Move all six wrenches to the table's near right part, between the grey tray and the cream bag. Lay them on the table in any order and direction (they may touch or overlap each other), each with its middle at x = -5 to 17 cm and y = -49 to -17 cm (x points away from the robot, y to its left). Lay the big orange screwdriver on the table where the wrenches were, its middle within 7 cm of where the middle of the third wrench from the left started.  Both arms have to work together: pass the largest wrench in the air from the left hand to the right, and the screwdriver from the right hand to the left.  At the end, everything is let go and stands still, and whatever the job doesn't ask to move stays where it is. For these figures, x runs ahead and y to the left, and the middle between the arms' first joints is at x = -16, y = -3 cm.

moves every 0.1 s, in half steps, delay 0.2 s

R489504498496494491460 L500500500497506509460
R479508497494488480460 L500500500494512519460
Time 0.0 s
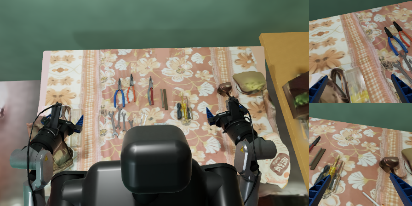C570 R566758346476556579595498530101e575747234 L409762337517558579597502477101e401742222

R468508500493484476460 L501498502493514522460
R468508500492484474460e556474522 L501500502493514522460
R468508500491482477460e566466525 L501500502493516522464
R469510497492480474472 L501498502493516522481
R471510496491484477487 L501498502493514522495e453462520
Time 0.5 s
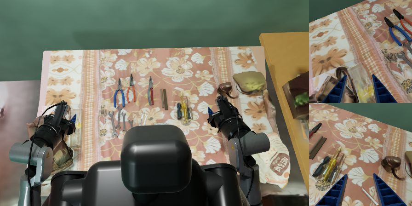C570 R561761345479565573590484540037e581745238 L408762336515566574593515467032e395739226

R467506498493484478500e552468544 L501500502493516522500e450456519
R468506500494482480500e562456547 L502500499493518522500
R470510499493480478500 L500500500492518520500
R472510498494482480500 L501500502492518520500
R468506500494482480500e536464560 L501500502494518519500e458446524
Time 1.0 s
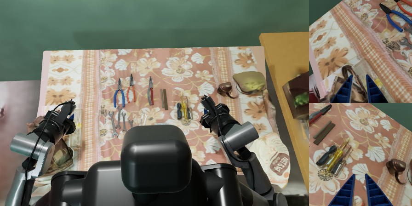C570 R554764344483574565579471554017e594737248 L408762336512573568583530453020e384731231

R470508499492480481500e541454567 L500502500494518519500e457438522
R474508501493480478500 L498504497491516518500
R473510499494482480500 L502502499491518518500
R470506501495480482500e516464566 L500500500492518520500
R471508500493480483500e519454567 L500502500492518517500e473442528
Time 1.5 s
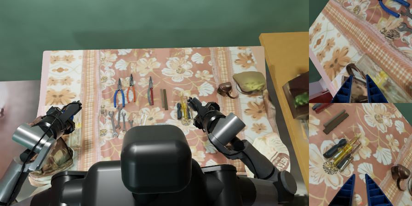C570 R547767343487581557563463568017e600731263 L408762337509579561569540439020e376720238

R476508500493478483500 L500502500492520517500e472434526
R473508499493478483500 L499502498492520517500
R474508501493480483500e504442573 L500500500491520516500
R475506503495480482500e499442573 L500500500491520516500
R475506503495478482500 L498500501494520516500e488448528
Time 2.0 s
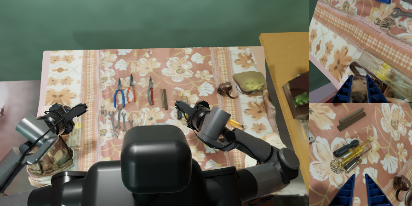C570 R540769343490587549544460580017e601722279 L408762337506584554550545426020e370708245

R474506501494478485500 L500502500493520515500e489446527
R474506501494478485500e482466551 L499502498491520516500
R474506501493478486500e479466551 L498500501493522515500
R475506503495476486500 L498500501493522515500
R472506502495478486500 L498502501493520515500
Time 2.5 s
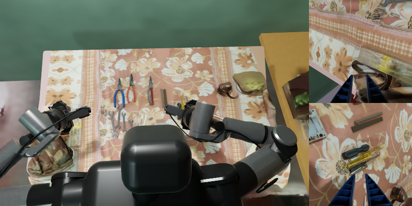C570 R533772342494591541522461589017e598712294 L408762337503588548528545415020e368698252

R472510498494478487500e470474545 L500500500493522515500e499466523
R472506502494476487500 L499500498493522512500e500466522
R471508500494478487500 L497500499495520513500
R471508500495478489500 L498500501495520513500
R473508499495476489500 L501500502493524512500
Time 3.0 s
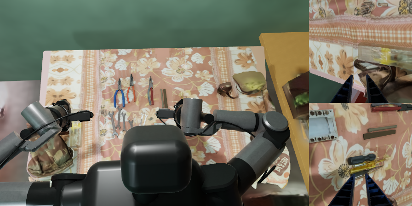C570 R527774342496594535499465594017e591707304 L407762336501591542505542409020e368691257

R473508499495478489500e469474533 L500500500492524510500e502482518
R473508499495478489500e468468534 L498500501493522512500e502482518
R472506502495476489500 L498500501495522513500
R471508500496476491500 L500500500493522512500
R471510500494476492500 L500500500494522509500
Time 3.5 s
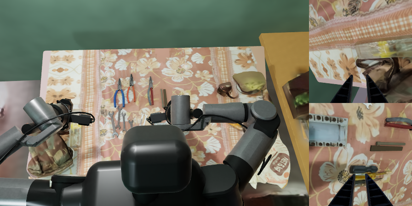C570 R520777341499596529477471593017e583703312 L407762337498593537481536409020e369689261

R474510498494478492500e465468527 L501500502494522509500e503488512
R473508499496478491500e463460528 L500502500494522509500e503484512
R475506503498476489500 L498500501495524511500
R471508500497476492500 L498500501495524511500
R473510499495476493500 L500500500494524509500
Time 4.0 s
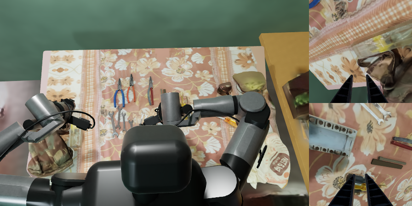C570 R513779340501597525455478587017e575699318 L407762337497594533459528414020e369688265

R472510498494476492500e460466520 L502500499494522509500
R472508498494478492500e456458521 L500500500496522508500e502486511
R475504505500476493500 L501502502496524508500e503482508
R472508502498478494500 L497500499496524508500
R473510499497478495500e462480512 L500500500496524508500
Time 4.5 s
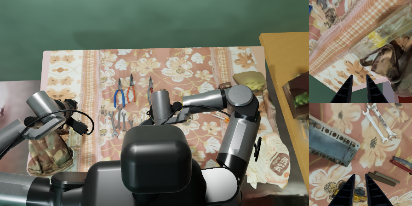C570 R506782340503598521437485576017e565694322 L407762337496596529438520424020e370687267

R472508498497478495500e461474510 L498500501496524508500
R475506503500478493500 L500502500496524508500
R474508501498478494500 L500502500496522508500
R484506499498488497500 L500500500498514504500e502486503
R486506500498490497500e476482504 L500500500498512504500e501482502
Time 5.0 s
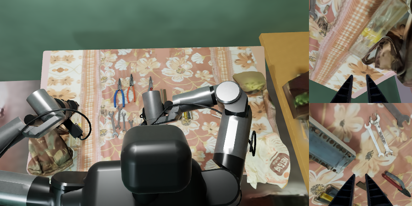C570 R499784339503598519422491562017e557691324 L406762337494596527421512440020e370686268

R482506498498484497500e469480504 L497500499497516507500
R482502502499484496500 L500500500498516504500
R486504500499486496500 L500500500498514504500
R486506500501486497500 L499500498498512504500
R486506500499486498500 L500502500499512503500
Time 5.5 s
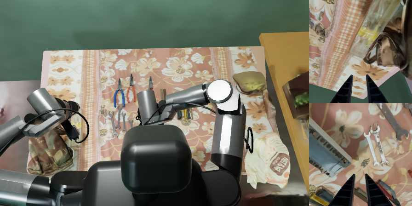C570 R495786339504598518415494552017e551690325 L406762337494596526413508451020e370684269

R486504500499488498500 L500502500499512503500
R487504499499490498500e481488501 L499502498498510504500
R490504500499488498500e481488501 L499502498498510504500e501486502
R492502503501490497500 L500500500498510501500e503484501
R491502501501492497500 L500498500498508501500
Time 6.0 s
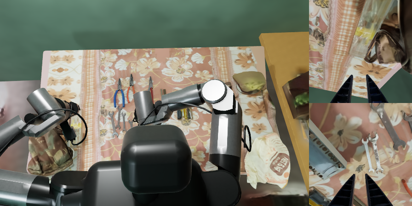C570 R492787339504598517409496542017e547689325 L406763337494596526408504461020e370684269

R490502500501490497500 L500500500499508503500
R493502500499492498500 L500500500499506503500
R492502498499492498500 L500502500499508503500
R490502500499492498500 L502502499498510501500
R489504498499490498500 L502500499498508501500
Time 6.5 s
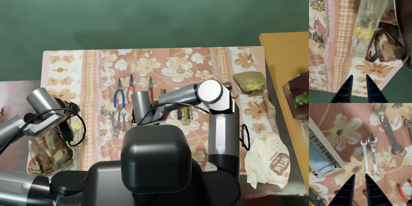C570 R490788339504598517406498534017e545689325 L406762337493597525406502467020e371682269

R490504500499490498500 L499500498499506503500
R490504500501490497500 L499500498499508503500
R491502501501492497500 L499502498499510503500
R496500501
hold
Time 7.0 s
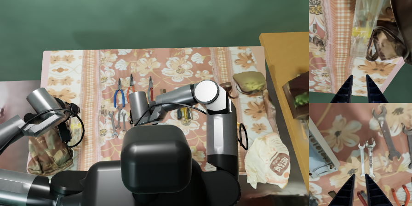C570 R487789338504598517404500526017e542690325 L406762337493596525403500475020e371682269

hold
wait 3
R499510498
R499520498
R499526498
R498526497
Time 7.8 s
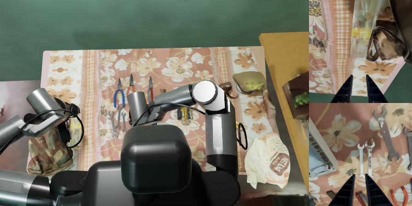C570 R487790339505598517403500525017e541690325 L406763337494597525403500476020e371682269

R498524497498500501500
R499520498
R500516500
R499510498e506520498
R499510498e506520498
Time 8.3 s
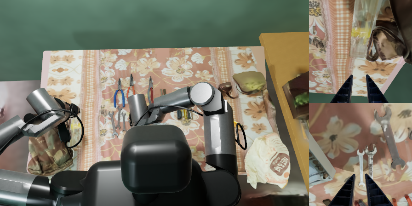C570 R487795338505598517403500525017e540694325 L406763337494597525403500476020e371682269

R498510497
R498510501
R497512499
R499510498
R499506498
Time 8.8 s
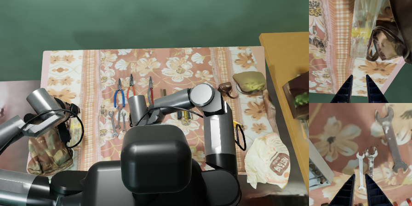C570 R486797338505598517403500525017e541696325 L406763337494597525403500476020e371682269

hold
hold
hold
R500504500
hold
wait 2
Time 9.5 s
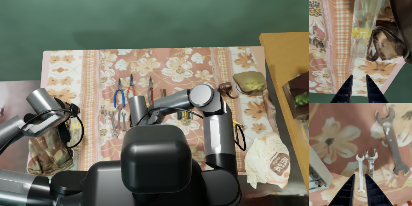C570 R486798338504598517403500525017e540697325 L406763337494597525403500476020e371682269

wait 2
R500502500500498500484
R500502500500498500484
R501502497500500500494
hold
R502492499
R502482499
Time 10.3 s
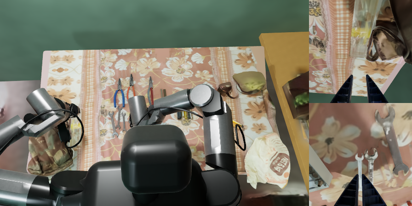C570 R486798338504598517403500524005e541697325 L406763337494597525403500476020e371682269

R501474502
R498470504
R498472504
R498472504
R498470504
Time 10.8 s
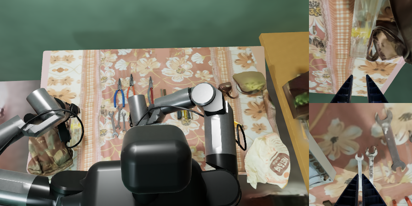C570 R487794338505599516403501524005e541695325 L406763337494597525403500476020e371682269

R498470504
R498470504
R499470503
R499480503
R501490504
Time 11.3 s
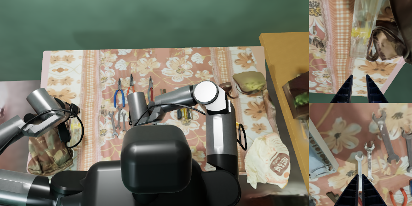C570 R486789338505599516403500524005e542691325 L406763337494597525403500476020e371682269

R499496503
R499496503
R499496503
R499496503
R499496503
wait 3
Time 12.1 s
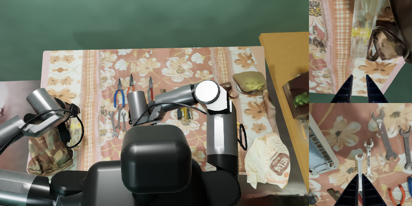C570 R486787338504598517403500524005e544690325 L406763337494597525403500476020e371682269

hold
R506500501e507500500
R525502507e527500501
R551504511498498501496e555500499
R578508512499496503496e581502495
R598510508e602502486
R617512497498496501496e614500475
R627510488497496502496e622498462
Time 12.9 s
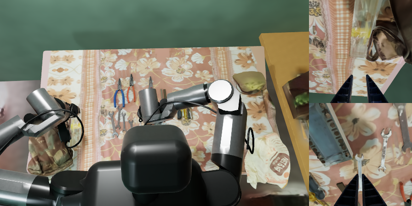C570 R498787341503598518402499522006e555689324 L406763337494597525403500476020e371682269

R634510476497496499496e626494447
R632506463497496499496e620492435
R625502449497496499496e613486425
R616498443499496498496e600480417
R600494437e583478416
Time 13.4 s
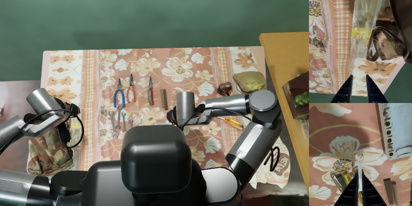C570 R530787337502598517401499517006e585688313 L406763337494597525403500476020e371682269

R584492438499496498496e568476419
R565492446e552478431
R545494457497498499496e534482447
R527496472e519488468
R510500486e507496485
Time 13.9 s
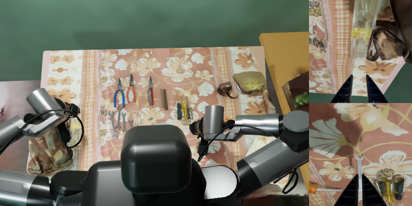C570 R551785324502598518401500513005e603682294 L406763337494597525403500476020e371682269

R500502493
R498502497
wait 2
R498528501e497516509
R498578501e488548525
R500594490e485556527
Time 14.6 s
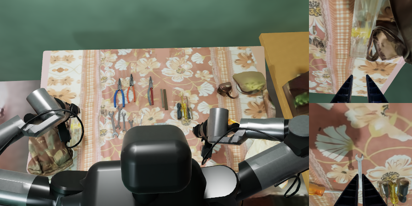C570 R553785322502598517401500513006e605682291 L406763337494597525403500476020e371682269

R502556482e490532514
R500516490
hold
hold
hold
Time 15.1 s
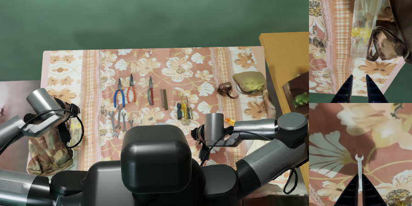C570 R553798322502599517401500513006e603689295 L406763337494597525403500476020e371682269

R501502497500500500514
R502500499500500500513
R499492498500500500510
R499482498
R502474503
R502472506
R501474504
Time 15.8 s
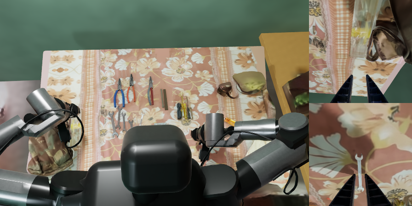C570 R553796321502599516401500513016e603688294 L406763337494597525403500476020e371682269

R501474504
R501474504
R501472504
R501472504
R501474504
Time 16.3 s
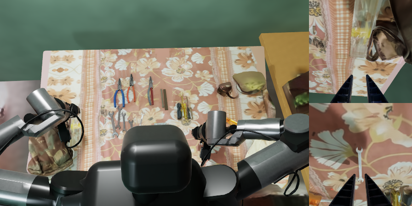C570 R553790321502599516401500513016e604684293 L406763337494597525403500476020e371682269

R501484504
R501492504
R502496503
R502498503
hold
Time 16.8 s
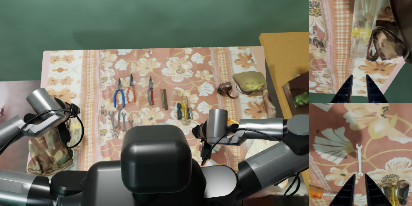C570 R553786321502599517401500513016e605682292 L406763337494597525403500476020e371682269

hold
R496500505e498500504
R486502515e490506517
R470508528501502502500e478512535
R454512539499502503500e465518551
R437514546498502501500e450522566
R421512551498504501500e434522574
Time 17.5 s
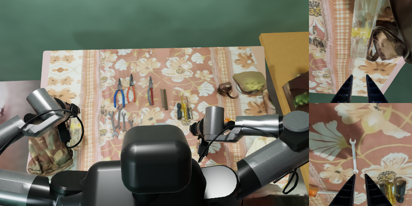C570 R549787325502599517401500514016e601683296 L406763337494597525403500476020e371682269

R404510554e421520576
R394506553501502502500e408516575
R382502547501504502500e395512570
R377498540e385508562
R374496528500502500500e378504552
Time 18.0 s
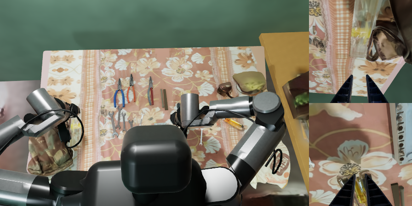C570 R527790337501599516402498517016e583688314 L406763337494597525403500476020e371682269

R376494517502502499500e377500540
R382492505503502498500e380498526
R393492496e389498515
R407494491501502497500e402498506
R424494489e418498500
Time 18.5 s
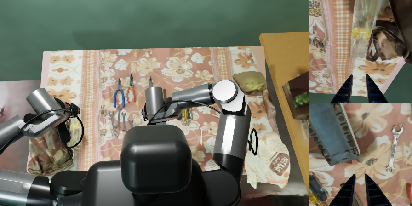C570 R497789342502599516402499520016e554689325 L406763337494597525403500476020e371682269

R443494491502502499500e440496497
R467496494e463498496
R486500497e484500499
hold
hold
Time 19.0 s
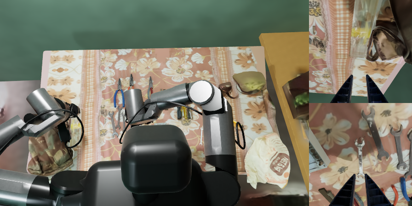C570 R482787340503599517402500522016e538689325 L406763337494597525403500476020e371682269

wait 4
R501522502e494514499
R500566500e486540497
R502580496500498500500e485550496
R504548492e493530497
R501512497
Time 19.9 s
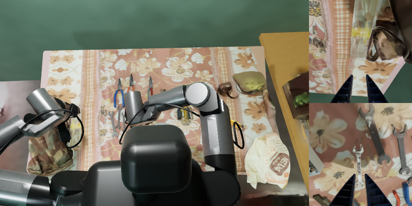C570 R482795341503598517402499522016e536692325 L406763337494597525403500476020e371682269

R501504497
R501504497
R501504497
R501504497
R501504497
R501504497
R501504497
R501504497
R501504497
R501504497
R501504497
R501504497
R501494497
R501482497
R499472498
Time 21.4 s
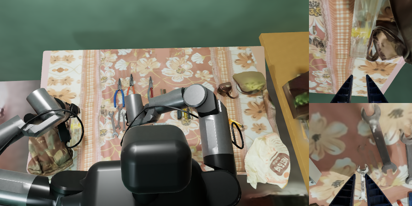C570 R482798340504598517402500521016e536695325 L406763337494597525403500476020e371682269

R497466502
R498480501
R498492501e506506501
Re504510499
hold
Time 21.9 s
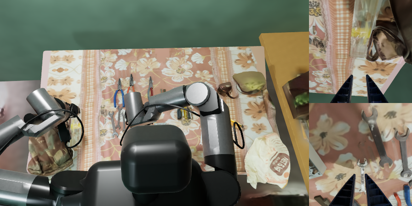C570 R482793340504598517402500521016e537692325 L406763337494597525403500476020e371682269

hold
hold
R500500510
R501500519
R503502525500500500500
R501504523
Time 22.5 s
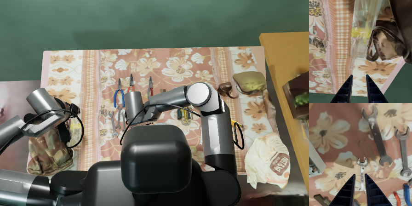C570 R482793341504598517402500521016e537693325 L406763337494597525403500476020e371682269

R500506522
R499508520498498501500
R498506511
R499510506
R498514501
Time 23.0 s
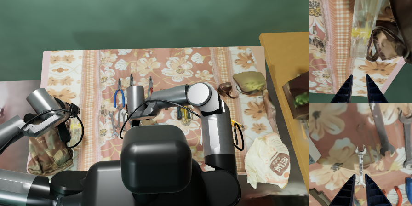C570 R483794347504598517402500519016e538694325 L406763337494597525403500476020e371682269

R498516501
R500514500
R500512500
R499512498e501520497
R499514498e501520497
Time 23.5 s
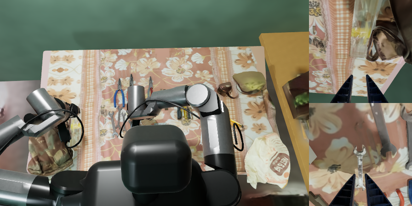C570 R483796348503599517402500520016e537696325 L406763337494597525403500476020e371682269

R498512497
R499506498
hold
hold
hold
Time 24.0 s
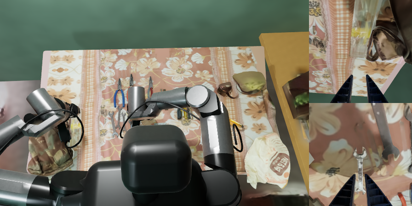C570 R483798348503599517402500520016e537698324 L406763337494597525403500476020e371682269

R499502498500500500485
R499502498500500500485
R499502498500500500493
R499502498500500500494
R501492497500500500494
R501482497500500500494
R501474502
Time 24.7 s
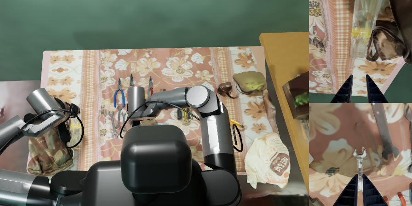C570 R482798347503598517402500519007e538698324 L406763337494597525403500476020e371682269

R499470506
R498472504
R498472504
R501472504
R501470504
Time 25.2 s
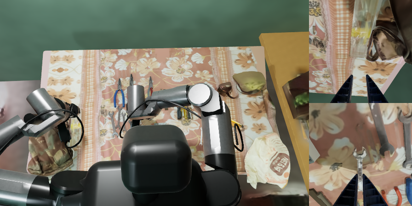C570 R482793347503599517402500519007e538695325 L406763337494597525403500476020e371682269

R501470504
R498472504
R499482503
R499490503
R499494503
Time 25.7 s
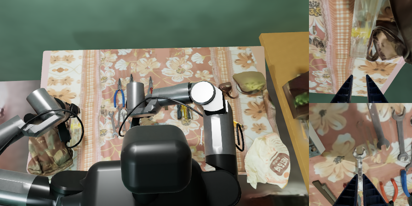C570 R482788347503599517402500519007e539692325 L406763337494597525403500476020e371682269

R499494503
R501496504
R501496504
R499496503
hold
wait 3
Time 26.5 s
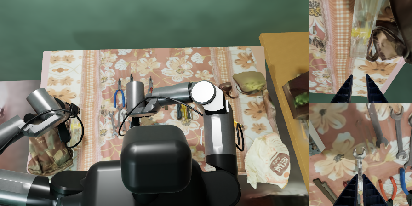C570 R482787347503598517402500519007e540691325 L406763337494597525403500476020e371682269

R508500502e506500501
R527502504e526500502
R555506506e550500502
R582510502499498498494e577502498
R604510496e596502492
R619510486499496498494e614500482
R628508475e625496470
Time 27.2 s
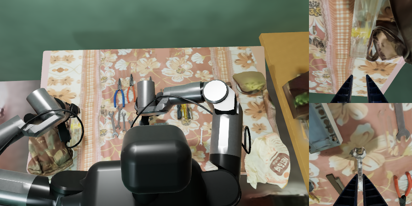C570 R495787349503598518402500519007e552690325 L406763337494597525403500476020e371682269

R630508460498496501494e628492456
R628504446e624488444
R622500434497496499494e616486433
R609496425e604482426
R593492424498498501494e588480423
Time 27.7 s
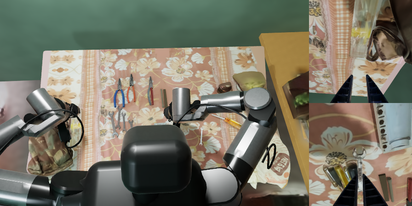C570 R527787341503598518401500515007e581688315 L406763337494597525403500476020e371682269

R574488428498496501494e573478426
R558488436e555480436
R540490448e537484451
R522496468e521490471
R507500485e507498488
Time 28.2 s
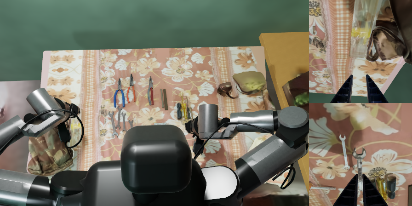C570 R546784325502598518401500513007e600683298 L406763337494597525403500476020e371682269

R501502494
R499502496
R498502497
hold
hold
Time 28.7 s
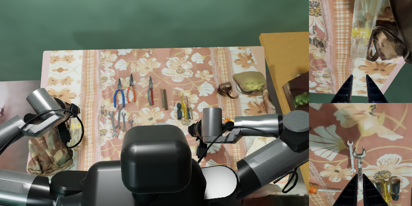C570 R549784322503598517401500513008e602683295 L406763337494597525403500476020e371682269

R498528501e494518509
R498582501e485550525
R503600491e484562526
R504560481e489536512
R502518489
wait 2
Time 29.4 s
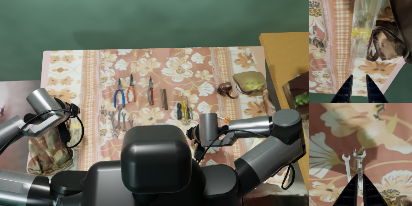C570 R548797322502598517401500513008e600691299 L406763337494597525403500476020e371682269

hold
R500502500500500500515
R500500500500500500515
R500490500500500500512
R500482500
R502476503
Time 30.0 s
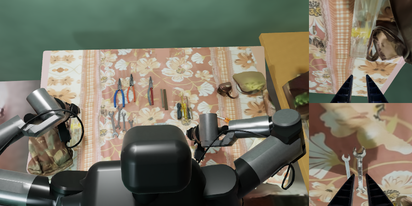C570 R548797322502598517401500513019e600691299 L406763337494597525403500476020e371682269

R501474504
R501472504
R499474503
R501474504
R501474504
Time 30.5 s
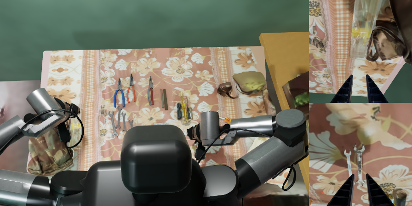C570 R548792322502599517401500513020e601687297 L406763337494597525403500476020e371682269

R501472504
R501472502
R502482503
R501494504
hold
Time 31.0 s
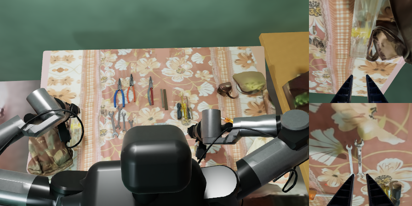C570 R548786322502599517401500513020e602684296 L406763337494597525403500476020e371682269

hold
R496500505e496500505
R482502512500498500500e488504518
R464506522498494501500e475510534
R444508531499492503500e461514549
R425508539499492503500e444518560
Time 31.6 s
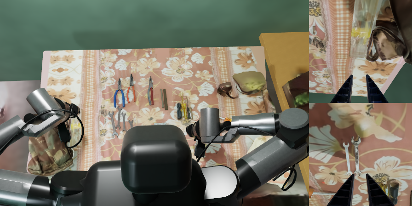C570 R546787323502599517401500512020e600684299 L406763337494597525403500476020e371682269

R406508540499490503500e428518569
R393504542501488502500e413516572
R380502536501486502500e399512569
R372500529501486502500e388508562
R368496520501486502500e381502553
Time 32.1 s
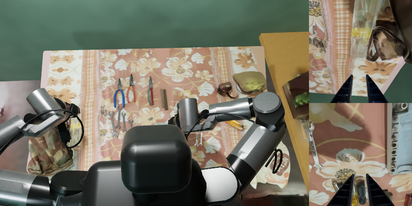C570 R524789332498599516400498503020e583688314 L406763337494597525403500476020e371682269

R368494508502486499500e376500542
R371494496502486499500e374498528
R379494486502486499500e380496516
R391494483503488498500e388494506
R407496477502490496500e401494497
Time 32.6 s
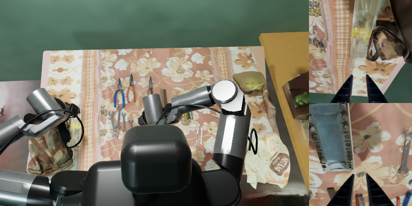C570 R491788334496599516400498492020e554689325 L406763337494597525403500476020e371682269

R428496476502492496500e421494494
R448496480502494499500e444496492
R470498489e467498494
R488500496e486498497
hold
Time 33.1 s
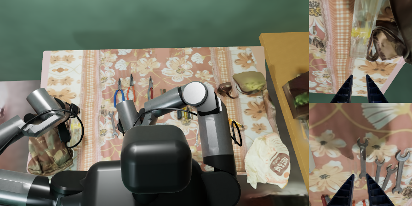C570 R472787329497599517401500485020e533688324 L406763337494597525403500476020e371682269

hold
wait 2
R500524500e494514499
R500566500e485542496
R504578495e484550494
R504546492e491530497
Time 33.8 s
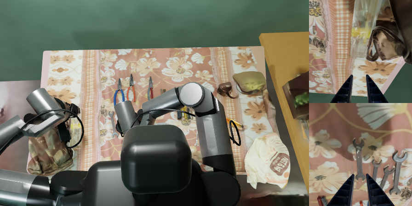C570 R471791329496598518401499484020e531689324 L406763337494597525403500476020e371682269

R501512497
hold
hold
hold
R499502498500500500480
R501502497500500500480
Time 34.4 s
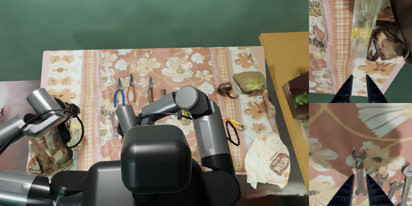C570 R471798329497598517401500485020e529695323 L406763337494597525403500476020e371682269

R501502497500500500489
R501500497500500500490e509518499
R502490499500500500490e513514501
R501478497
R499468503
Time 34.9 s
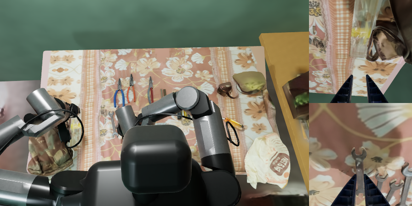C570 R471798329497598517401500484012e530696323 L406763337494597525403500476020e371682269

R499466506
R500466507
R501466504
R499476506
R499488506
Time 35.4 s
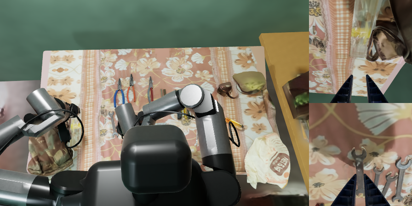C570 R471792328497599517401500485012e532694324 L406763337494597525403500476020e371682269

R501496504
R501496504
R501496504
R501496504
hold
hold
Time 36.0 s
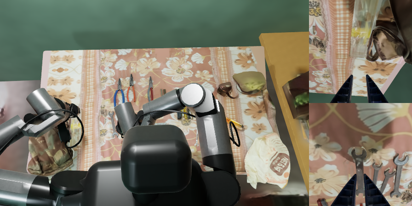C570 R471790328497598517401500485012e532692324 L406763337494597525403500476020e371682269

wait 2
R507500503e506500501
R526500509500502500490e524500503
R550498517498506501490e551500507
R575498521498508501490e575500507
R595498522498512501490e596500502
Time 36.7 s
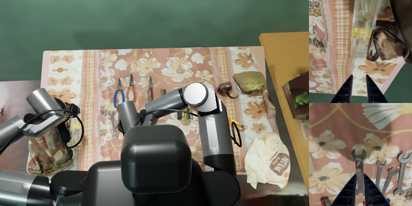C570 R475789330497598517401499485012e537691324 L406763337494597525403500476020e371682269

R613498517498514501490e613500495
R628498509498514501490e624498483
R636496497497516499490e629496470
R635494485497516499490e630492457
R631492476498514501490e624488444
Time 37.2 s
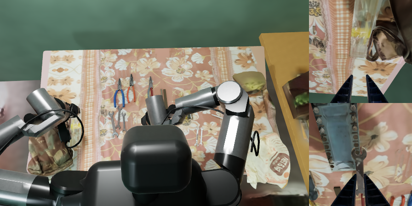C570 R501788335498599517400498496012e562690323 L406763337494597525403500476020e371682269

R624490466500514500490e613484435
R611488460499514498490e596482432
R594488457499512498490e578482434
R576488462501510497490e561482441
R555490467501508497490e543486453
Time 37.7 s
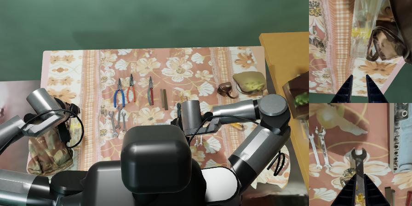C570 R532784328500599517400499508012e590687309 L406763337494597525403500476020e371682269

R532494480e526492470
R513498491e513496487
hold
hold
hold
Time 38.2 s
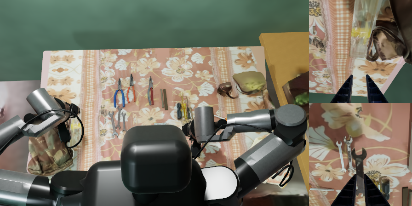C570 R542782323503598517401501512012e598685301 L406763337494597525403500476020e371682269

hold
R498520501e498512504
R498560504e492538513
R499594496e485558517
R503586486e486550512
R504544485e493524505
R503512493
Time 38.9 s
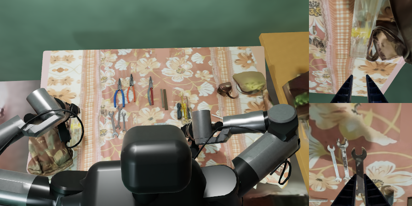C570 R542794324502598519401500512012e597691303 L406763337494597525403500476020e371682269

hold
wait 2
R499502498500500500514
R499500498500500500508
R499490498498500501505
R500480500
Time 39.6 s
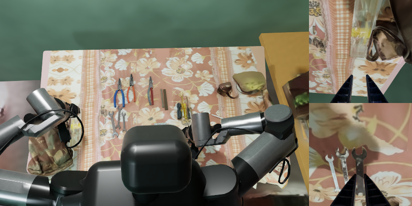C570 R542798323503598518401500512016e596693303 L406763337494597525403500476020e371682269

R499474506
R499472506
R501472504
R499472506
R498472504
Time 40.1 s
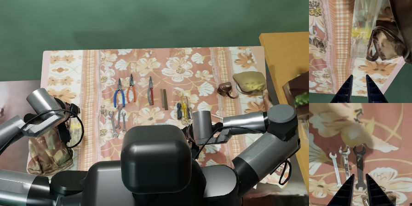C570 R542793322502599516401500513020e597690303 L406763337494597525403500476020e371682269

R499472503
R501472504
R501472504
R499470506
R499472506
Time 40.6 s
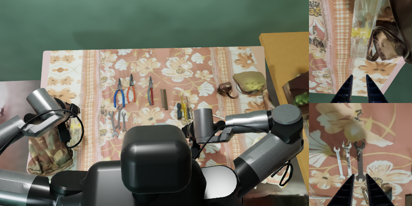C570 R542787322502599516401500513020e598687301 L406763337494597525403500476020e371682269

R499482506
R501492504
R501496502
hold
hold
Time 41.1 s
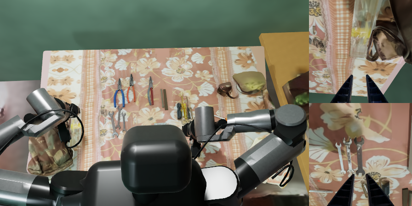C570 R542783322502599517401500512020e598684301 L406763337494597525403500476020e371682269

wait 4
R495502503e496502505
R483506514e485506517
R466512528500496500500e470512535
R449516542500494500500e453516549
R430518550498492501500e436520559
R411520554498492501500e418520564
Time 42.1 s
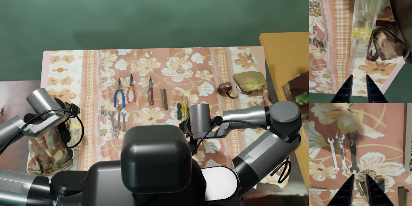C570 R538784327502599517401500511020e593686305 L406763337494597525403500476020e371682269

R392518555500492500500e400520566
R377516550500490500500e385518562
R368512544500488500500e374514553
R361508534500488500500e367508540
R357504521502490499500e364506528
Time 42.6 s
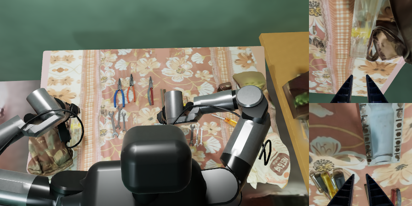C570 R512789339501599515400500504020e571690320 L406763337494597525403500476020e371682269

R360502508503490501500e365506512
R367502497503490501500e375504501
R378500489503490501500e384502490
R393500481503490501500e399502484
R414500481503494501500e417502482
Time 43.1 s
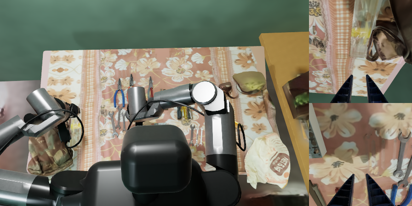C570 R478789342499599516400500495020e539692325 L406763337494597525403500476020e371682269

R437500482502496499500e440502483
R462500490e463502489
R485500496e485500496
hold
hold
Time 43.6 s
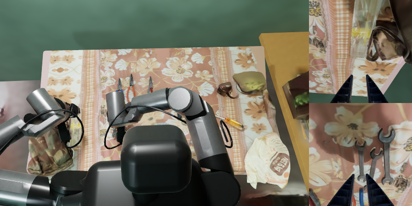C570 R462789338499598517400500491020e522693321 L406763337494597525403500476020e371682269

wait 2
R499522498e499512498
R499556498e491534494
R501566494e492540491
R504538495e497524495
R501510497
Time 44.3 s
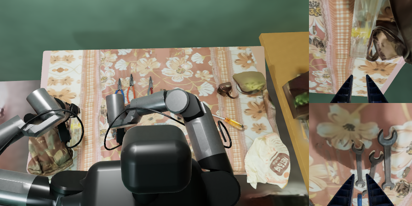C570 R461795338499598518400500491020e521695321 L406763337494597525403500476020e371682269

hold
hold
hold
R500502500498498501481
R500502500498500501481
R501500502500502500492
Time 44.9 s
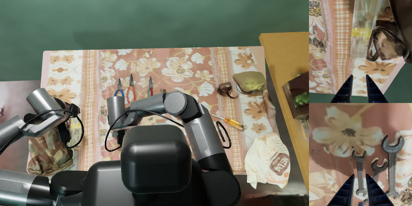C570 R461798338499598517400501490015e520698320 L406763337494597525403500476020e371682269

R501500502500500500492
R500488500500498500492e509504503
R500476500e512498504
R499470498
R500470500
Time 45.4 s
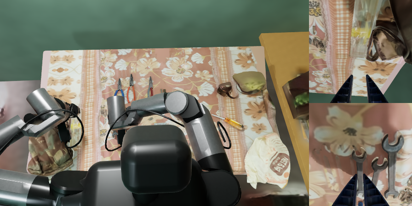C570 R461797338499598517400501490010e521698320 L406763337494597525403500476020e371682269

R498468504
R498468504
R498478501
R498490501
hold
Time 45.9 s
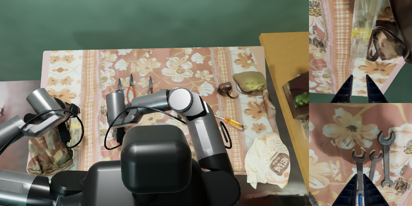C570 R461790338499599517400500490010e523695321 L406763337494597525403500476020e371682269

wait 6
R508500504e507498503
R528500510500504500492e526496509
R557500516502504499492e551494514
R587500521502506499492e576494518
R612502518501508497492e597492518
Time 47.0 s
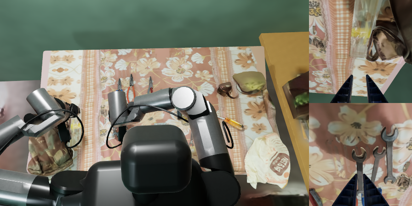C570 R465789339499598518400500491010e527693322 L406763337494597525403500476020e371682269

R630500510501510497492e613490510
R641498498501510497492e626488501
R648496483499510498492e633486489
R647494467497512499492e634484473
R641492454497512499492e629482462
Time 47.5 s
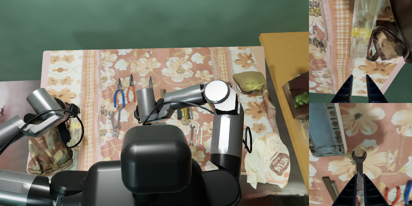C570 R495787343501598519400501499010e553690324 L406763337494597525403500476020e371682269

R627490442497510499492e620480452
R610486434498510501492e605480445
R591486435497510502492e590482443
R572486439497508502492e571484449
R549490452498506501492e549488459
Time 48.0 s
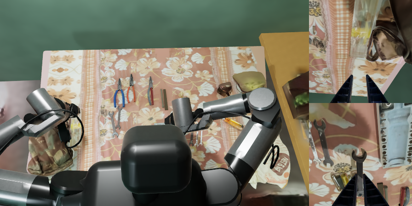C570 R526784331502598518400501509010e582685315 L406763337494597525403500476020e371682269

R527494469e527494476
R511500485e512498489
R504502495
R502502496
R502502496
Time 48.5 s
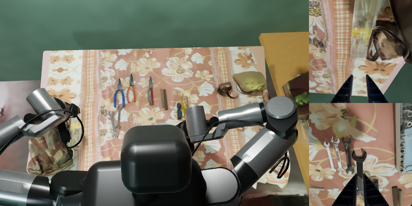C570 R535781323502598518401500512010e592683307 L406763337494597525403500476020e371682269

R501502494
R499502496
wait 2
R501520502e498514504
R501564504e491544511
R501600497e486568515
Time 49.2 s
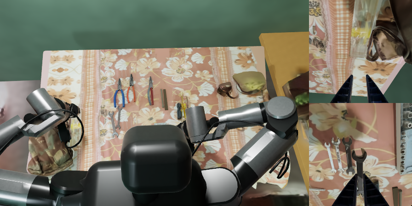C570 R535782323502598518401500512010e592684307 L406763337494597525403500476020e371682269

R501590484e487562509
R501544484e493530505
R498510494
hold
R497500502
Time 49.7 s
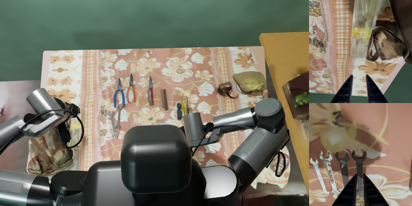C570 R536798322503598517401501512010e590694309 L406763337494597525403500476020e371682269

R497500502
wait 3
R500500500500502500514
R500498500500502500510
R500490500500500500508
R501480502e510498490
R501474502e514496488
R502476499
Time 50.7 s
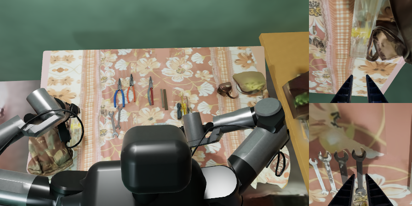C570 R535796322502598517401500512018e590694309 L406763337494597525403500476020e371682269

R502476499
R501474502
R499472503
R499472503
R501472504
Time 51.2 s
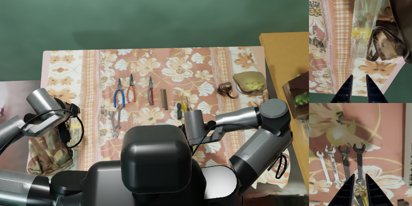C570 R535790322502599517401500513018e592691308 L406763337494597525403500476020e371682269

R501474502
R501474502
R501474502
R502484503
R501492502
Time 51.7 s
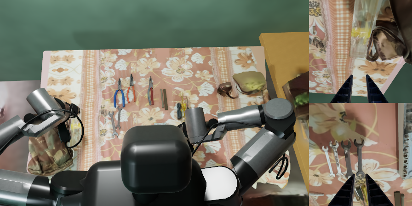C570 R535784322502599517401500513018e593687307 L406763337494597525403500476020e371682269

Re498490501
hold
hold
hold
hold
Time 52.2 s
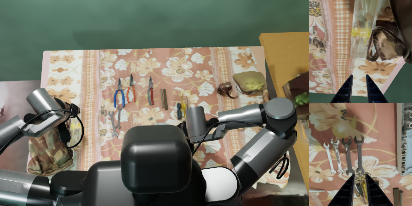C570 R535783323502598517401500512018e592685307 L406763337494597525403500476020e371682269

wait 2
R498502504e497500502
R490506514e488504511
R478512527499498498500e474508523
R464516537e459512535
R451518548501496497500e445514543
R438518555e431514547
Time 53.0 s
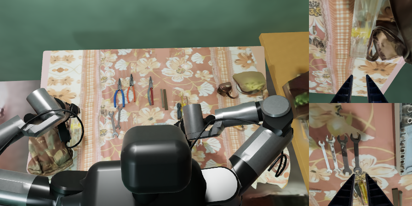C570 R533784326503599516401501513018e589686310 L406763337494597525403500476020e371682269

R423518558499496498500e418516547
R411518558499494498500e405516546
R397516558502494499500e395514541
R388512552e386512535
R381510543502494499500e380512524
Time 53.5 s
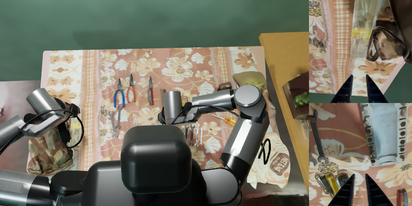C570 R515789339505599515401503510018e570690320 L406763337494597525403500476020e371682269

R377506533e378510513
R373502524501496502500e379508503
R375498513e383508493
R381498504502496503500e391506485
R388496496502494503500e400506479
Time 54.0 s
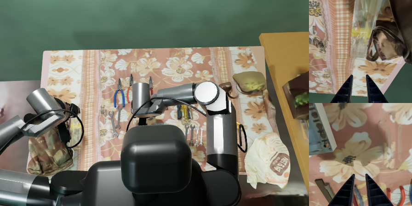C570 R485791348504599516400503507018e541693325 L406763337494597525403500476020e371682269

R401496493504494502500e411506473
R413496487e423506473
R429496485501498502500e439504474
R449494489501498502500e458500481
R469496494e478500489
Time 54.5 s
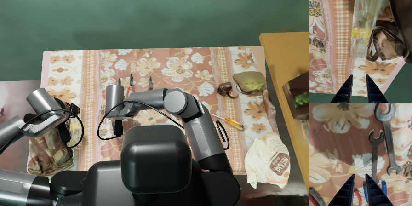C570 R460791346502599517400501504018e518695320 L406763337494597525403500476020e371682269

R486498497e492500496
R494500499
hold
hold
hold
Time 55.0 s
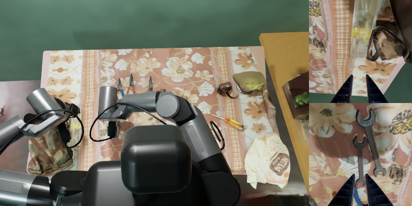C570 R455790344501598517400501504018e513696317 L406763337494597525403500476020e371682269

R498516501e499510498
R499546503e494532492
R502556499e493538490
R502534496e497522495
R500510500
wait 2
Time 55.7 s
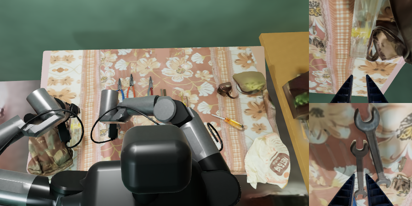C570 R455798345501598517400501503018e512701315 L406763337494597525403500476020e371682269

hold
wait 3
R502502499498500501482
R502500499498500501482
R500500500500500500490
R500500500500500500491
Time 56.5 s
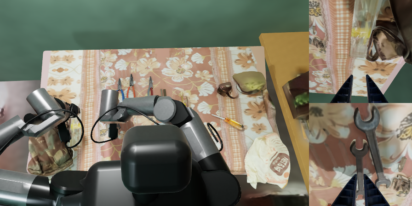C570 R455798345501598517400500503011e512701315 L406763337494597525403500476020e371682269

R500490500500500500491
R500480500
R498474501
R499472503e512492507
R499472503e512492507
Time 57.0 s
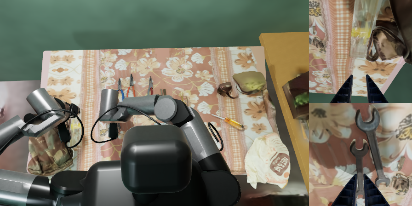C570 R455796344501599517400501503011e512700316 L406763337494597525403500476020e371682269

R498476501
R498474501
R499472503
R499472503
R499472503
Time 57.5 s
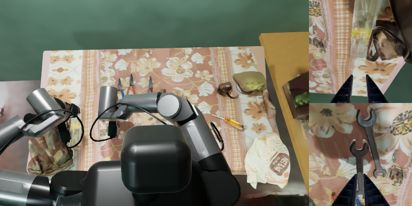C570 R455790344501599517400501503011e514697317 L406763337494597525403500476020e371682269

R498482501
R498492501
hold
R499496503
R499496503
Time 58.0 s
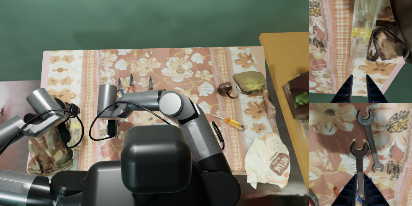C570 R455787344501599517400500503011e515695318 L406763337494597525403500476020e371682269

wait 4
R504500502e507498503
R520500508502502499491e518498509
R541502513e536496517
R563506515503502498491e554494522
R582508517e569492526
R597510511502500496491e582492524
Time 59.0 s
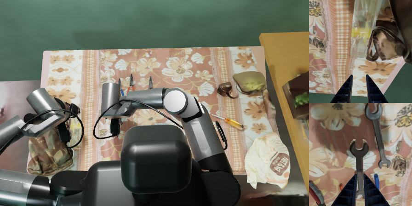C570 R460786347502598519400501504011e520694320 L406763337494597525403500476020e371682269

R611508506501502494491e591492520
R619508494501502494491e602492515
R625508485501504497491e609490507
R626508467e614488500
R622504455499504498491e614488490
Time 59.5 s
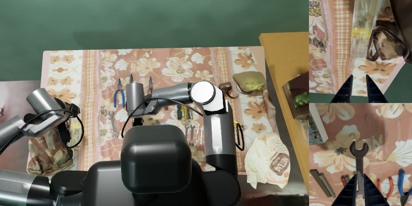C570 R486787349505598521400504506011e542691325 L406763337494597525403500476020e371682269

R616500443497504499491e610488480
R606498435496502501491e604488472
R593496431495504503491e596486466
R578494430495504503491e584486464
R563492433496502505491e572488463
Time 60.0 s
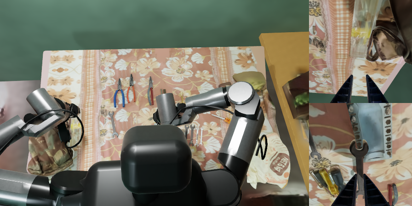C570 R515786337505598520401503510011e569687321 L406763337494597525403500476020e371682269

R549492440496502505491e558490468
R535494452e541494475
R518496470e521498485
R507500485e508500494
R501502494
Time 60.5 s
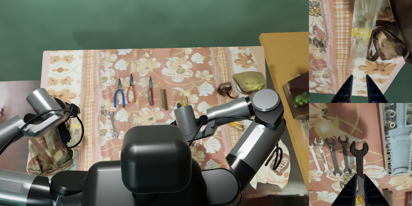C570 R528783324502598518401500512011e584684314 L406763337494597525403500476020e371682269

R502502496
R502502496
R501502497
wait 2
L506502501e501504504
L521512503499498496500e503512515
L543526502497496492500e506520527
L563538500496496491500e511528541
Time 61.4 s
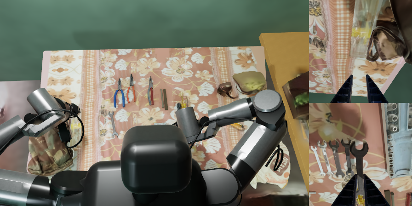C570 R528783323502598518401500512011e585684313 L407763337494597525403500476020e371682270

L579546499499496491500e517532554
L593550494497498492500e526530562
L603550488495502493500e535526573
L602546486497504495500e543520577
L596544480e550512577
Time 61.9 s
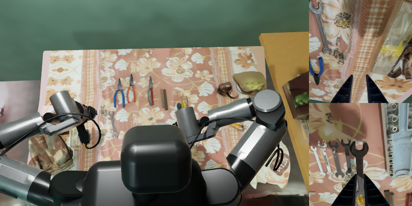C570 R528783322502598518401500512011e585684313 L425774337500597522405507471020e376689282

L583540477501506504500e559504576
L568536475501508509500e563496571
L550530478502510511500e562488562
L532524483504508509500e557484551
L520518486506506508500e549482539
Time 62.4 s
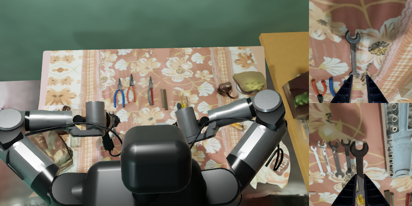C570 R528783322502598518401500512011e585684313 L446785331499598522404505473020e389691300

L510512490504506509500e539486529
L507508495502506506500e524492517
Le509496506
hold
hold
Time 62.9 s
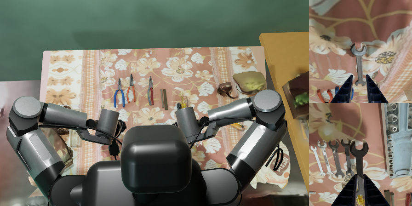C570 R528783322502598518401500512011e585685313 L450788329494597525403500477020e399688308

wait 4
R500512500 L500508500
R500522500 L500514500
R501518497 L499512498
R501516497 L499512498500498500500
R500518500 L501514497
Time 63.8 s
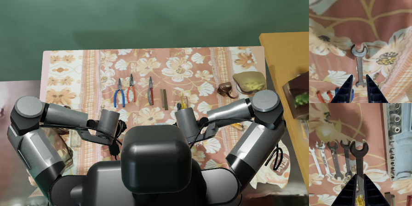C570 R528786323502598518401500512011e584686313 L450790329494597525403500477020e399689309

R499518498 L499514496
R499516498e505524497 L499512498
R499516498e507524495 L500512500500498500500
R500514500 L499512498
R500512500 L499510498
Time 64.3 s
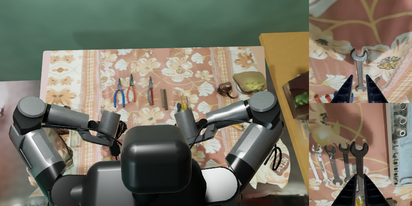C570 R528790322503598518401500512011e584690314 L450792329494596526403500476020e400691309

R498510501 L499510498e495518496
R499510498 L501510497e495518496
R500510500 L501508497
R500510500 L500506500
R500510500 L500506500
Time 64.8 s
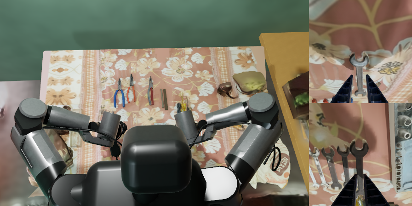C570 R528793322502598518401500512011e584693313 L450795329494596525403500476020e400694309

R497508499e504516495 L500506500
R499508498e504516495 L500508500
R497508499 L499508498
R498510501 L501508497
R498510501 L501508497
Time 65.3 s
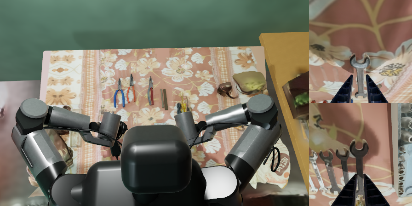C570 R528795322503598517401500512011e584695313 L450796329494596526403500476020e400695309

R500510500 L499508498
R500508500 L499508498
R500504500 L499504498
hold
hold
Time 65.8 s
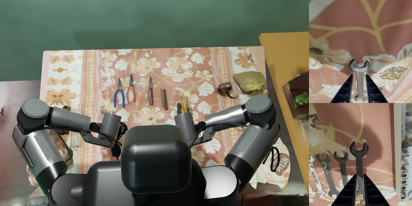C570 R528797322503598518401500512011e584697313 L450798329494596526403500476020e400697309

hold
R499500498498502501514 L501502497498500501479
R500500500500502500513 L501502497498500501479
R500490500500500500511 L499500498500500500489
R500480500 L499500498500498500489
R498472504 L499500498500500500489
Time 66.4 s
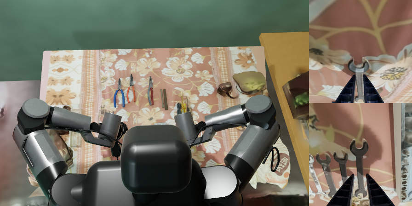C570 R528797322502599517401500512021e584697313 L450798329493596526403500476011e400697309

R497472507
R495474506 L502490499
R492474506 L503478501
R488474508 L506470505
R487476509 L511468509
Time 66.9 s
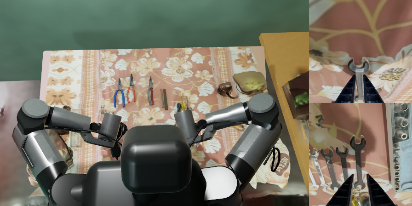C570 R527792322502599517401500512022e584693313 L450797328493597525403499476011e400696309

R484478509501488502500 L514472510502504499490
R481480508501476502500 L518474512502508499490
R482482510500474500500 L518478512500520500490
R481482511500474500500e490476507 L520480511502534499490
R479482512503474501500 L517484510502538499490
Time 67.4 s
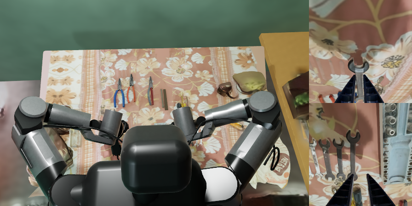C570 R524787324500599517400500501022e583690314 L453791330494597525402499481011e401692309

R481486511503474501500 L516486509502538499490
R478488507500474500500 L517486510502536499490
R480488509500474500500 L517486508500536500490
R478488510500474500500 L517488508500538500490
R478488510500474500500 L516488513502536499490e487496492
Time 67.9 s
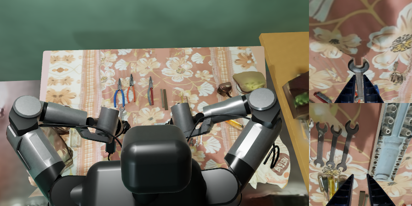C570 R519784326496598517403500476022e581686315 L458788331504597525401500516011e399687308

R478488510500474500500 L516488513502536499490e487500492
R478488510501476502500 L520488511502536499490
R476486511501476502500 L518488512502536499490
R476486511500474500500 L518488512500536500490
R475486513500474500500 L516488513500536500490
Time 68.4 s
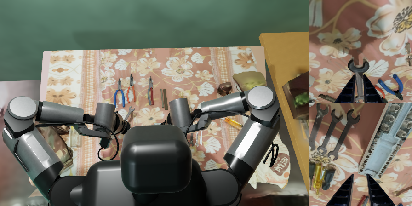C570 R514781328492599515411500454022e579683316 L462785333513597522413500550011e397685307

R476488511501474502500 L518488512502536499490e498496497
R476488511501474502500 L516490513502536499490e496500498
R478488510500474500500 L520488511502536499490
R476486511501474502500 L519488514502536499490
R476486511501476502500 L521488512502536499490
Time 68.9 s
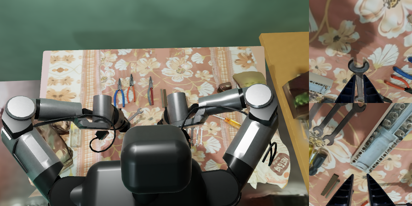C570 R509779330489599513426500433022e577681318 L467783334519597516436500577011e397683307

R476486511500476500500 L518488512500536500490
R475488510500476500500 L518488512500534500490
R484492509501486502500 L512492511502518499490
R487492506501486502500 L513492508502518499490e501508502
R485490506500482500500 L515490507502526499490
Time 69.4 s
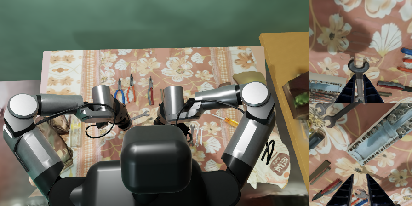C570 R503776332486599510442500418022e574680319 L471781336523597509463500593011e399681308

R483490507500484500500 L516492509501522497490
R483490507501486502500 L513492508500520500490
R487492506500486500500 L512492507500520500490
R487492506498486501500 L513492508502520499490
R487492506500488500500 L510494508502516499490
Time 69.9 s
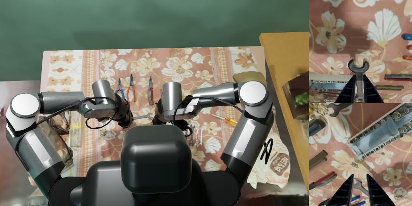C570 R500775333485599508455500411022e572679320 L474780337525597504484500599011e401682309

R489494505501490502500 L509494506500514500490
R489494502501490502500 L509494506500514500490
R491494504500492500500 L509492506502514499490
R489494505500490500500 L508494504502514499490
R489492505500490500500 L509494506500514500490
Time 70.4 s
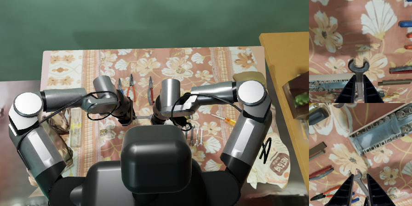C570 R498774334484598506464500407022e570679320 L476779338526597500499500600011e403683310

R494494502 L506496505500508500490
R492494503500494500500 L508494504500508500490
R492494503500490500500 L508494504500514500490
R491494504500490500500 L509494506502514499490
R491494504500490500500 L509494506502514499490
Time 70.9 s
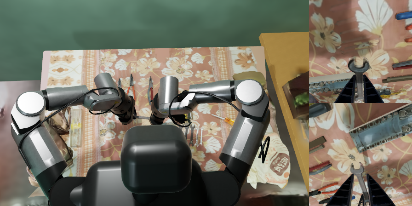C570 R496773335484599505472500404022e569679321 L477778338525597497510500599011e404684311

R489494505500490500500 L509494503500514500490
R493494505500494500500 L508494504500508500490
R497496502 L503496505
L502496503
L502496503
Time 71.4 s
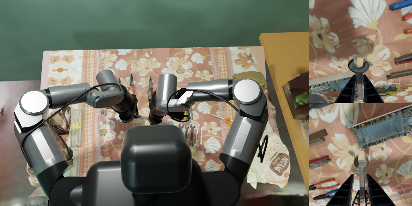C570 R494772336483599504479500402022e567679321 L478778339525597494521500598011e406685313

L502496503
L502498503
L501498502
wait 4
R494514502e495508503
R482542502e480526509
R481552501e476530511
R492532496e489518505
R499510498
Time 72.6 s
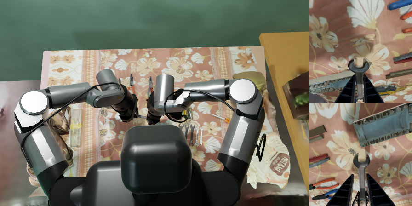C570 R492776337483598504479501402022e565681322 L479777339525597495521500598012e407685313

hold
hold
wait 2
R502502499500500500478
R500502500500500500478
R500500500500500500489
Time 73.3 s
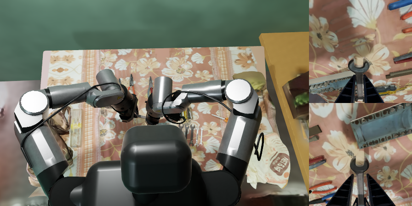C570 R491778336483599504479500402017e563683323 L479777339525597495521500598012e406685313

R502500499500500500490
R502500499500500500490
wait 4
L500500500500500500537
L500500500500500500537
L500488500498500494528
L502476499497500485509
L502472499496498483500
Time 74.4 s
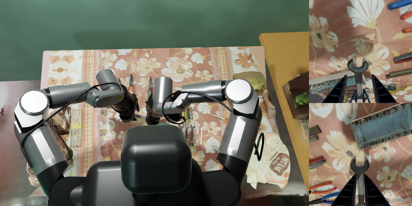C570 R491779336483599504479500402012e564683323 L479777339526596495521500598043e406685312

L501474497496498483500
L502484499498500489500
hold
hold
hold
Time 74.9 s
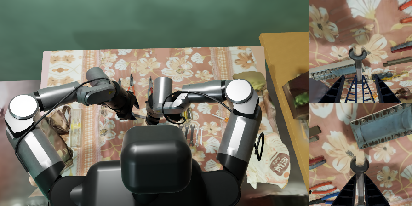C570 R491779336483599504479500402012e564683323 L479771339537593493521499598047e400685309

hold
R507502503500504500490e508502497
R525508507500514500490e524504493
R550514509498526501490e546508486
R576522508498536501490e566510476
R598528505498546501490e583512465
R615532494498552501490e591510452
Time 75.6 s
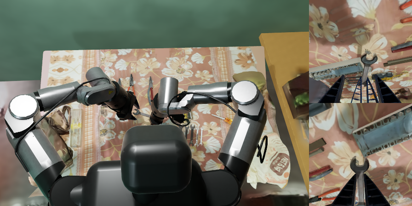C570 R498780338484598506466500406012e570684320 L479771339537593492521500598047e400685309

R627532483498556501490e596506442
R635530471496560501490e595502430
R635526461496562501490e588498420
R630520452497560499490e580492416
R619514443499556498490e568484415
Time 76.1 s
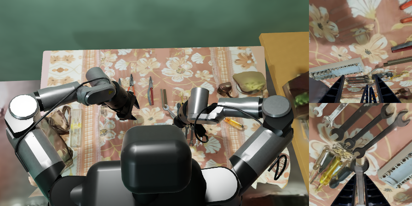C570 R529787336487598513424499435012e592685307 L479771339537593492521500598047e400685309

R605508440499552498490e554480419
R589504442499544498490e541478426
R571500449499536498490e530478438
R551498458499528498490e519482453
R528498474500516500490e510488472
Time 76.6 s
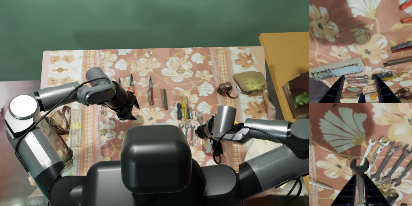C570 R556789324496598517403500476012e607681287 L479771339537593492521500598047e400685309

R509500489e504496488
R502502496
hold
hold
hold
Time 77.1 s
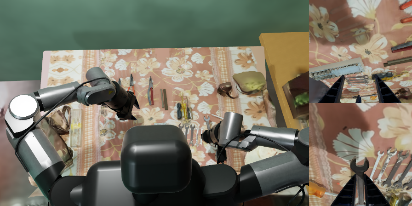C570 R561789319498598517401500487012e609680282 L479771339537593492521500598047e400685309

hold
R499518503e497512509
R499552503e494536523
R498564494e493544525
R497538488e496526512
R498512494
hold
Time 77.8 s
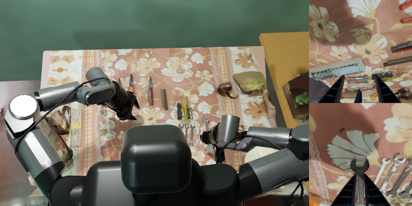C570 R562797320498598518401500486012e609684284 L479771339537593492521500598047e400685309

hold
hold
hold
R497500499500500500537
R497498499500500500537
R500488500500500500529
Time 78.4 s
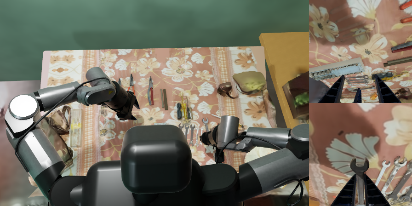C570 R561798320498598518401500486016e609685284 L479771339537593492521500598047e400685309

R503476501500500500511
R508470504
R512472507
R518476509499498498500
R521478510499494498500
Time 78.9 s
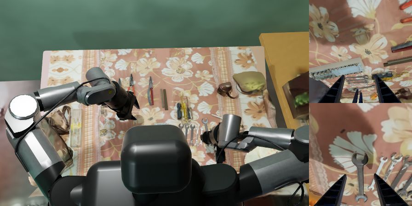C570 R562794320497598517401500486047e609682283 L479771339537593492521500598047e400685309

R525482515502488499500
R528488512500484500500
R530492511499484498500
R530494511499484498500
R530496511499484498500
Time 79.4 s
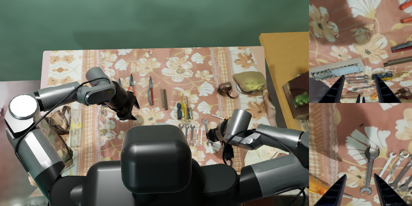C570 R567790322496599516403500475047e610678278 L479771339537593492521500598047e400685309

R532496512499484498500
R531496510499482498500
R531498510499484498500
R531498510499484498500
R530498511499484498500
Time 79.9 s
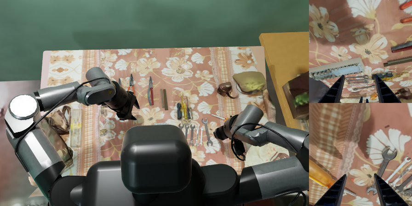C570 R574789324495599514409501459047e611676276 L479771339537593492521500598047e400685309

R530498511499484498500
R528498510499482498500
R531498510499484498500
R531496510499484498500
R531496510499484498500
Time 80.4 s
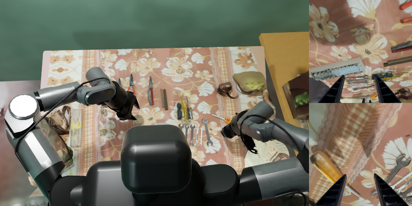C570 R581789327493599511417501444047e611675275 L479771339537593492521500598047e400685309

R530498511499484498500
R530498511499482498500
R527498511497482499500
R527498511497482499500
R527496511499482498500
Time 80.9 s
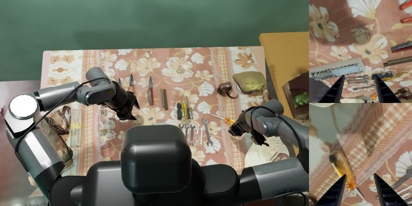C570 R588788329493599509428501431047e611675275 L479771339537593492521500598047e400685309

R516498506499492498500
R513498505499492498500
R515498507497488499500
R517498508499490498500
R509498506
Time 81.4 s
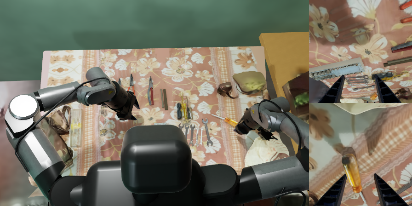C570 R593788331493600506437500422047e611676276 L479771339537593492521500598047e400685309

R507500503500494500500
R507500503498492501500
R509500503498494501500
R508500502500494500500
R510500500499494498500
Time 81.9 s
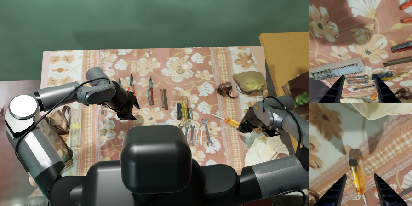C570 R596788332493600506443500418047e610676277 L479771339537593492521500598047e400685309

R507498500
hold
hold
hold
hold
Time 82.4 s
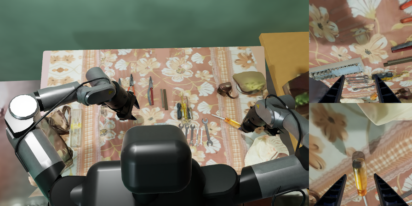C570 R598787332493600505445500416047e610677278 L479771339537593492521500598047e400685309

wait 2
R499520503500494500500e498512511
R501556504500488500500e496532527
R502568499498488501500e495538528
R502542492498494501500e497522514
R502512496
R502502496
R502502496
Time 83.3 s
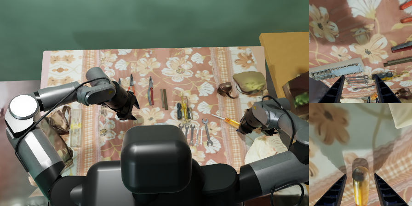C570 R598797333492600505452500412047e609682282 L479771339537593492521500598047e400685309

R502502496
R502502496
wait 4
R500500500500500500460
R500500500500500500460
R500500500500500500466
R500500500500500500474
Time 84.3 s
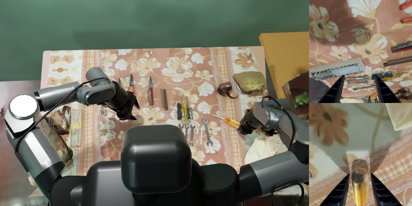C570 R598797333492600505451500413032e610682282 L479771339537593492521500598047e400685309

R500500500500500500474
R500500500500500500474
R500490500
R500480500
R499474503
R497472507
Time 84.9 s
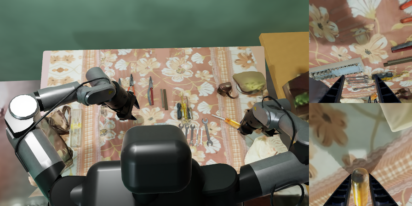C570 R598796332492600504452500413028e610681281 L479771339537593492521500598047e400685309

R497472507
R497470507
R497470507
R497472507
R497472507
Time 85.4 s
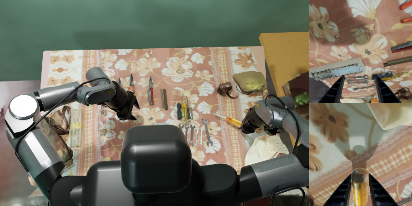C570 R598790332492600504452500412028e610678279 L479771339537593492521500598047e400685309

R498472504
R499472506
R499472506
R497480507
R497490507
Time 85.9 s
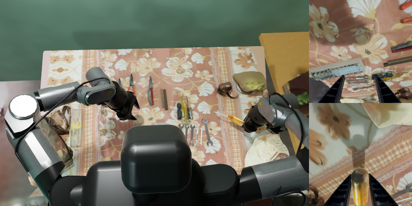C570 R598784332492600504451500413028e610675276 L479771339537593492521500598047e400685309

R498496504
R498498504
R498498504
R498498504
R498498504
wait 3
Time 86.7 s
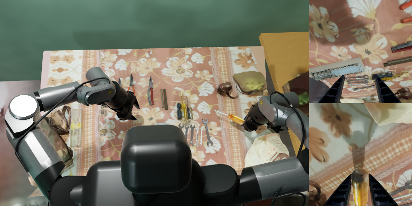C570 R598782333492600505451500413028e610675277 L479771339537593492521500598047e400685309

R489502505e498504508
R460508515497498502490e494512523
R418516529495494506490e488524547
R378520545496490508490e477532569
R345518553497488509490e464536585
R319514547496484508490e447538597
R302508536496482505490e430536604
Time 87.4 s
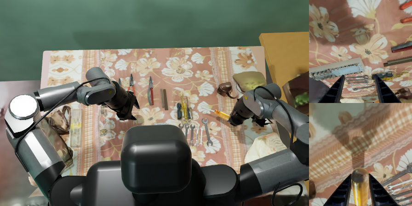C570 R579785340488599501454495411028e606680287 L479771339537593492521500598047e400685309

R290498525498480504490e413528603
R289490511500480500490e398520599
R300486494502480496490e386514588
R314482480504480495490e381506574
R334482470507480495490e384498557
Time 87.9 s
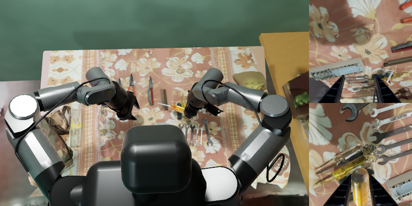C570 R529786346486599497465492407028e586687311 L479771339537593492521500598047e400685309

R360482465508482494490e393494542
R392488463508486494490e407494527
R421490469507490495490e429494517
R456496479503494498490e457496508
R483498492e482498502
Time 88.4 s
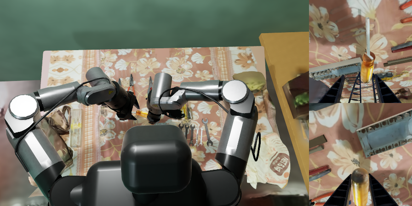C570 R493782339491600501477499403028e561687324 L479771339537593492521500598047e400685309

hold
hold
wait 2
L502522499e504512502
L506560498e511532509
L504570495e514536510
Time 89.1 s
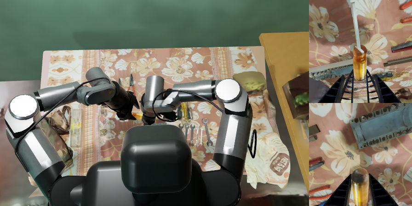C570 R489781337491600502479500402028e556687325 L479772339537593493521500598047e401685309

L501540494e508520504
L500510500
hold
hold
hold
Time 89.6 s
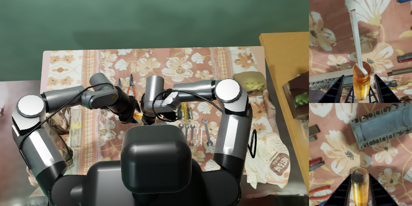C570 R489781337491600502479500402028e556687325 L480781338537593492521500598047e402690311

hold
L498500501500500500460
L498500501500500500460
L500500500500500500466
L501500497500500500476
L501500497500500500476
L501500497500500500476
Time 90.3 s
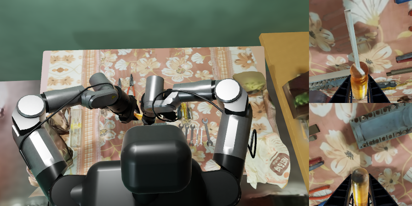C570 R489781337491600501479500402028e556687325 L480781339537593493521500598025e402690311

hold
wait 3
R500500500502500499530
R500500500502500499530
R506490498500500500525
R510482493497500499507 L499500503
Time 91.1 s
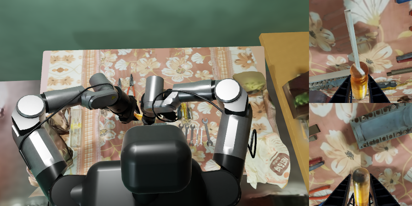C570 R489781337491600502479500402040e557686325 L480781338537593493521500598025e402690310

R512474497
R511472498
R512472497
R512472497
R509472496
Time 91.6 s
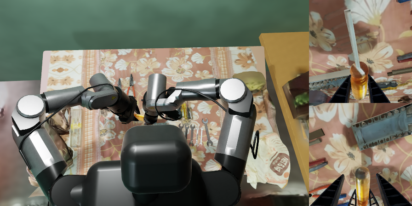C570 R492776337492600501479500402055e559684324 L480781338537593493521500598025e402690310

R509472496
R505482497
R502492499
hold
hold
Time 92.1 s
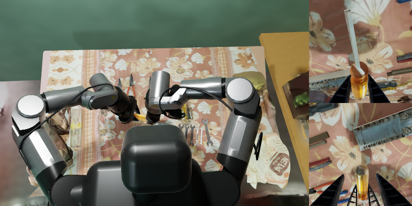C570 R494771336492600502479500402055e562680323 L480781338537593493521500598025e402691310

L484532501e495518496
L451592495e481548486
L437612482e478558481
L460566481e487532487
L489514495
hold
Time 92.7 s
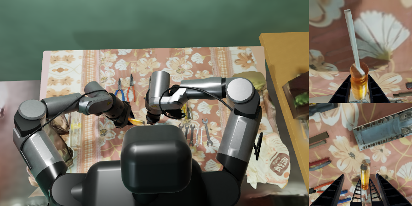C570 R494771336492600502479500402055e562680323 L472796337537593493521500598025e399697308

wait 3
L500500500500500500524
L502500499500500500524
L502492499500500500519
L500482500
L500476500
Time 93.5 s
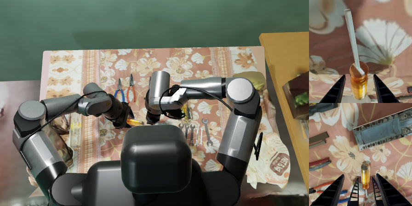C570 R494771336492600501479500402055e562680323 L472796337537593493521499598046e399698308

L501474502e491498494
L502474499e491500494
L502476499
L500476500
L501474502
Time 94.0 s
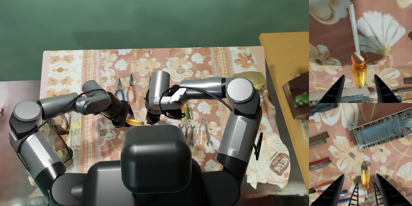C570 R494771336492600501479500402055e562680323 L471791337537593493521500598047e397696307

L503474501
L503474501
L501484502
L501494502e498506497
Le499510498
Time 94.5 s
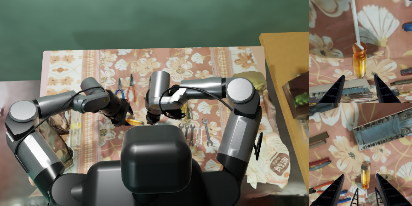C570 R494771336492600501479500402055e562680323 L472785337537593493521500598047e396693306

hold
hold
hold
hold
hold
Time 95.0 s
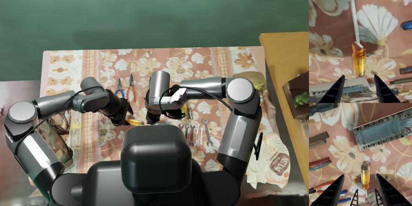C570 R494771336492600501479500402055e562680323 L472785337537593493520500598047e396694306

hold
hold
hold
hold
hold
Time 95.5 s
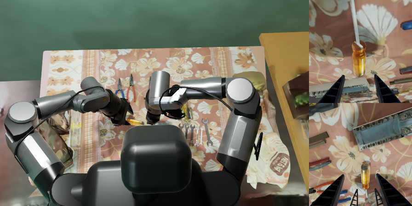C570 R494771336492600501479500402055e562680323 L472785337537593493521499598047e396694306

hold
hold
hold
hold
hold
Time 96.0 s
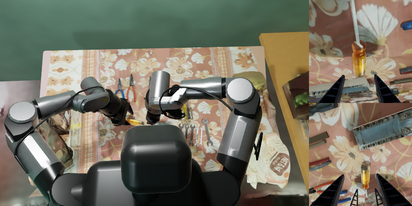C570 R494771336492600501479500402055e562680323 L472785337537593493521500598047e396694306

done
